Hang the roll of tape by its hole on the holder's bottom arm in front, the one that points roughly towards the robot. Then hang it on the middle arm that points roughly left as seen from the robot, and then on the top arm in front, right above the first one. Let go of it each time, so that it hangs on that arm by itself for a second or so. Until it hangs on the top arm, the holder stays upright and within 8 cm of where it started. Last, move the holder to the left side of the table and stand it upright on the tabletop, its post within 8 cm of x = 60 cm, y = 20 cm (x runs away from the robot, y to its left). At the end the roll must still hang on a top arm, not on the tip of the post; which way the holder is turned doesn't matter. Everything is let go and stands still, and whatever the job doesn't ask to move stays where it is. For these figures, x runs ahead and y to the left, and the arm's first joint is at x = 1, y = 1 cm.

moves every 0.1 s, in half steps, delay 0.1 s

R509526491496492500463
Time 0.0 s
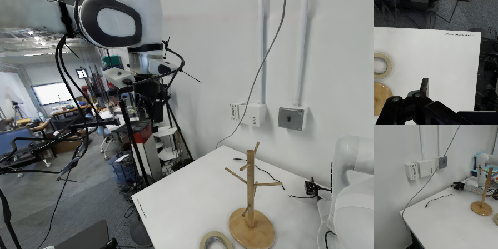C520 R459541365477597510441478578087e377472290

R518550482492484501463
R528574473488476499465
R537588468486472497475
R541594466486470497485
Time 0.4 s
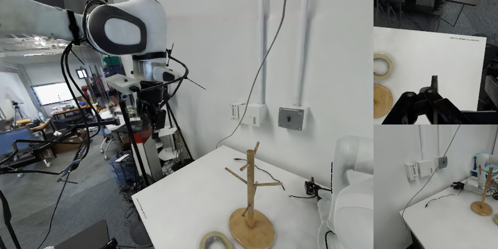C520 R460548363475597505436480574060e379472291

R534568473490478497494
R534564473490478499500
R533566471490476497500
R537574466488472497500
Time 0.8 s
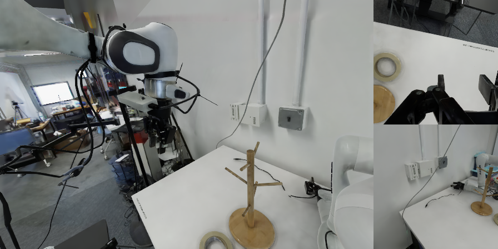C520 R464560359475597496428484568049e384473295

R532560473490478497500
R532566473490476497500
R535570471488474497500
R537580466488472497500
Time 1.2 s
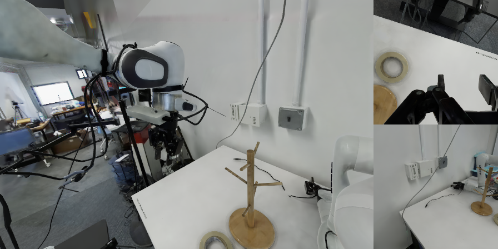C520 R468570355476596488421488560049e388473298

R530562473490478499500
R530566473490476499500
R534568473490474497500
R537578468488472497500
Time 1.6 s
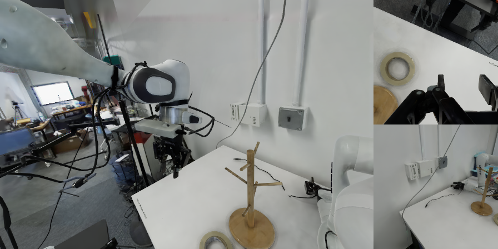C520 R471581352478595480415491552049e393475302

R530562475490478499500
R530566475490478499500
R534570475490476497500
R537580470488472497500
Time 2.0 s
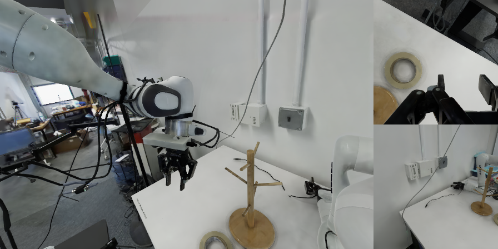C520 R475591348481594472410494543049e398477306

R528562475490478499500
R528566475490478499500
R532570475490476499500
R536580473490474499500
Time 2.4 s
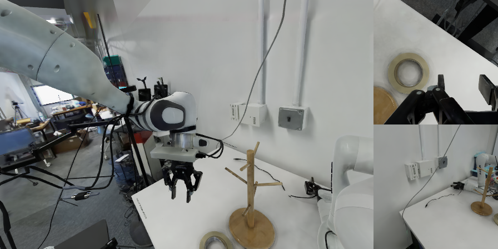C520 R478602345484592465406496534049e403479310

R528564477492480499500
R528568477492480499500
R530572477492478499500
R534580475492476499500
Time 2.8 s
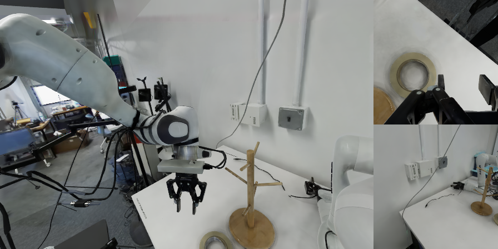C520 R481613342488591460403498525049e409482314

R528564479492482499500
R528568479492484499500
R528568481494484499500
R531568483494482499500
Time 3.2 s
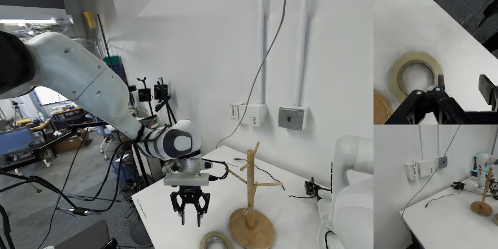C520 R483624339491589455401498517049e414487318

R531562485494484499500
R525542490496488498500
R526534494496490498500
R528526495496490498500
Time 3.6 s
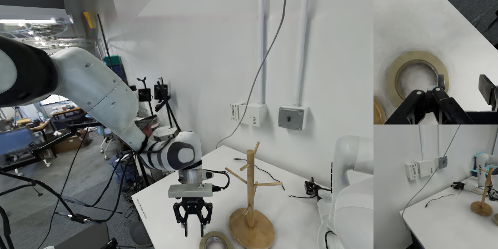C520 R485633337493588453401498511049e419491321

R528524497496492496500
R528522497498492496500
R526522498498492498500
R524520498498494498500
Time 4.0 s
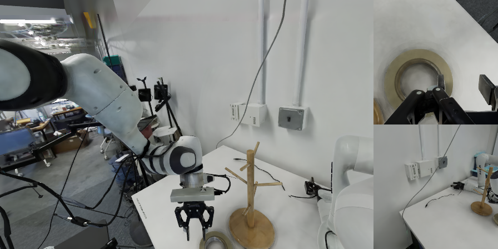C520 R486637336494587452400499509049e421493323

R524518498498494498500
R524518498498492496500
R524514498498494496500
R522508498498494496500
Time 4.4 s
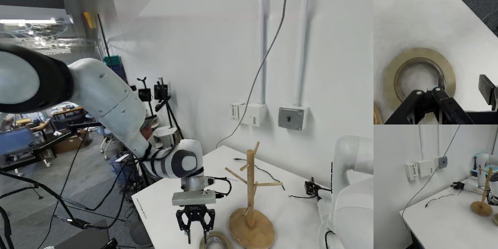C520 R487640335495587451400498507049e423494324

R520502500
R520500502
R518498502
R518498502
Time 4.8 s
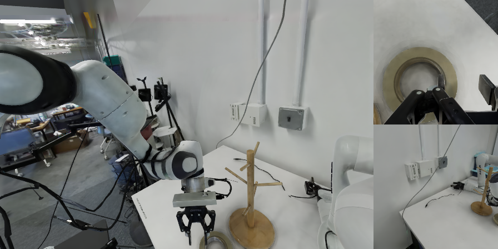C520 R487641335496587451400499506049e423495324

R514500501
R510500501
R506502499
hold
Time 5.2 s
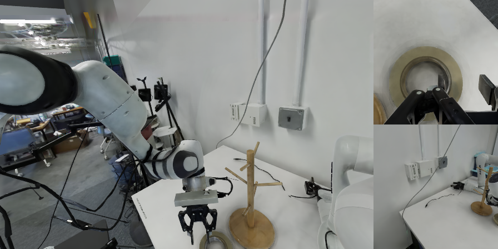C520 R489641335498587450400500505049e423496325

hold
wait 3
R498512500
R498524500
R498532498
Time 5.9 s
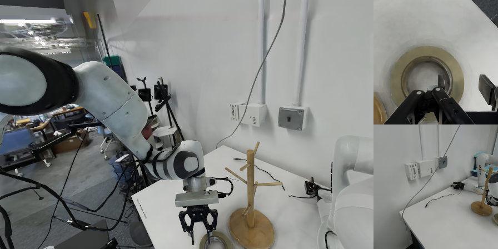C520 R489642335498587450400500505049e424496325

R498534498
R498530498
R500524500
R502522500
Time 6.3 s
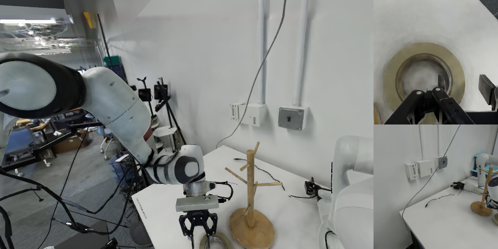C520 R489646335497587450400499504049e425498326

R502520502
R502520500
R500514500
R500510500
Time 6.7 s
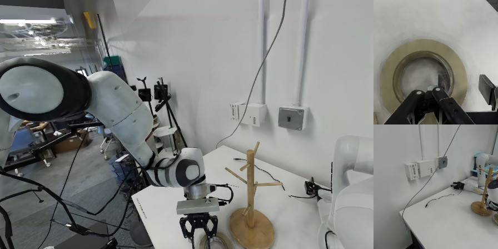C520 R489649335497587450400499504049e427500327

R500504502
hold
hold
R500500500500504498460
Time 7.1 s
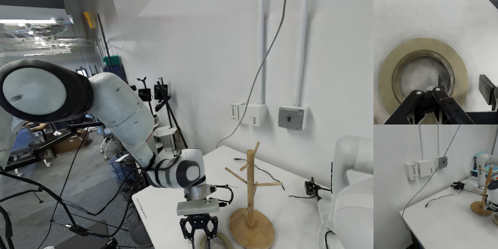C520 R489650335497587450400499504049e427501328

R500500500498502500460
R500500500498502500460
R500500500498502500463
R498500498498502500472
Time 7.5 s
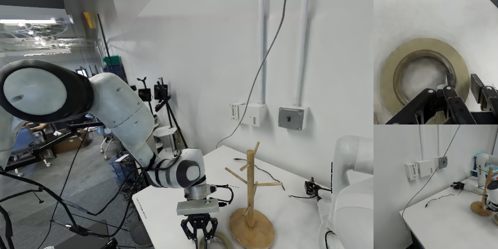C520 R489650335498587450400500505025e427501328

R496500498498500502478
R496500498498500502478
R496500498498500502478
R496500498
R496500498
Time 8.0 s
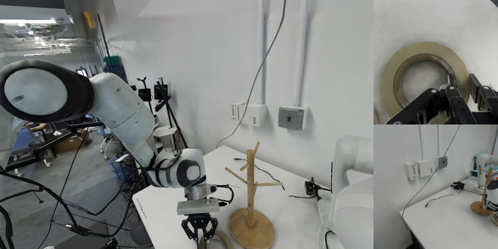C520 R489650335498587450400500505022e427501328

R496500498
R496502498
R496502498
R496502498
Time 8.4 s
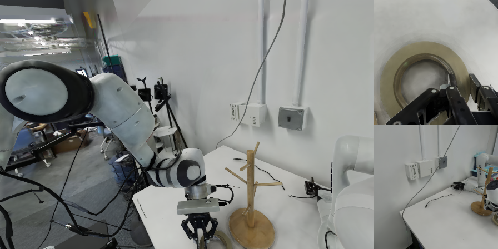C520 R489650335497586449400500505022e427501328

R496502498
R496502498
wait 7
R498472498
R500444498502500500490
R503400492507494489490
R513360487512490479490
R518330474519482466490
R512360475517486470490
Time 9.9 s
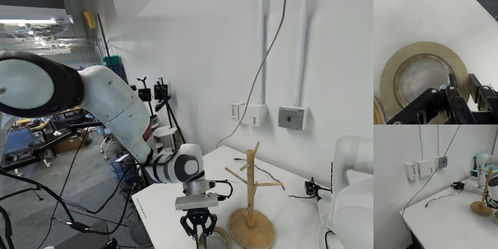C520 R490642334501586449400503503021e423496325

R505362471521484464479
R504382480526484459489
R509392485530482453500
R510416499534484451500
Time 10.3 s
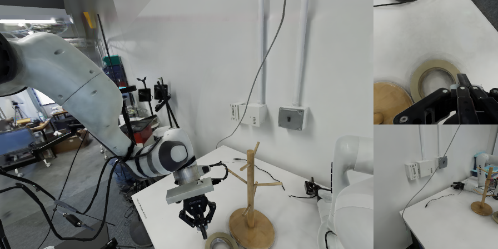C520 R495624330520588456402520495000e412484314

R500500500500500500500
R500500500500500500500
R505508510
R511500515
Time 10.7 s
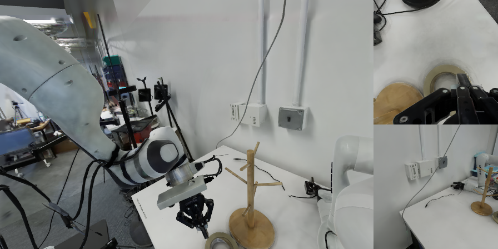C520 R495619327529587460404529493000e406480309

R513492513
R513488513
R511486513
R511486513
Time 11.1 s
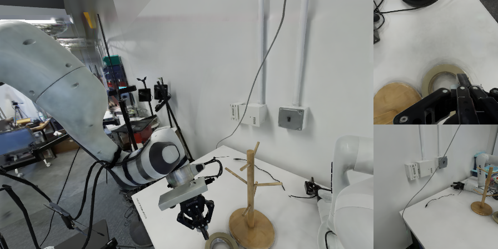C520 R495621327529587459404528492000e407480310

R509488511
R505492508
R500494504
R498496500
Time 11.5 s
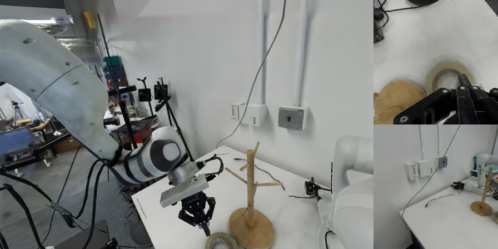C520 R497619329530587460405529492000e407480310

hold
hold
hold
hold
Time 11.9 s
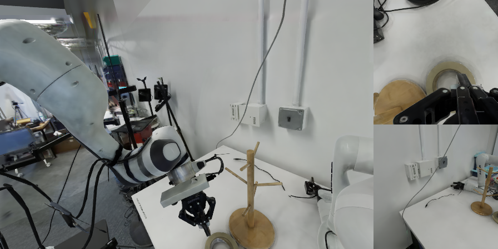C520 R497619328530587460405529492000e407480310

hold
hold
hold
R496502498
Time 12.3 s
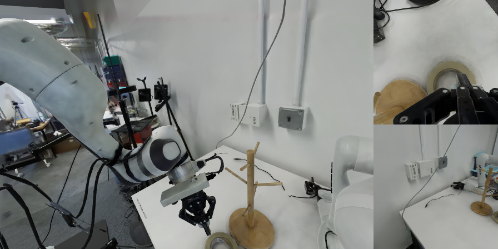C520 R497619329530587460405529492000e407480310

R496502498
R496502498
hold
hold
hold
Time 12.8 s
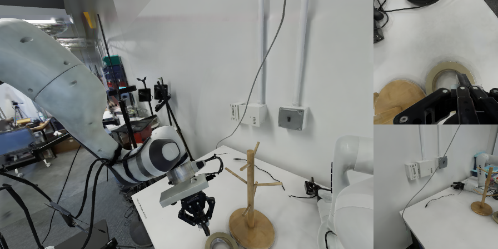C520 R497619328530587460405529492000e406480310

hold
hold
R503520506497500508540
R503540510494500519540
R503566516489502529540
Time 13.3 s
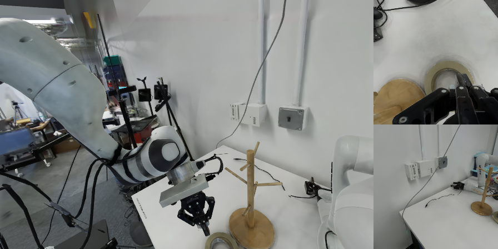C520 R496619329528588461404527492007e407481311

R512580521483502532538
R518584522483500530529
R522574520484500524520
R521566514488500519511
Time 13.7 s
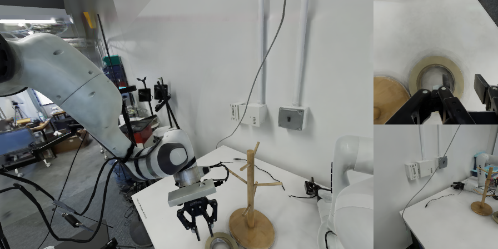C520 R494628331516589458401513491043e413485316

R519554508489502515500
R517546506489502513500
R513540507491502511500
R511536507491502509500
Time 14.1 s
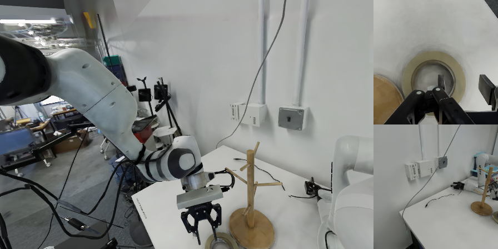C520 R496634332510589455401506491049e419490321

R511534507493502509500
R509532507493502509500
R509532505493502509500
R509528505493502507500
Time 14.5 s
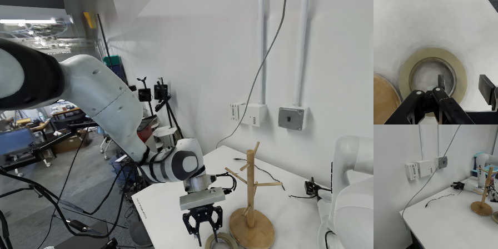C520 R496638333508588454401504491049e421493323

R509524505495502507500
R508518503494502505500
R506514503494502505500
R506512501494502505500
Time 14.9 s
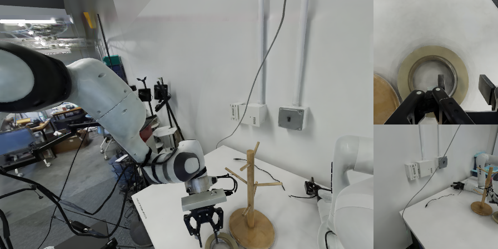C520 R496640333507588453400503490049e423494324

R506512501494502505500
R506512503
R506510501
R504506502
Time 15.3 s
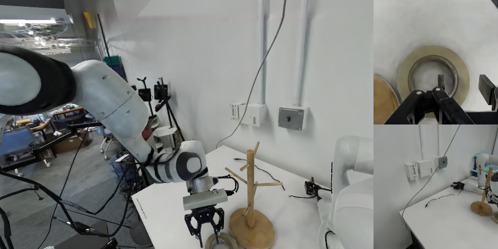C520 R497641333505587451400501491049e424496324

hold
hold
R498496500
R496496498
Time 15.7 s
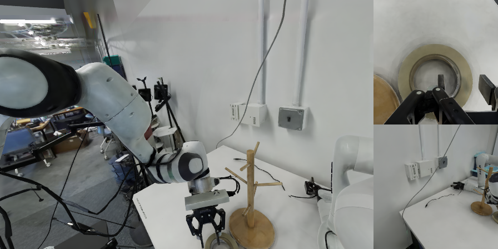C520 R497642333504587451400500491049e425497324

R496496498
R496496498
R496496498
R496496498
R496496498
R485506495
R475516492500502500500
R471520491
R477526494
R488528499
R494530505
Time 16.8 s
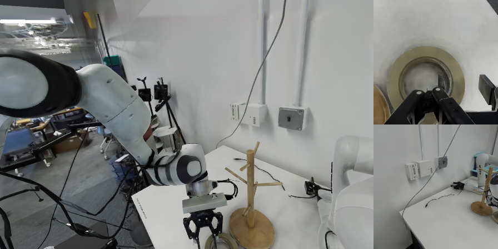C520 R494643331502586450400498491049e425497325

R499532506503502494500
R501536506501502494500
R503536506501502494500
R505536506501502494500
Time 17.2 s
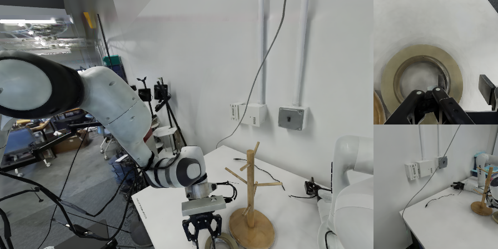C520 R493646331502586450400497492049e426498325

R507528507501502494500
R509522507501502494500
R511518509501502492500
R513516509501502492500
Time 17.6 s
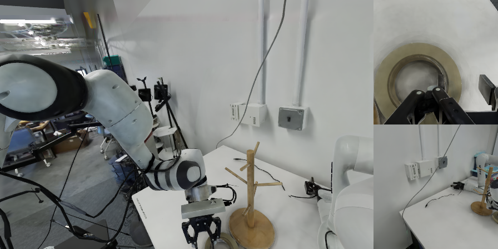C520 R492648331501586450400497492049e427499326

R513516509501502492460
R513514509501500494460
R511514507501500494460
R510510503500500496463
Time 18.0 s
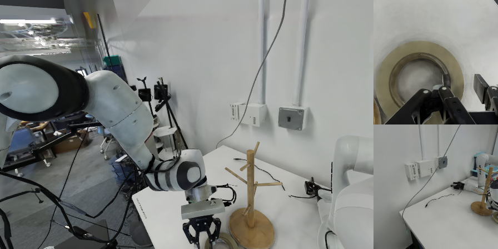C520 R492649332502587451400498493032e427499326

R508506499500498496472
R506502499498498498479
R504502498498498498479
R504504498500500498479
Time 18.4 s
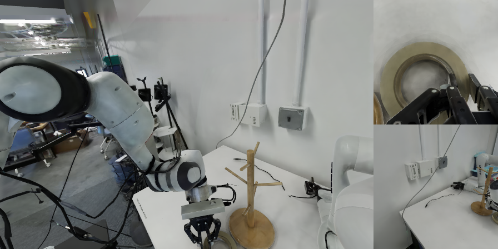C520 R493649332503587451400500493021e427500326

R504504498
R504504498
R504504498
R504504498
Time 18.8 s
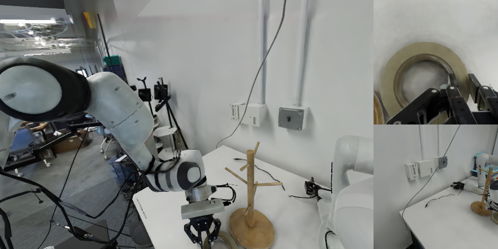C520 R493649332504587450400500493021e427500327

R504504498
R502504498
R502504498
R502504498
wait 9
R500476496
R497448494
R488412475505498489490
R474378458508496479490
R452356434515496466490
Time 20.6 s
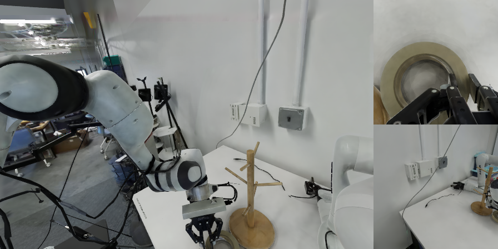C520 R496646331507587451400504492021e425498325

R440378443514498475490
R419380433517498472490
R417386431519498468490
R419384427522498460490
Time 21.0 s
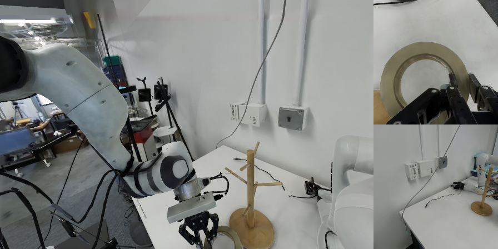C520 R494632322523587456403521490021e414486315

R431394446526498457490
R445406469530498457490
R475428508532498457490
R501450534532498455490
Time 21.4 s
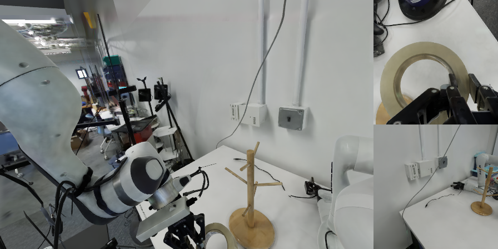C520 R489620315543584466410543491021e401477302

R525472554528498459490
R540488565525500464490
R551496570521500468490
R567500570521498470490
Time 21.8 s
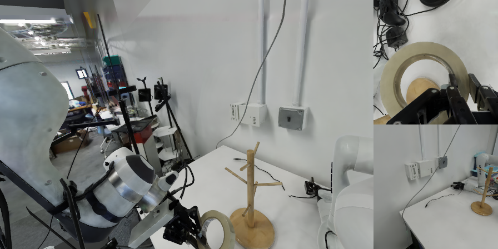C520 R492617322560577479421561498021e399476300

R572504562519496470490
R573502549517496472490
R564500538514496477490
R559492529512498479490
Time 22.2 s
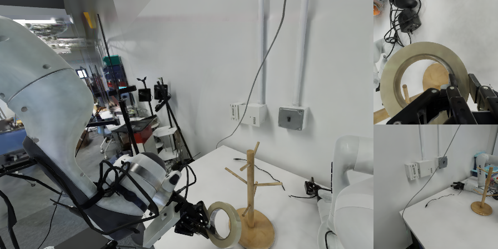C520 R500620329569571488429570503021e405479307

R554486519510498481490
R547482514508498483490
R543480508507498485490
R539478504507498485490
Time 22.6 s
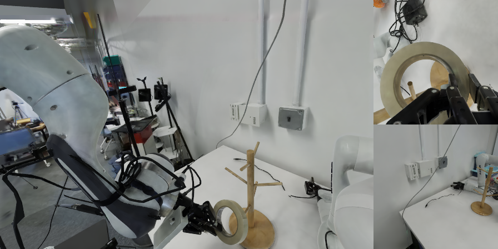C520 R506621332573568493433574505021e410482310

R537478505505498485490
R535476505505498485490
R535476507505498485490
R529476507505500487490
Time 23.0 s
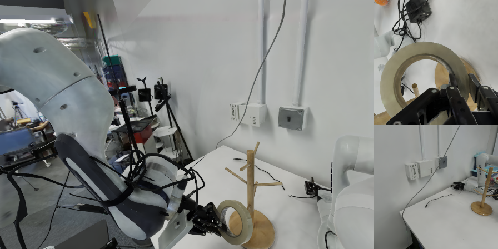C520 R509622331575566495435575506021e412483311

R523476508503500490490
R519474506503500490490
R517474506503500490490
R516474504501500490490
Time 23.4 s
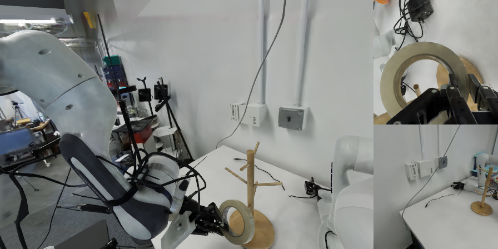C520 R510622332576565496435576507021e413483312

R515472505501500490490
R511476505501500492490
R506480503
R502482500
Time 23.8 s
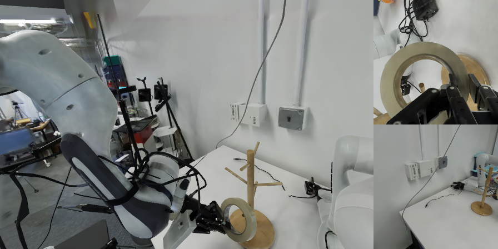C520 R512621332578562496438578507021e413483311

R498486498
R496492498
R494498497
R492502497
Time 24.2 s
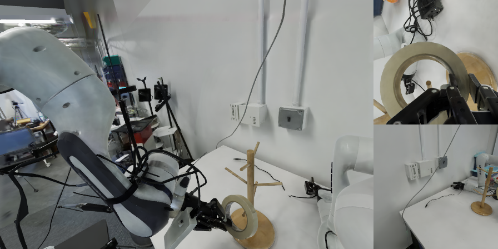C520 R513619333579561496439579508021e412483310

R492504497
R494502499
hold
hold
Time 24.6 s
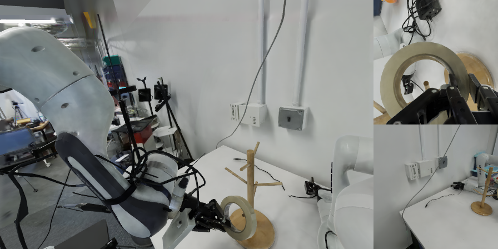C520 R512619332579562496439579508021e412483310

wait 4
R515516507
R528534515
R541554526
R552576535
R552588539
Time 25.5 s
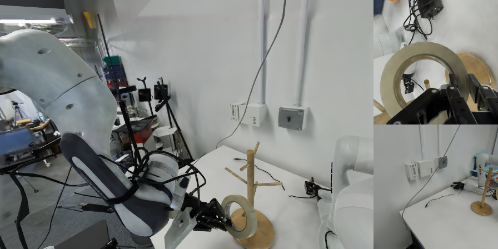C520 R514620334580560496440580506021e413484312

R550596541
R539578530504504504490
R530556519504504504490
R523538510504504504490
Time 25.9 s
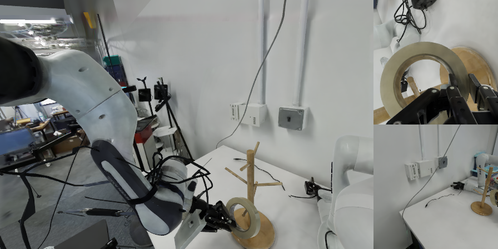C520 R518629339580561497440580504021e420490317

R518524504506504501490
R515520505506504501535
R511520505506504503535
R509520505504502504534
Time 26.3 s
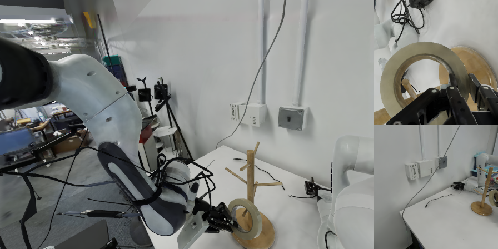C520 R520631339580561496440580506025e422492319

R504518504502502504526
R500516502500500504517
R496512502500500504508
R480496506490498505500
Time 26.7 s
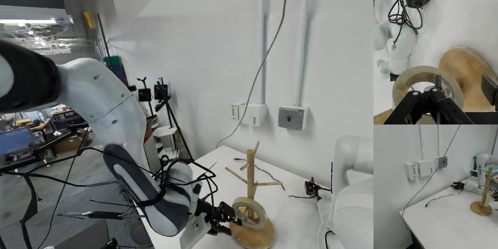C520 R521633339579561496439579507056e424493320

R467482509480496506500
R445464515467492509500
R425448519455488512500
R425442519449486513531
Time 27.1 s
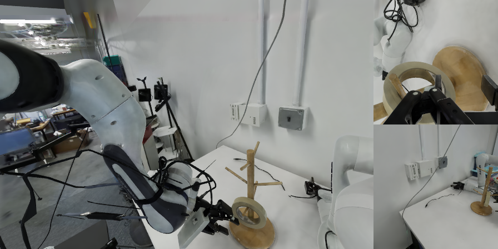C520 R518633342577564493436577499056e423493321

R429444513447486513531
R452456504445486513529
R474468498443486511519
R489478495441488512511
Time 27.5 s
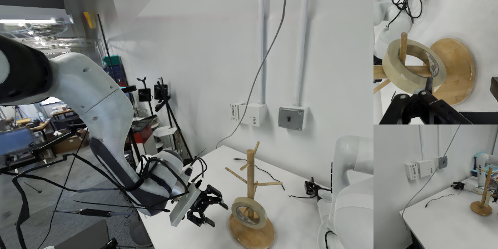C520 R511629348573566483432569477081e416490323

R500484496439488512500
R506486503439488512500
R511492509439488514500
R511498511439488514500
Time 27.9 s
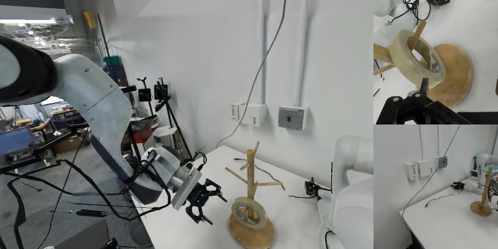C520 R512626350571564471431556455087e415491326

R511502513439488514500
R511502513439488514500
R511502515439488516500
R511500515439488516500
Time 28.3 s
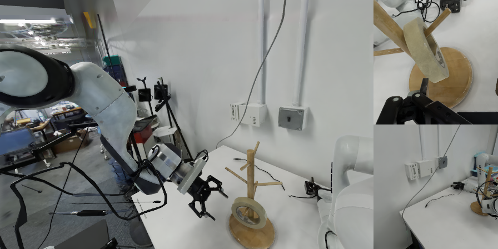C520 R514627353570560460432537437087e416495332

R511498513441490516500
R505496508453494510500
R503496506459496510500
R500494502459496510500
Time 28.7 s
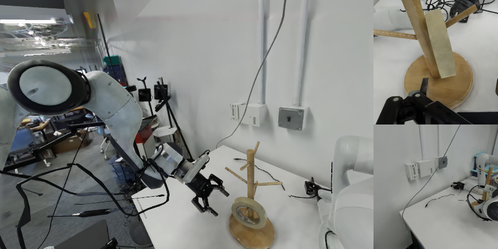C520 R517628357570553452435517426087e418500337

R500492502459498510500
R498490500467500507500
R498492502467500507500
R498490502463498510500
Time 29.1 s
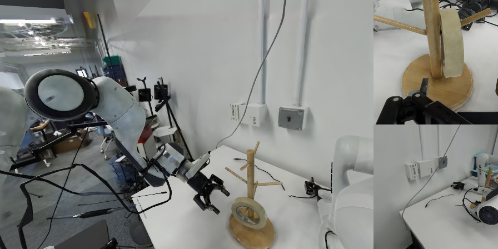C520 R519628358570548447438504422087e418504341

R496490500469500509500
R492490497476502506500
R489488493482504504500
R487486489486506503500
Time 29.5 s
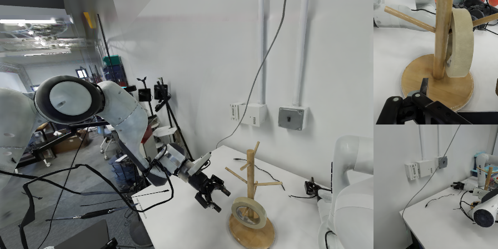C520 R520629360570544444440494420087e419507343

R485484489488506503500
R485484489490506503500
R487486493492504501500
R491490495
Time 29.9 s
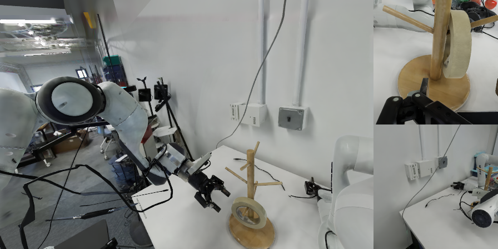C520 R519628359569543442439491421087e419508344

R495492494
R499496494
R501496494
R502498496
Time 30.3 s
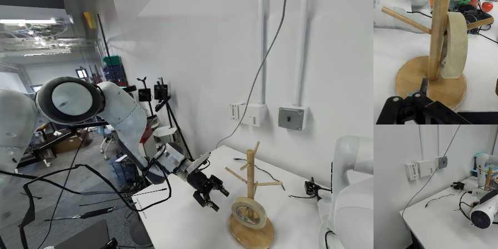C520 R518627359568542440438489422087e418508345

hold
hold
hold
hold
hold
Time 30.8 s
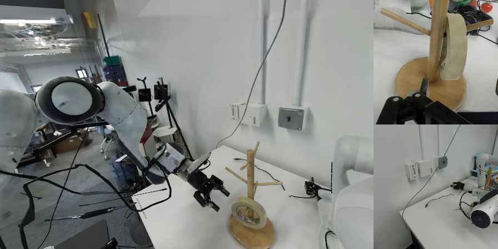C520 R518627359568542440438489422087e418508345

hold
hold
R513510487506494497471
R528518477510490495471
R545526468513484491474
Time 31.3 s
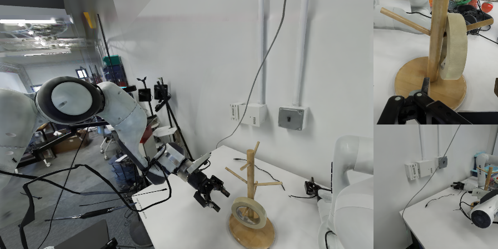C520 R519627358569542441439490422079e418508344

R553532463517482488483
R540528472513486491493
R523524484510490495500
R512518499508494497460
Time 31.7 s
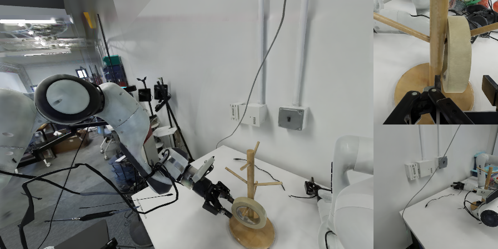C520 R525629353574542447444496418057e420508343

R507514507506494497460
R507512507506496497460
R507512507504496498460
R504512504504496498464
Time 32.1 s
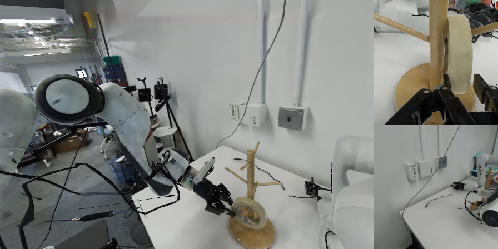C520 R526630353575542449445497417031e420508343

R504512502502498500473
R502510500502500500475
R502510500502500502475
R500510502502500502475
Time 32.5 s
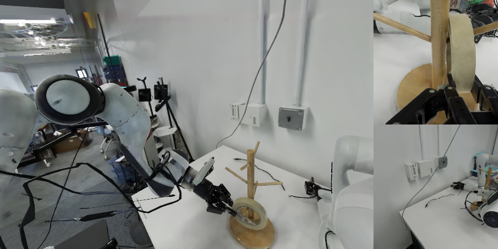C520 R526630353576542450446499416025e420508343

R500508502
R500508502
R498506502
R498506502
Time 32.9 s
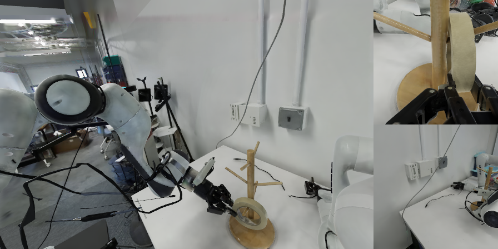C520 R526631353576542451446499416025e421508342

R496486498
R491464493
R480452482502508504490
R469438471507514505490
R453428452509526509490
R442422441511532513490
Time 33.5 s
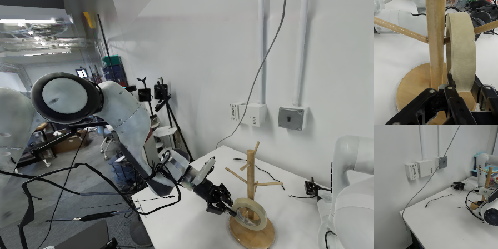C520 R525630352574545449443501418025e420506340

R434418436511536515490
R429418432512538517490
R421412453512540517490
R415404476512540517490
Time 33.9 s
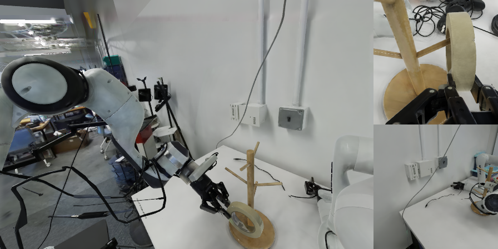C520 R519624346561555442429505430025e418498335

R408394521510540517490
R405386555510538519490
R411382579510538519490
R422380592510538519490
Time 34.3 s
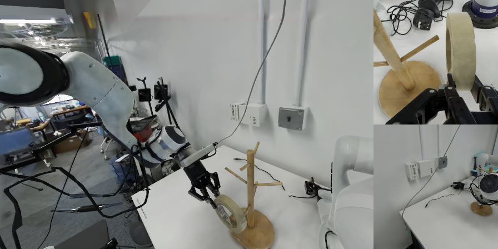C520 R508613350544565438416505446025e413492330

R452388591512540521490
R476396589512542523490
R507414572510540523490
R526436558508534521490
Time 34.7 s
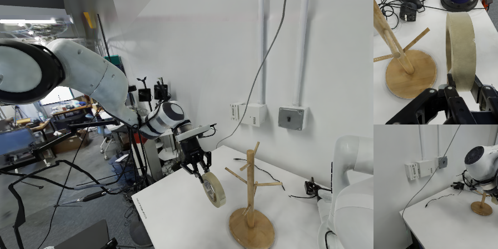C520 R501598365526574438406504465025e412491330

R532456545506528522490
R525472534504522520490
R521476528502518518490
R512476525500514516490
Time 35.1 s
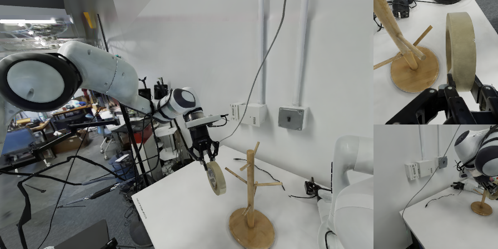C520 R508593371513579440402501479025e417497334

R506474524499510514490
R502472522499508514490
R500472518499506514490
R498470516499506514490
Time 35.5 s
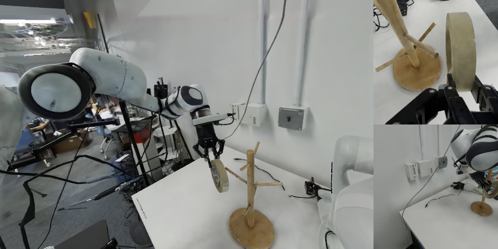C520 R512592373508580441401499485025e422503336

R498472516499506514490
R495472515499506512490
R489474513499502512490
R485476511499500510490
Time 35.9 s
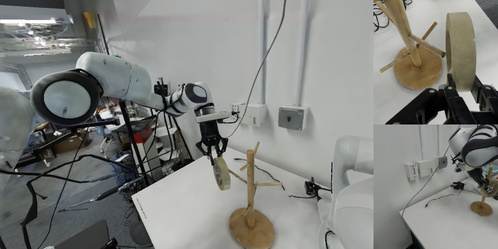C520 R514591374504581442401497489025e424506337

R479476510497500510490
R477476508497500510490
R474476506497498510490
R474476506497498510490
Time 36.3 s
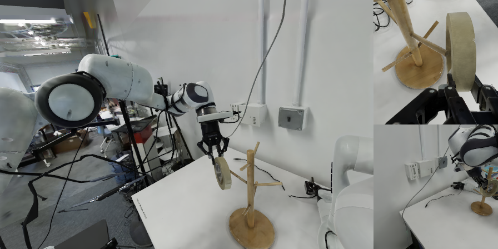C520 R515591375503581442401497490025e425508338

R478478504497498508490
R484484503497498506490
R492492501
R498498498
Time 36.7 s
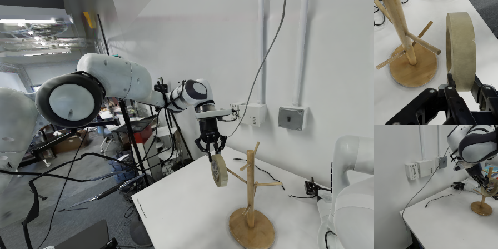C520 R512588376501581441401493489025e425508338

R502502496
R504504496
R502502498
hold
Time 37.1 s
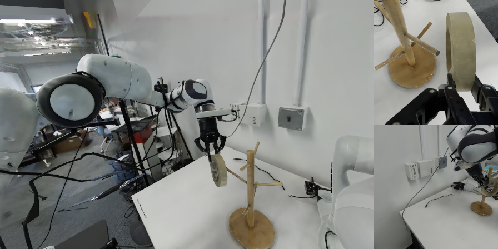C520 R512588375500580441401492489025e425508339

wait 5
R522510496
R545520492
R565532488
R573540485
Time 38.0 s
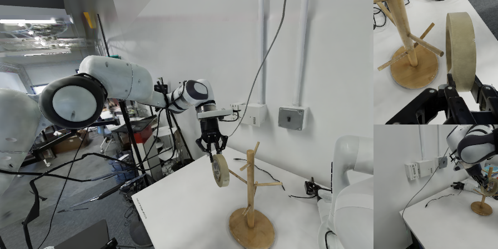C520 R515589375501580440401493489025e426510340

R567540486
R555540487
R541534488
R531528491
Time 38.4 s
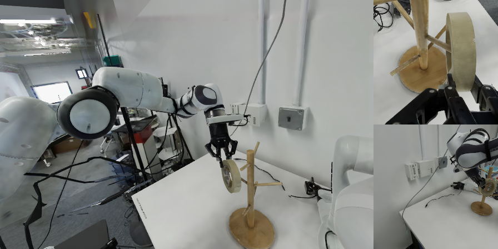C520 R523594372501580440401492489025e431517341

R527522491
R526518494
R522514494
R518510494
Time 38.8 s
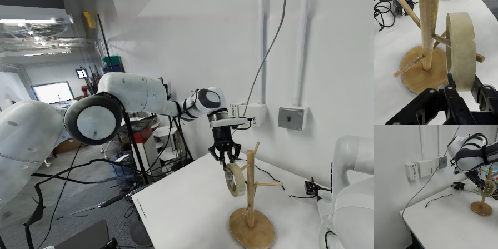C520 R525598371500580440401492489025e433521341

R514506497
R512506497
R512504497
R512506497504500500540
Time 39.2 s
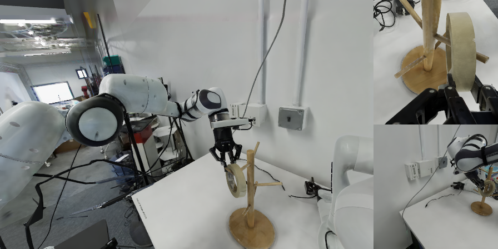C520 R526598371500580440401492489025e433522341

R510506499504500500540
R508506501502500500540
R504508504502500500540
R501508506502500500540
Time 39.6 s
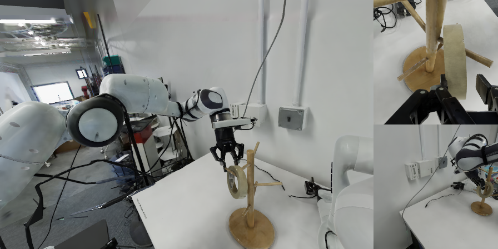C520 R527598370500580440401492489047e434522340

R499506506502500500535
R502506504502500500526
R506504501502500500518
R510504499500500500508
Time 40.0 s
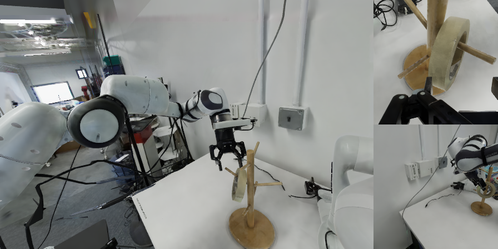C520 R528599371501580441401492489082e434523340

R514506497
R510504497
R506502497
hold
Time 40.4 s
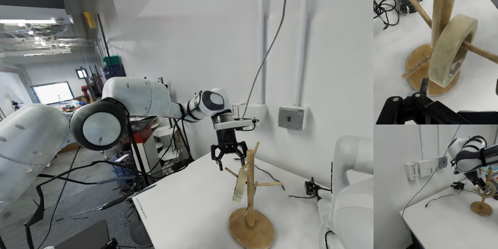C520 R529600371501581441401493489087e435524340

hold
R496496498
R496496498
R496496496
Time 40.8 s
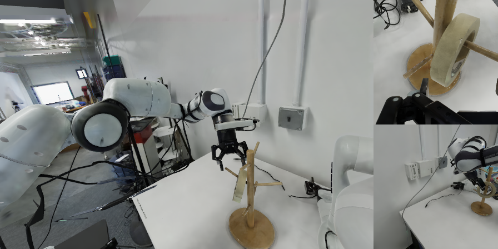C520 R530600371501581441401493488087e435525341

R496496496
R496498496
R496498498
hold
hold
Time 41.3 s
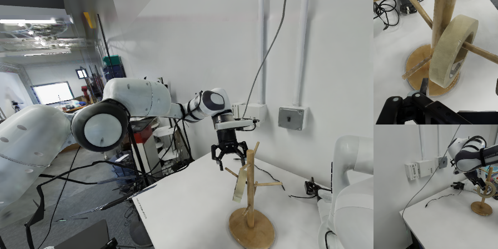C520 R530600370500581441401492489087e435525341

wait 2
R502500498504506500500
R504502496506510499500
R506504495508516499500
R505504493510520499500
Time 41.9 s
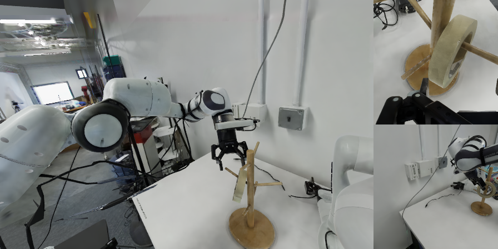C520 R529600370499581442401492490087e436525340

R508506495512522497500
R508508495512522497500
R506508497512524497500
R504506498512524497500
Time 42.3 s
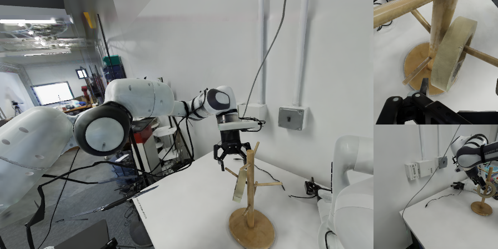C520 R531600369494584446400492497087e438527338

R502506502510518497500
R500504502506514497500
R498504504504510498460
R499504506502508496460
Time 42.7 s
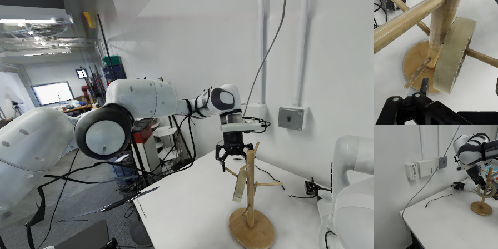C520 R531600368491586450400491503085e439527337

R498504504502506496460
R498502504500506496460
R500502502500504498460
R500502502500504498460
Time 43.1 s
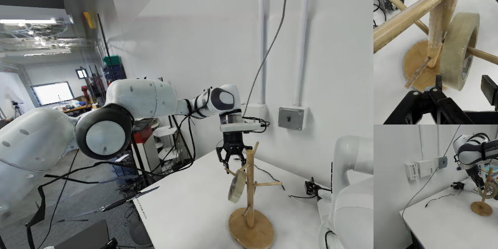C520 R531600369491586450400492505050e439528337

R500502500500502500460
R500502500500502500463
R500502500500500500471
R500500500500500500471
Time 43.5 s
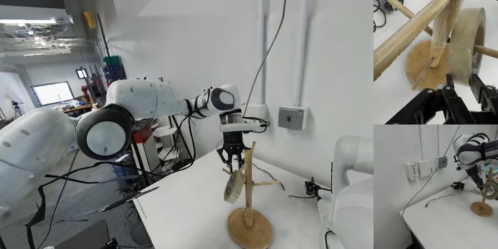C520 R531601369491586450400493506029e439528337

R500500500500500500471
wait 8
R500500500500500500540
R500500500500500500540
R500500500500500500540
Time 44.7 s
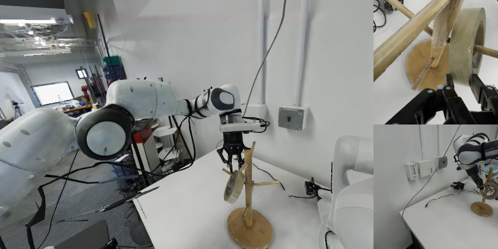C520 R531601369491586450400493506033e439528337

R500500498500500500540
R500498498500500500540
R500498498500500500533
R500498498500500500524
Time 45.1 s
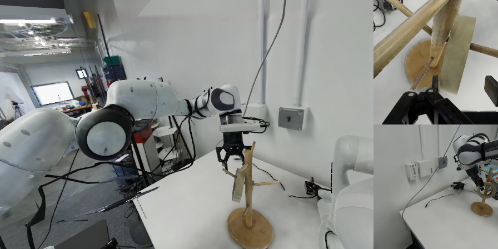C520 R531601369491586450400493507068e439528337

R500498498500500500514
R500498500500500500506
hold
hold
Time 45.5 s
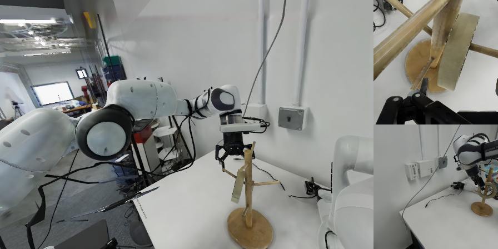C520 R531601369491586451400493507087e439528337

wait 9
R508486501495498492500
R518474502490498483500
R533456505483496469500
R545442504478492458500
R535454511473492450463
R517472510471494448463
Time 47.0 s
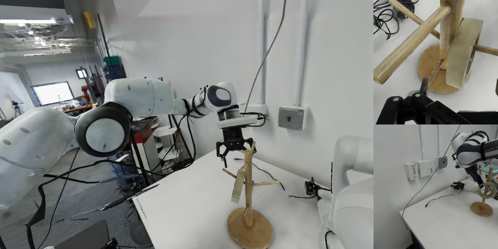C520 R535596370501584446400506507085e437527339

R495496509469496449466
R482510506469496449476
R476518502469496451485
R474518498469494451495
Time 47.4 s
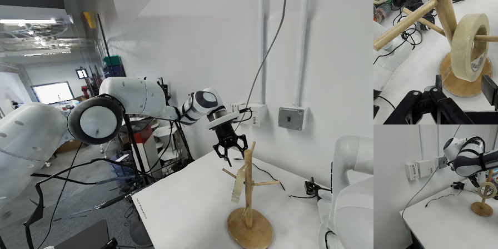C520 R535595375521573435405531505052e430523345

R476516498471494450500
R478514500471494450500
R478512502471494450500
R482514506471494448500
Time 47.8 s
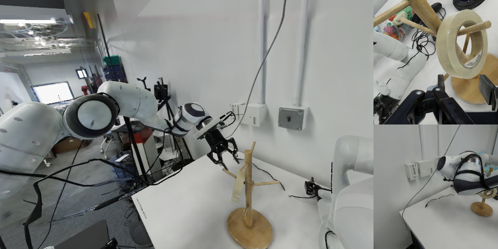C520 R530599377536556425415553499050e423523351

R484518503471494448500
R484522500471494448500
R478526476471492446500
R472530458471492446500
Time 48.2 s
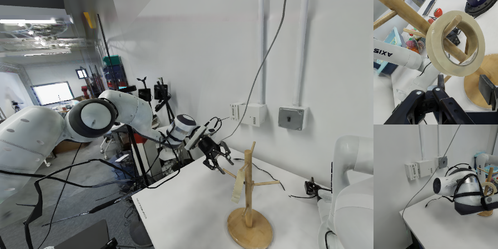C520 R526602378547537420431572492050e417526357

R468530439475492450500
R469526431478490458500
R474518432483490465500
R478510442487490473500
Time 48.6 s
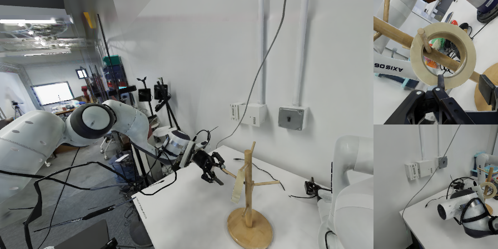C520 R521609371554516417450585483050e411530361

R485508451490490481500
R490506461493490485500
R493504469493488489500
R496504474493488491500
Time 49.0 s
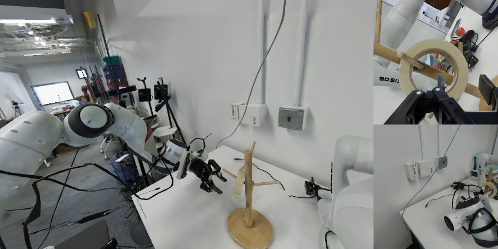C520 R517611364556506417459589480050e408530363

R498504478493488493500
R498506480493490493500
R500506480495490494500
R502506480493490495500
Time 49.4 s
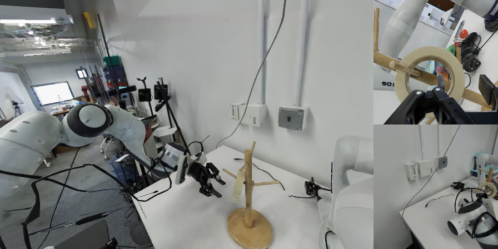C520 R516612362557502418464591478050e407530363

R504504484494490497500
R507502489496490498500
R507500493496490498500
R508500497496490500500
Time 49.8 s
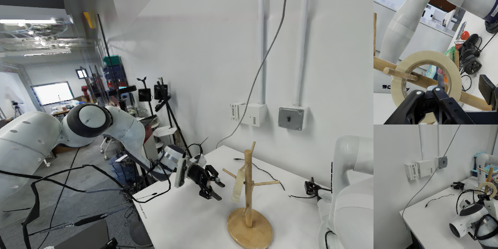C520 R515613360557501418466591477050e406531364

R510500497496490500500
R510500497496490500500
R506500495496492500500
R502500496
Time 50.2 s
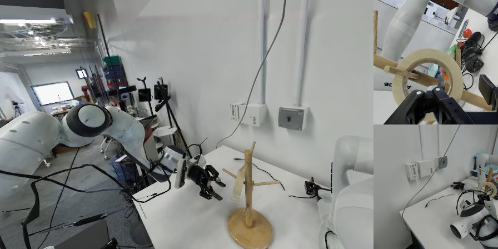C520 R516613360559499419467591475050e406531364

hold
hold
hold
hold
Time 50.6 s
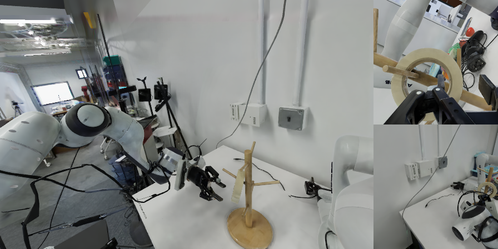C520 R516613359561498420468591473050e405530364

hold
R517502492502500502500
R531504485502500504500
R538508480
R532508481
R531510483503502506500
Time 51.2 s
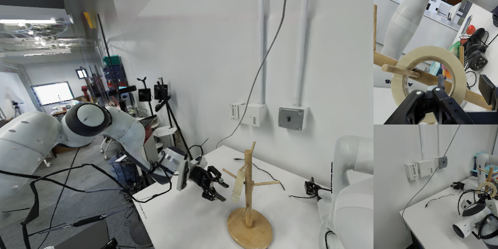C520 R519613358561499421468591474050e406530364

R527510487
R525510490
R525510492
R526510494
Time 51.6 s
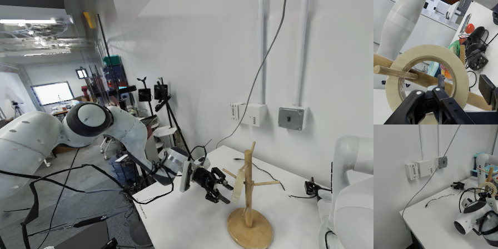C520 R522614356561501421467591475050e408530363

R526510494
R528510495499500506500
R524510498
R520508500
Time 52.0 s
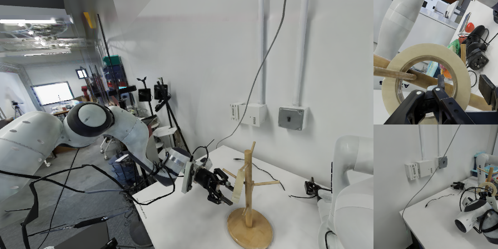C520 R524614354561501421466591476050e409530362

R516506502
R512506503
R510506503
R508508503498502502460
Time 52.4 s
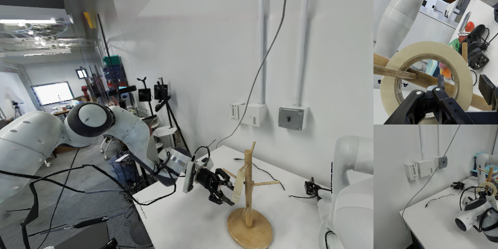C520 R526614354561502421465590475050e410530362

R504508504500502500460
R500508504500502500460
R498506502500502500462
R496502500500502500472
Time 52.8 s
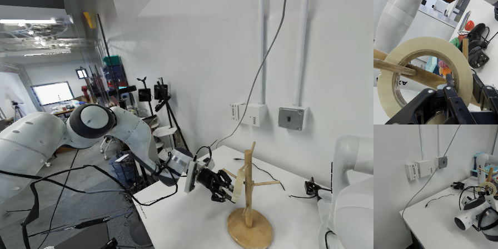C520 R527615354561502421464590475026e411531362

R496498500500502500476
R494498501500502500477
R494498499500502500477
R494498499
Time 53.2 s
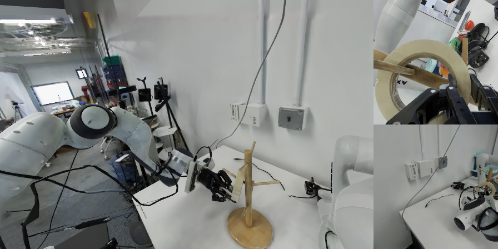C520 R527615354561502421464590475023e411532362

R494498499
R494498499
R496500496
R496500496
R498500496
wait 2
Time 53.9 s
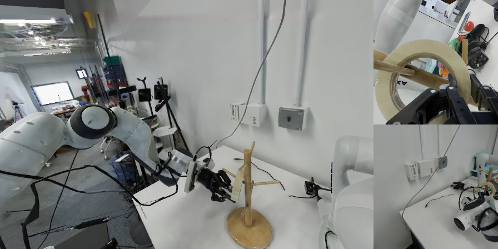C520 R527615354561502421464590475023e411532362

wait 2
R488482503
R478466506
R463450512
R450438519
R430434525
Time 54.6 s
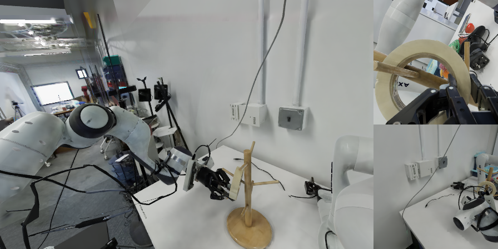C520 R525613356560501420465590475023e410530362

R416436530
R422448523
R415446512507492505490
R411440498513486507490
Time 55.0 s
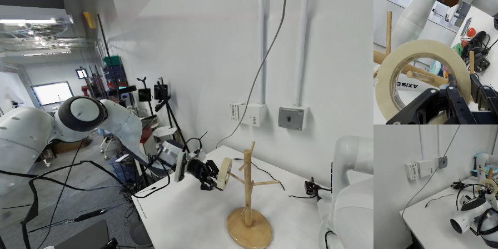C520 R515605362560502420465590476023e404523361

R419438467523478508490
R428438444533468509490
R441444425539460510490
R441450411544458514490
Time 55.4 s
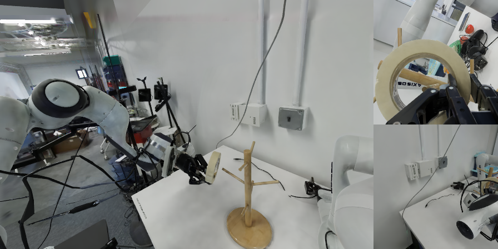C520 R506597361566509426465592480023e397508355

R439458407546458516490
R435466412548458518490
R444472419548456520490
R455476426548456520490
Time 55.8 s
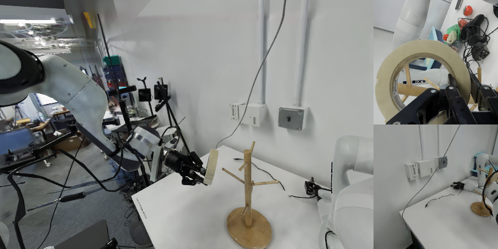C520 R503588350577523441465593490022e393486333

R476478434548456522490
R492482438548456522490
R511486449546458520490
R514492460540464516490
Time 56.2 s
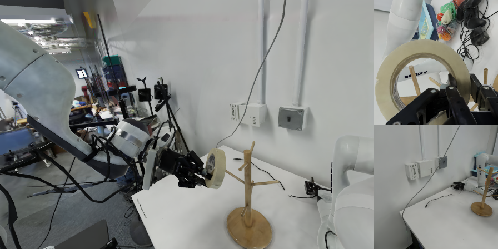C520 R506582341585537462460592501022e392475304

R512498475534470515490
R503506490525474512490
R500512500519476510490
R497518506515478511490
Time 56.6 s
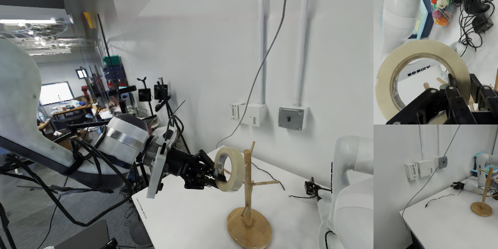C520 R512577334586545477456589509022e391473287

R497520508515482509490
R497518508513484509490
R499516510513484507490
R499514510513484507490
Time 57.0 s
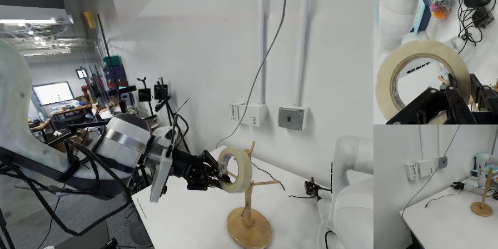C520 R515577333586548483454588511022e391474284

R499514508513484507490
R497516508511486507490
R491520511509488507490
R485522513509488505490
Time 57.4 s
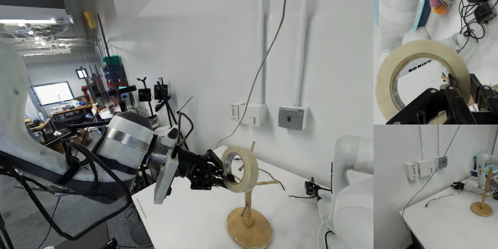C520 R517575332587548487453587512022e391474283

R481524516507490505490
R479524514507490505490
R479524514505490508490
R479524514505490508490
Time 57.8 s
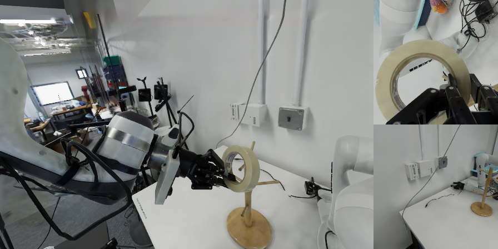C520 R518575332587548488453587512022e391474283

R481522510505492506490
R484518505502496504490
R488512503
R494506503
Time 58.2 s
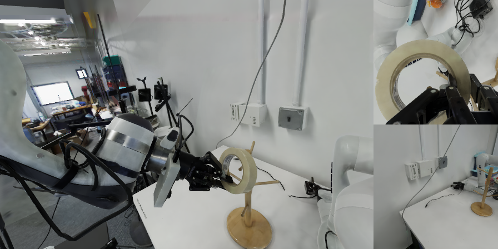C520 R516578333586551492450586512022e391474283

R498500504
R500498502
hold
hold
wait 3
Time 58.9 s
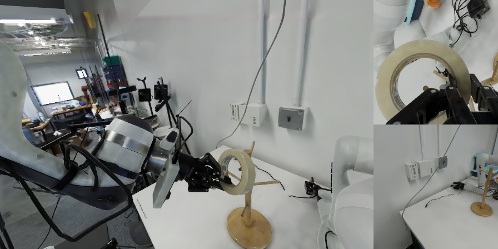C520 R515579333586551492450586512022e391474283

hold
R515512515
R531528527
R544548542
R555564551
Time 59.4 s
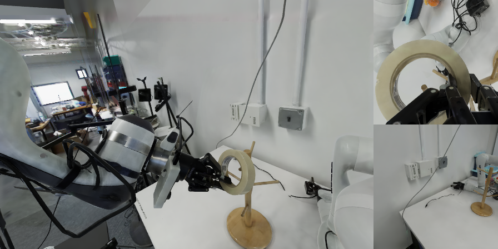C520 R516580335586551493450585514022e392474286

R555576553
R553582553
R542566540
R531546527
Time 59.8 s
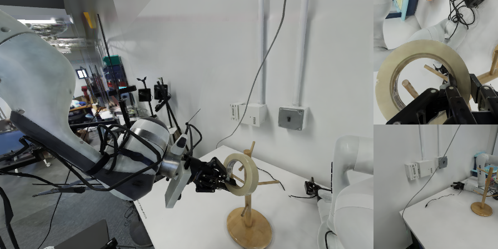C520 R521588341586551493450586514022e397476303

R522528516
R515516509
R511510505500498502533
R509508505500498502533
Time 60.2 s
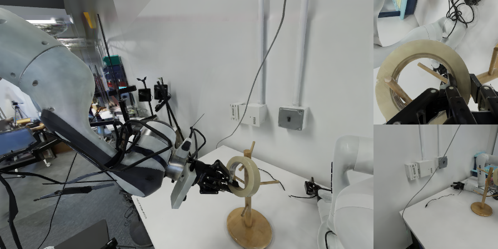C520 R523591343586550492451586513022e399478312

R508510501500500502533
R506510499500500502525
R502512498500500502516
R500508500500500502507
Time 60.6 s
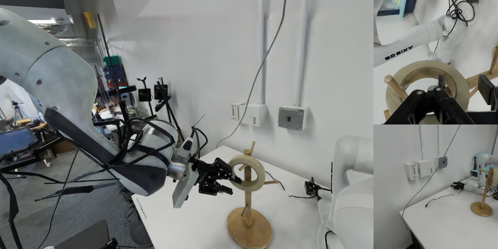C520 R524592344586551493450586513052e400479313

R476494500505506508500
R450478503509512513500
R435454510516520523500
R419436514521524530500
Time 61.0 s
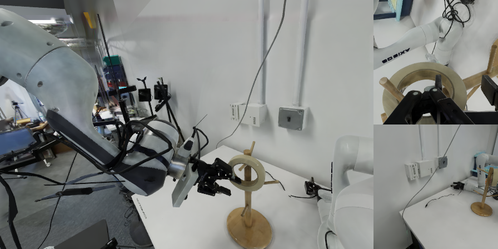C520 R523592344584554491448584517056e399478312

R438420520521526536500
R458416520520526540500
R476418522518528544500
R488422527516528547500
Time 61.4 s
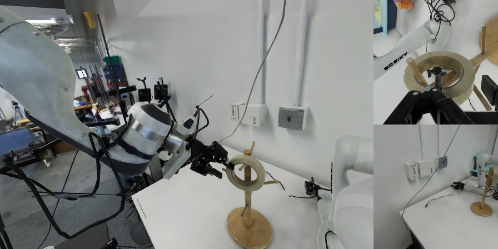C520 R519580349573567488440571536056e396475301

R495426535514526547500
R498428540512526547500
R500432542512526547500
R504434546512526547500
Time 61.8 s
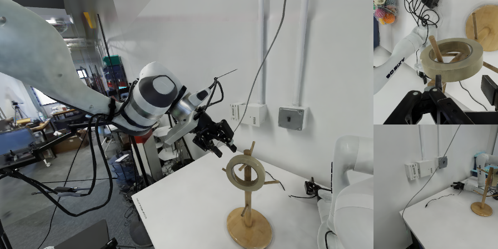C520 R522565355556582487435553555056e395475300

R512446541513524549500
R518456539511524549500
R530486519512524547500
R541512504512524547500
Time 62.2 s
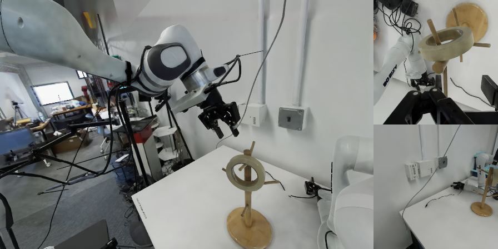C520 R525555360536593490436532570056e398478310

R542534494512520545500
R537540490510516539500
R528536497509510533500
R515526505511506529500
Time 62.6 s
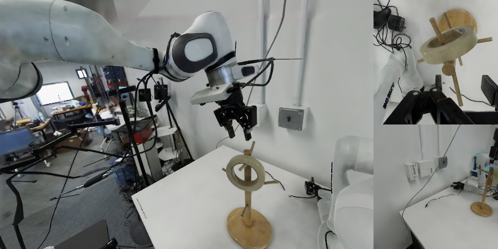C520 R533558357518598493443516581056e408485322

R499512514508500521500
R495504515510498519500
R490500517510498519500
R489500513512498519500
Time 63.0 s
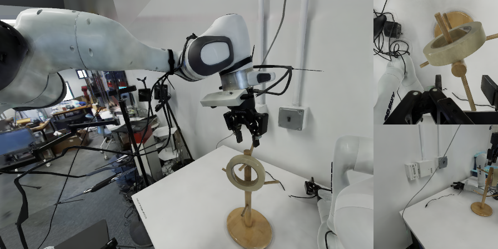C520 R538562355511599494447511584056e415491326

R491502511512498519500
R493502511512498519500
R491502511512498519500
R487498515510494517500
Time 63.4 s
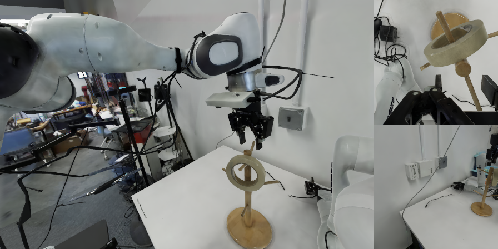C520 R539564354506600496450506586056e419493326

R484494518507492513500
R480490522507492511500
R476490524507492509500
R474488523509492511500
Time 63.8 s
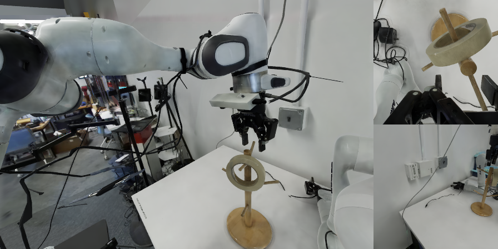C520 R541565353504600496450505587056e422495326

R474488521509492511500
R479490514507492509500
R487494507505494506500
R492498503
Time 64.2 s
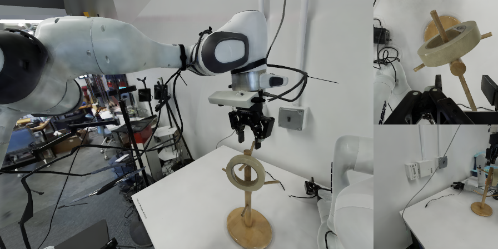C520 R538563356501600500448501585056e422496326

R496500500
hold
hold
hold
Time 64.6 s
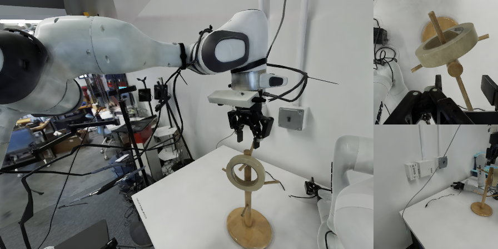C520 R538563356499600501447499585056e422496326

R500502498500494500500
R500502498500486500500
R500504498500476500500
R500506500500468498500
R500508502500464498500
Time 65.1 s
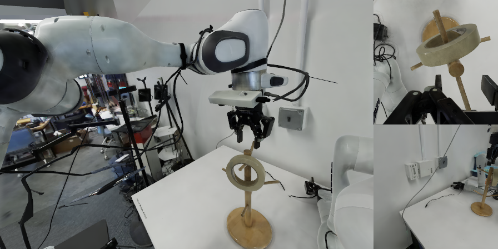C520 R538563356499600501440499580056e422496326

R500508502498462498500
R502508500498462498500
R504508498498462496500
R505514493498462496500
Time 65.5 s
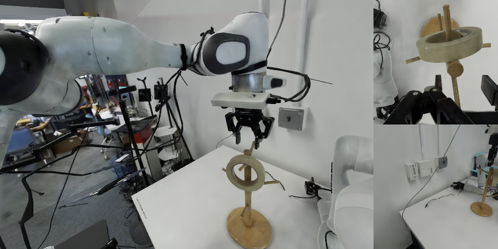C520 R537565357498600502426498567056e423496326

R505520493496462496500
R505528493495472494500
R505534493495484494500
R505538491495492494500
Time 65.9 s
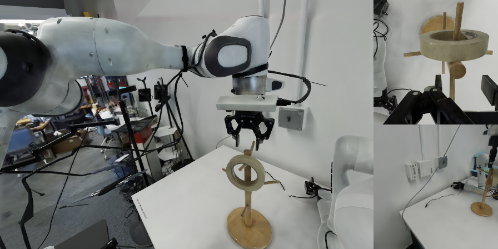C520 R537567357497600502416497554056e423496326

R503536492495494494500
R503534492495496494500
R503530492495498494500
R503522492495498494500
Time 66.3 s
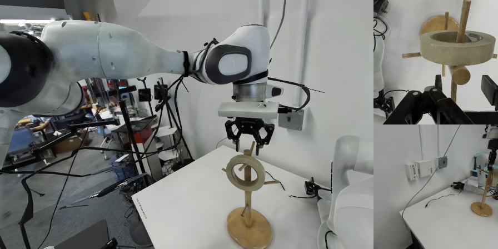C520 R538571357497600502415497552056e423496326

R503522492495498494500
R501522490495498494500
R501520490497498494500
R501516492497498494500
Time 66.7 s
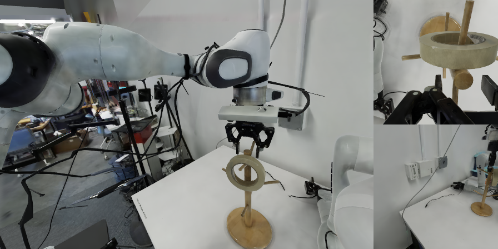C520 R538573357497600502415497552056e423497326

R501512494497498494500
R499508494497498494500
R500506496497498494500
R500506496497498494460
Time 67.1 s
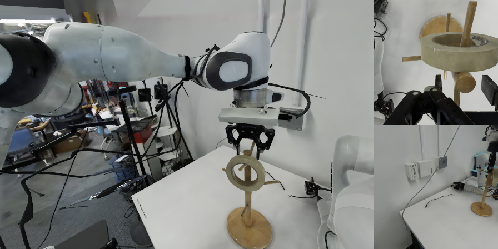C520 R538574356498600501415497552056e423497326

R498504496498498496460
R494500497498500498460
R494496497500500498460
R494494499500502498466
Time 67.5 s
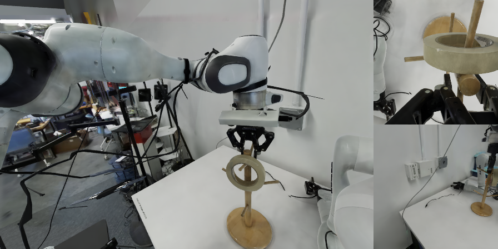C520 R538576356499600500414499551029e423496326

R496496498500502500475
R498496500500502500477
R498496500498502500477
R500496502498502500477
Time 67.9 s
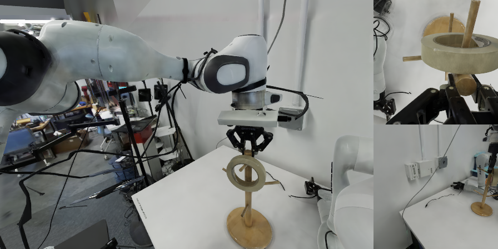C520 R538576355500600500414500551022e422495325

R500496502
R500496500
R500496500
R500496500
R502496500
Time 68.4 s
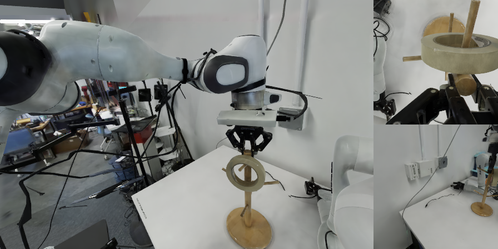C520 R538576356500600500414500552022e422495325

R502496500
R502496498
R502496498
R502496498
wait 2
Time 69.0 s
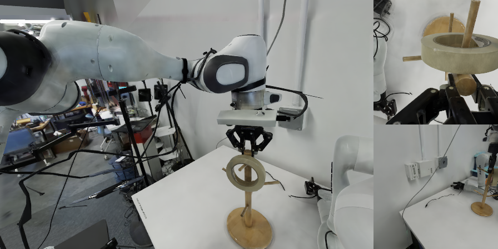C520 R538575355500600500415500552023e422495326

hold
hold
hold
hold
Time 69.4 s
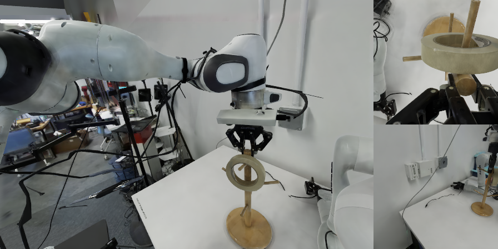C520 R537575355500600500415500552023e422495326

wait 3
R502490500
R502476500
R495466509
R485460515
R469464529
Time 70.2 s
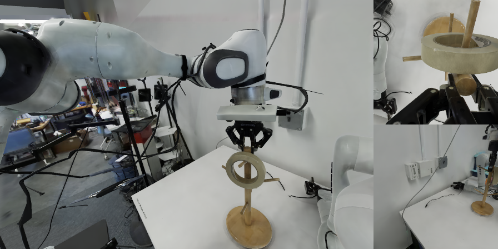C520 R537572356500600499414500551023e422495325

R454470541
R437480552
R423490559
R432498545
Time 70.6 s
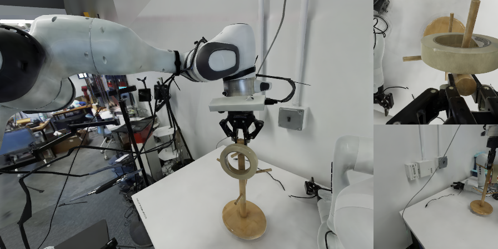C520 R533567362500600498414501551023e419493326

R428502545
R426504545
R424504551506500499490
R419506560506500497490
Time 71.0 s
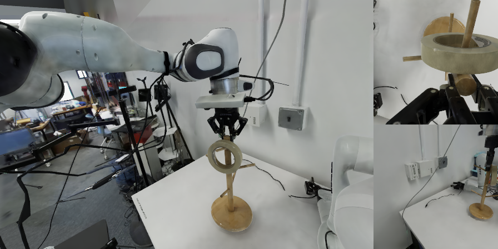C520 R524567370499600497414501551023e414490327

R416508564508500497490
R416510566508500497490
R414510566508500497490
R414510564506500497490
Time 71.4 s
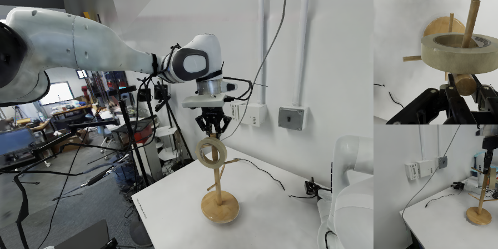C520 R513567379499600497414501551023e408487326

R415510562506500497490
R416510564508500499490
R418510564508500499490
R419508562508500497490
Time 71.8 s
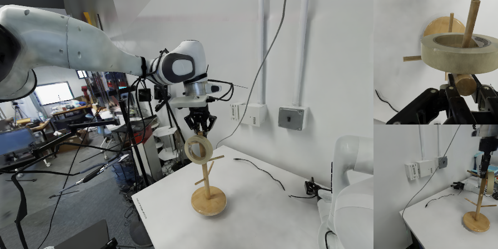C520 R502568389499600497414501551023e403485326

R419508562506500497490
R418508564506500497490
R418508564506500497490
R418510564506500497490
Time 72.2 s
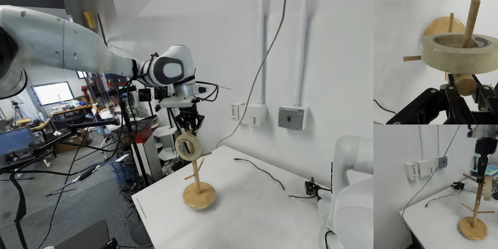C520 R492569399499600497414501552023e400484326

R418510564506500497490
R434510548506500497490
R442510542506500499490
R445510539506500499490
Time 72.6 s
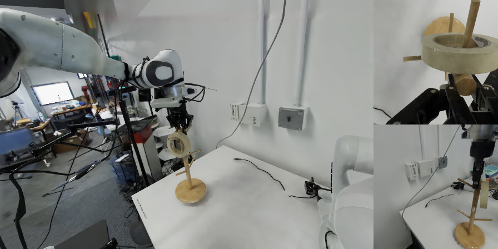C520 R482570408500600497414501551023e397484327

R451510535506500499490
R455510532506500497490
R466512521506500497490
R477514512506500497490
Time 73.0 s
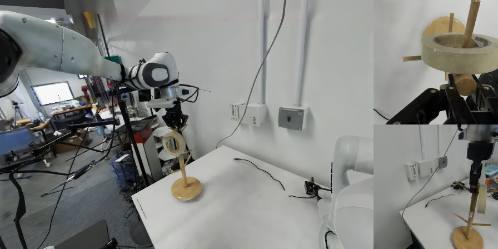C520 R476570413500600498414501552023e396484328

R484514505506500499490
R488514501506500499490
R488514501506500499490
R488514503506500499490
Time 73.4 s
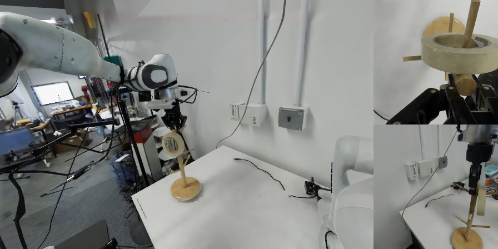C520 R475572414500600498414501552023e396484328

R488514503506500499490
R488514503506500499490
R488514505506500499490
R488512505506500499490
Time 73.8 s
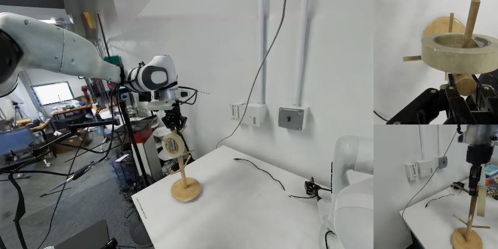C520 R475573414500600498414501552023e396484328

R488512505506500499537
R488510505506500499537
R487510507506500499537
R486512505506500499528
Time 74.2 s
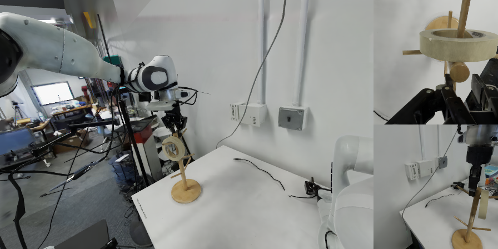C520 R475573414500600498415501552035e396483328

R486516505504500500520
R486518501504500500511
R488488499502500502529
R494454497502500502527
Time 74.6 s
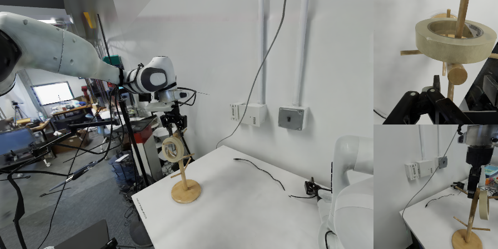C520 R474574415501600500414501552061e395483327

R498408496500500502524
R499376492498500502515
R501368494496500502506
R504374496
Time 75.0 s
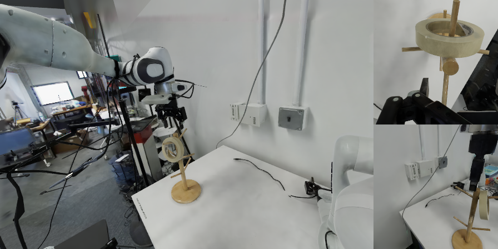C520 R473562415501600502414500552087e395481324

R506418497
R506458499494500501500
R506488499492500501500
R506502499492500501500
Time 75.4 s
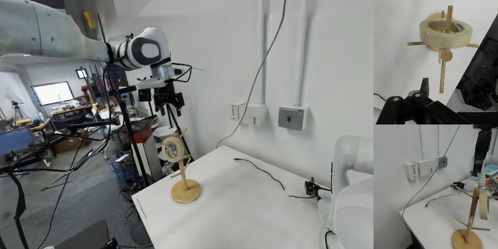C520 R473549415501600503414499552087e394480321

R506502499492500503500
R508502499492500503500
R508500501
R509500505
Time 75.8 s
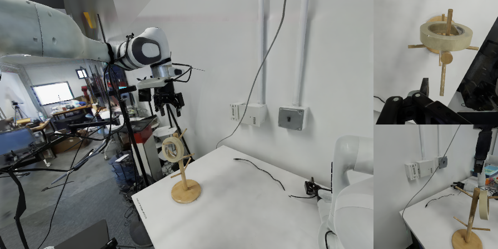C520 R473549414500600501415499552087e395481322

R505500506
R502500504
hold
hold
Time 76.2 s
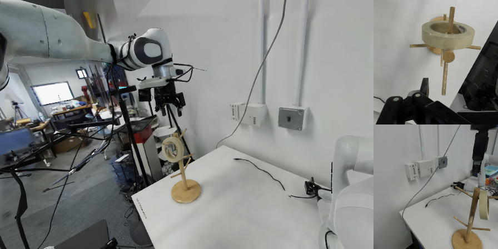C520 R474550415500600499415500552087e395482324

hold
hold
hold
R496498498
R496498498
R496498498
R496498498
R496498498
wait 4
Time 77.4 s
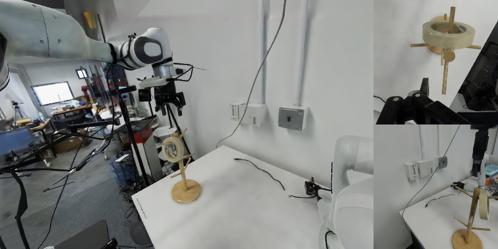C520 R474549414500600499415500552087e396482324

R498502500
R498504500
R498504500
R498504500
hold
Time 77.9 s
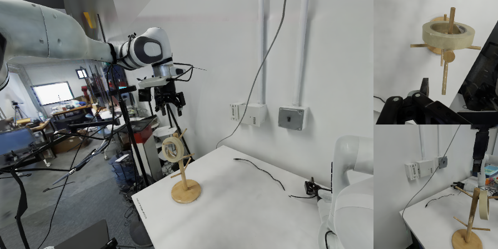C520 R474549414500600499414500552087e395482324

done
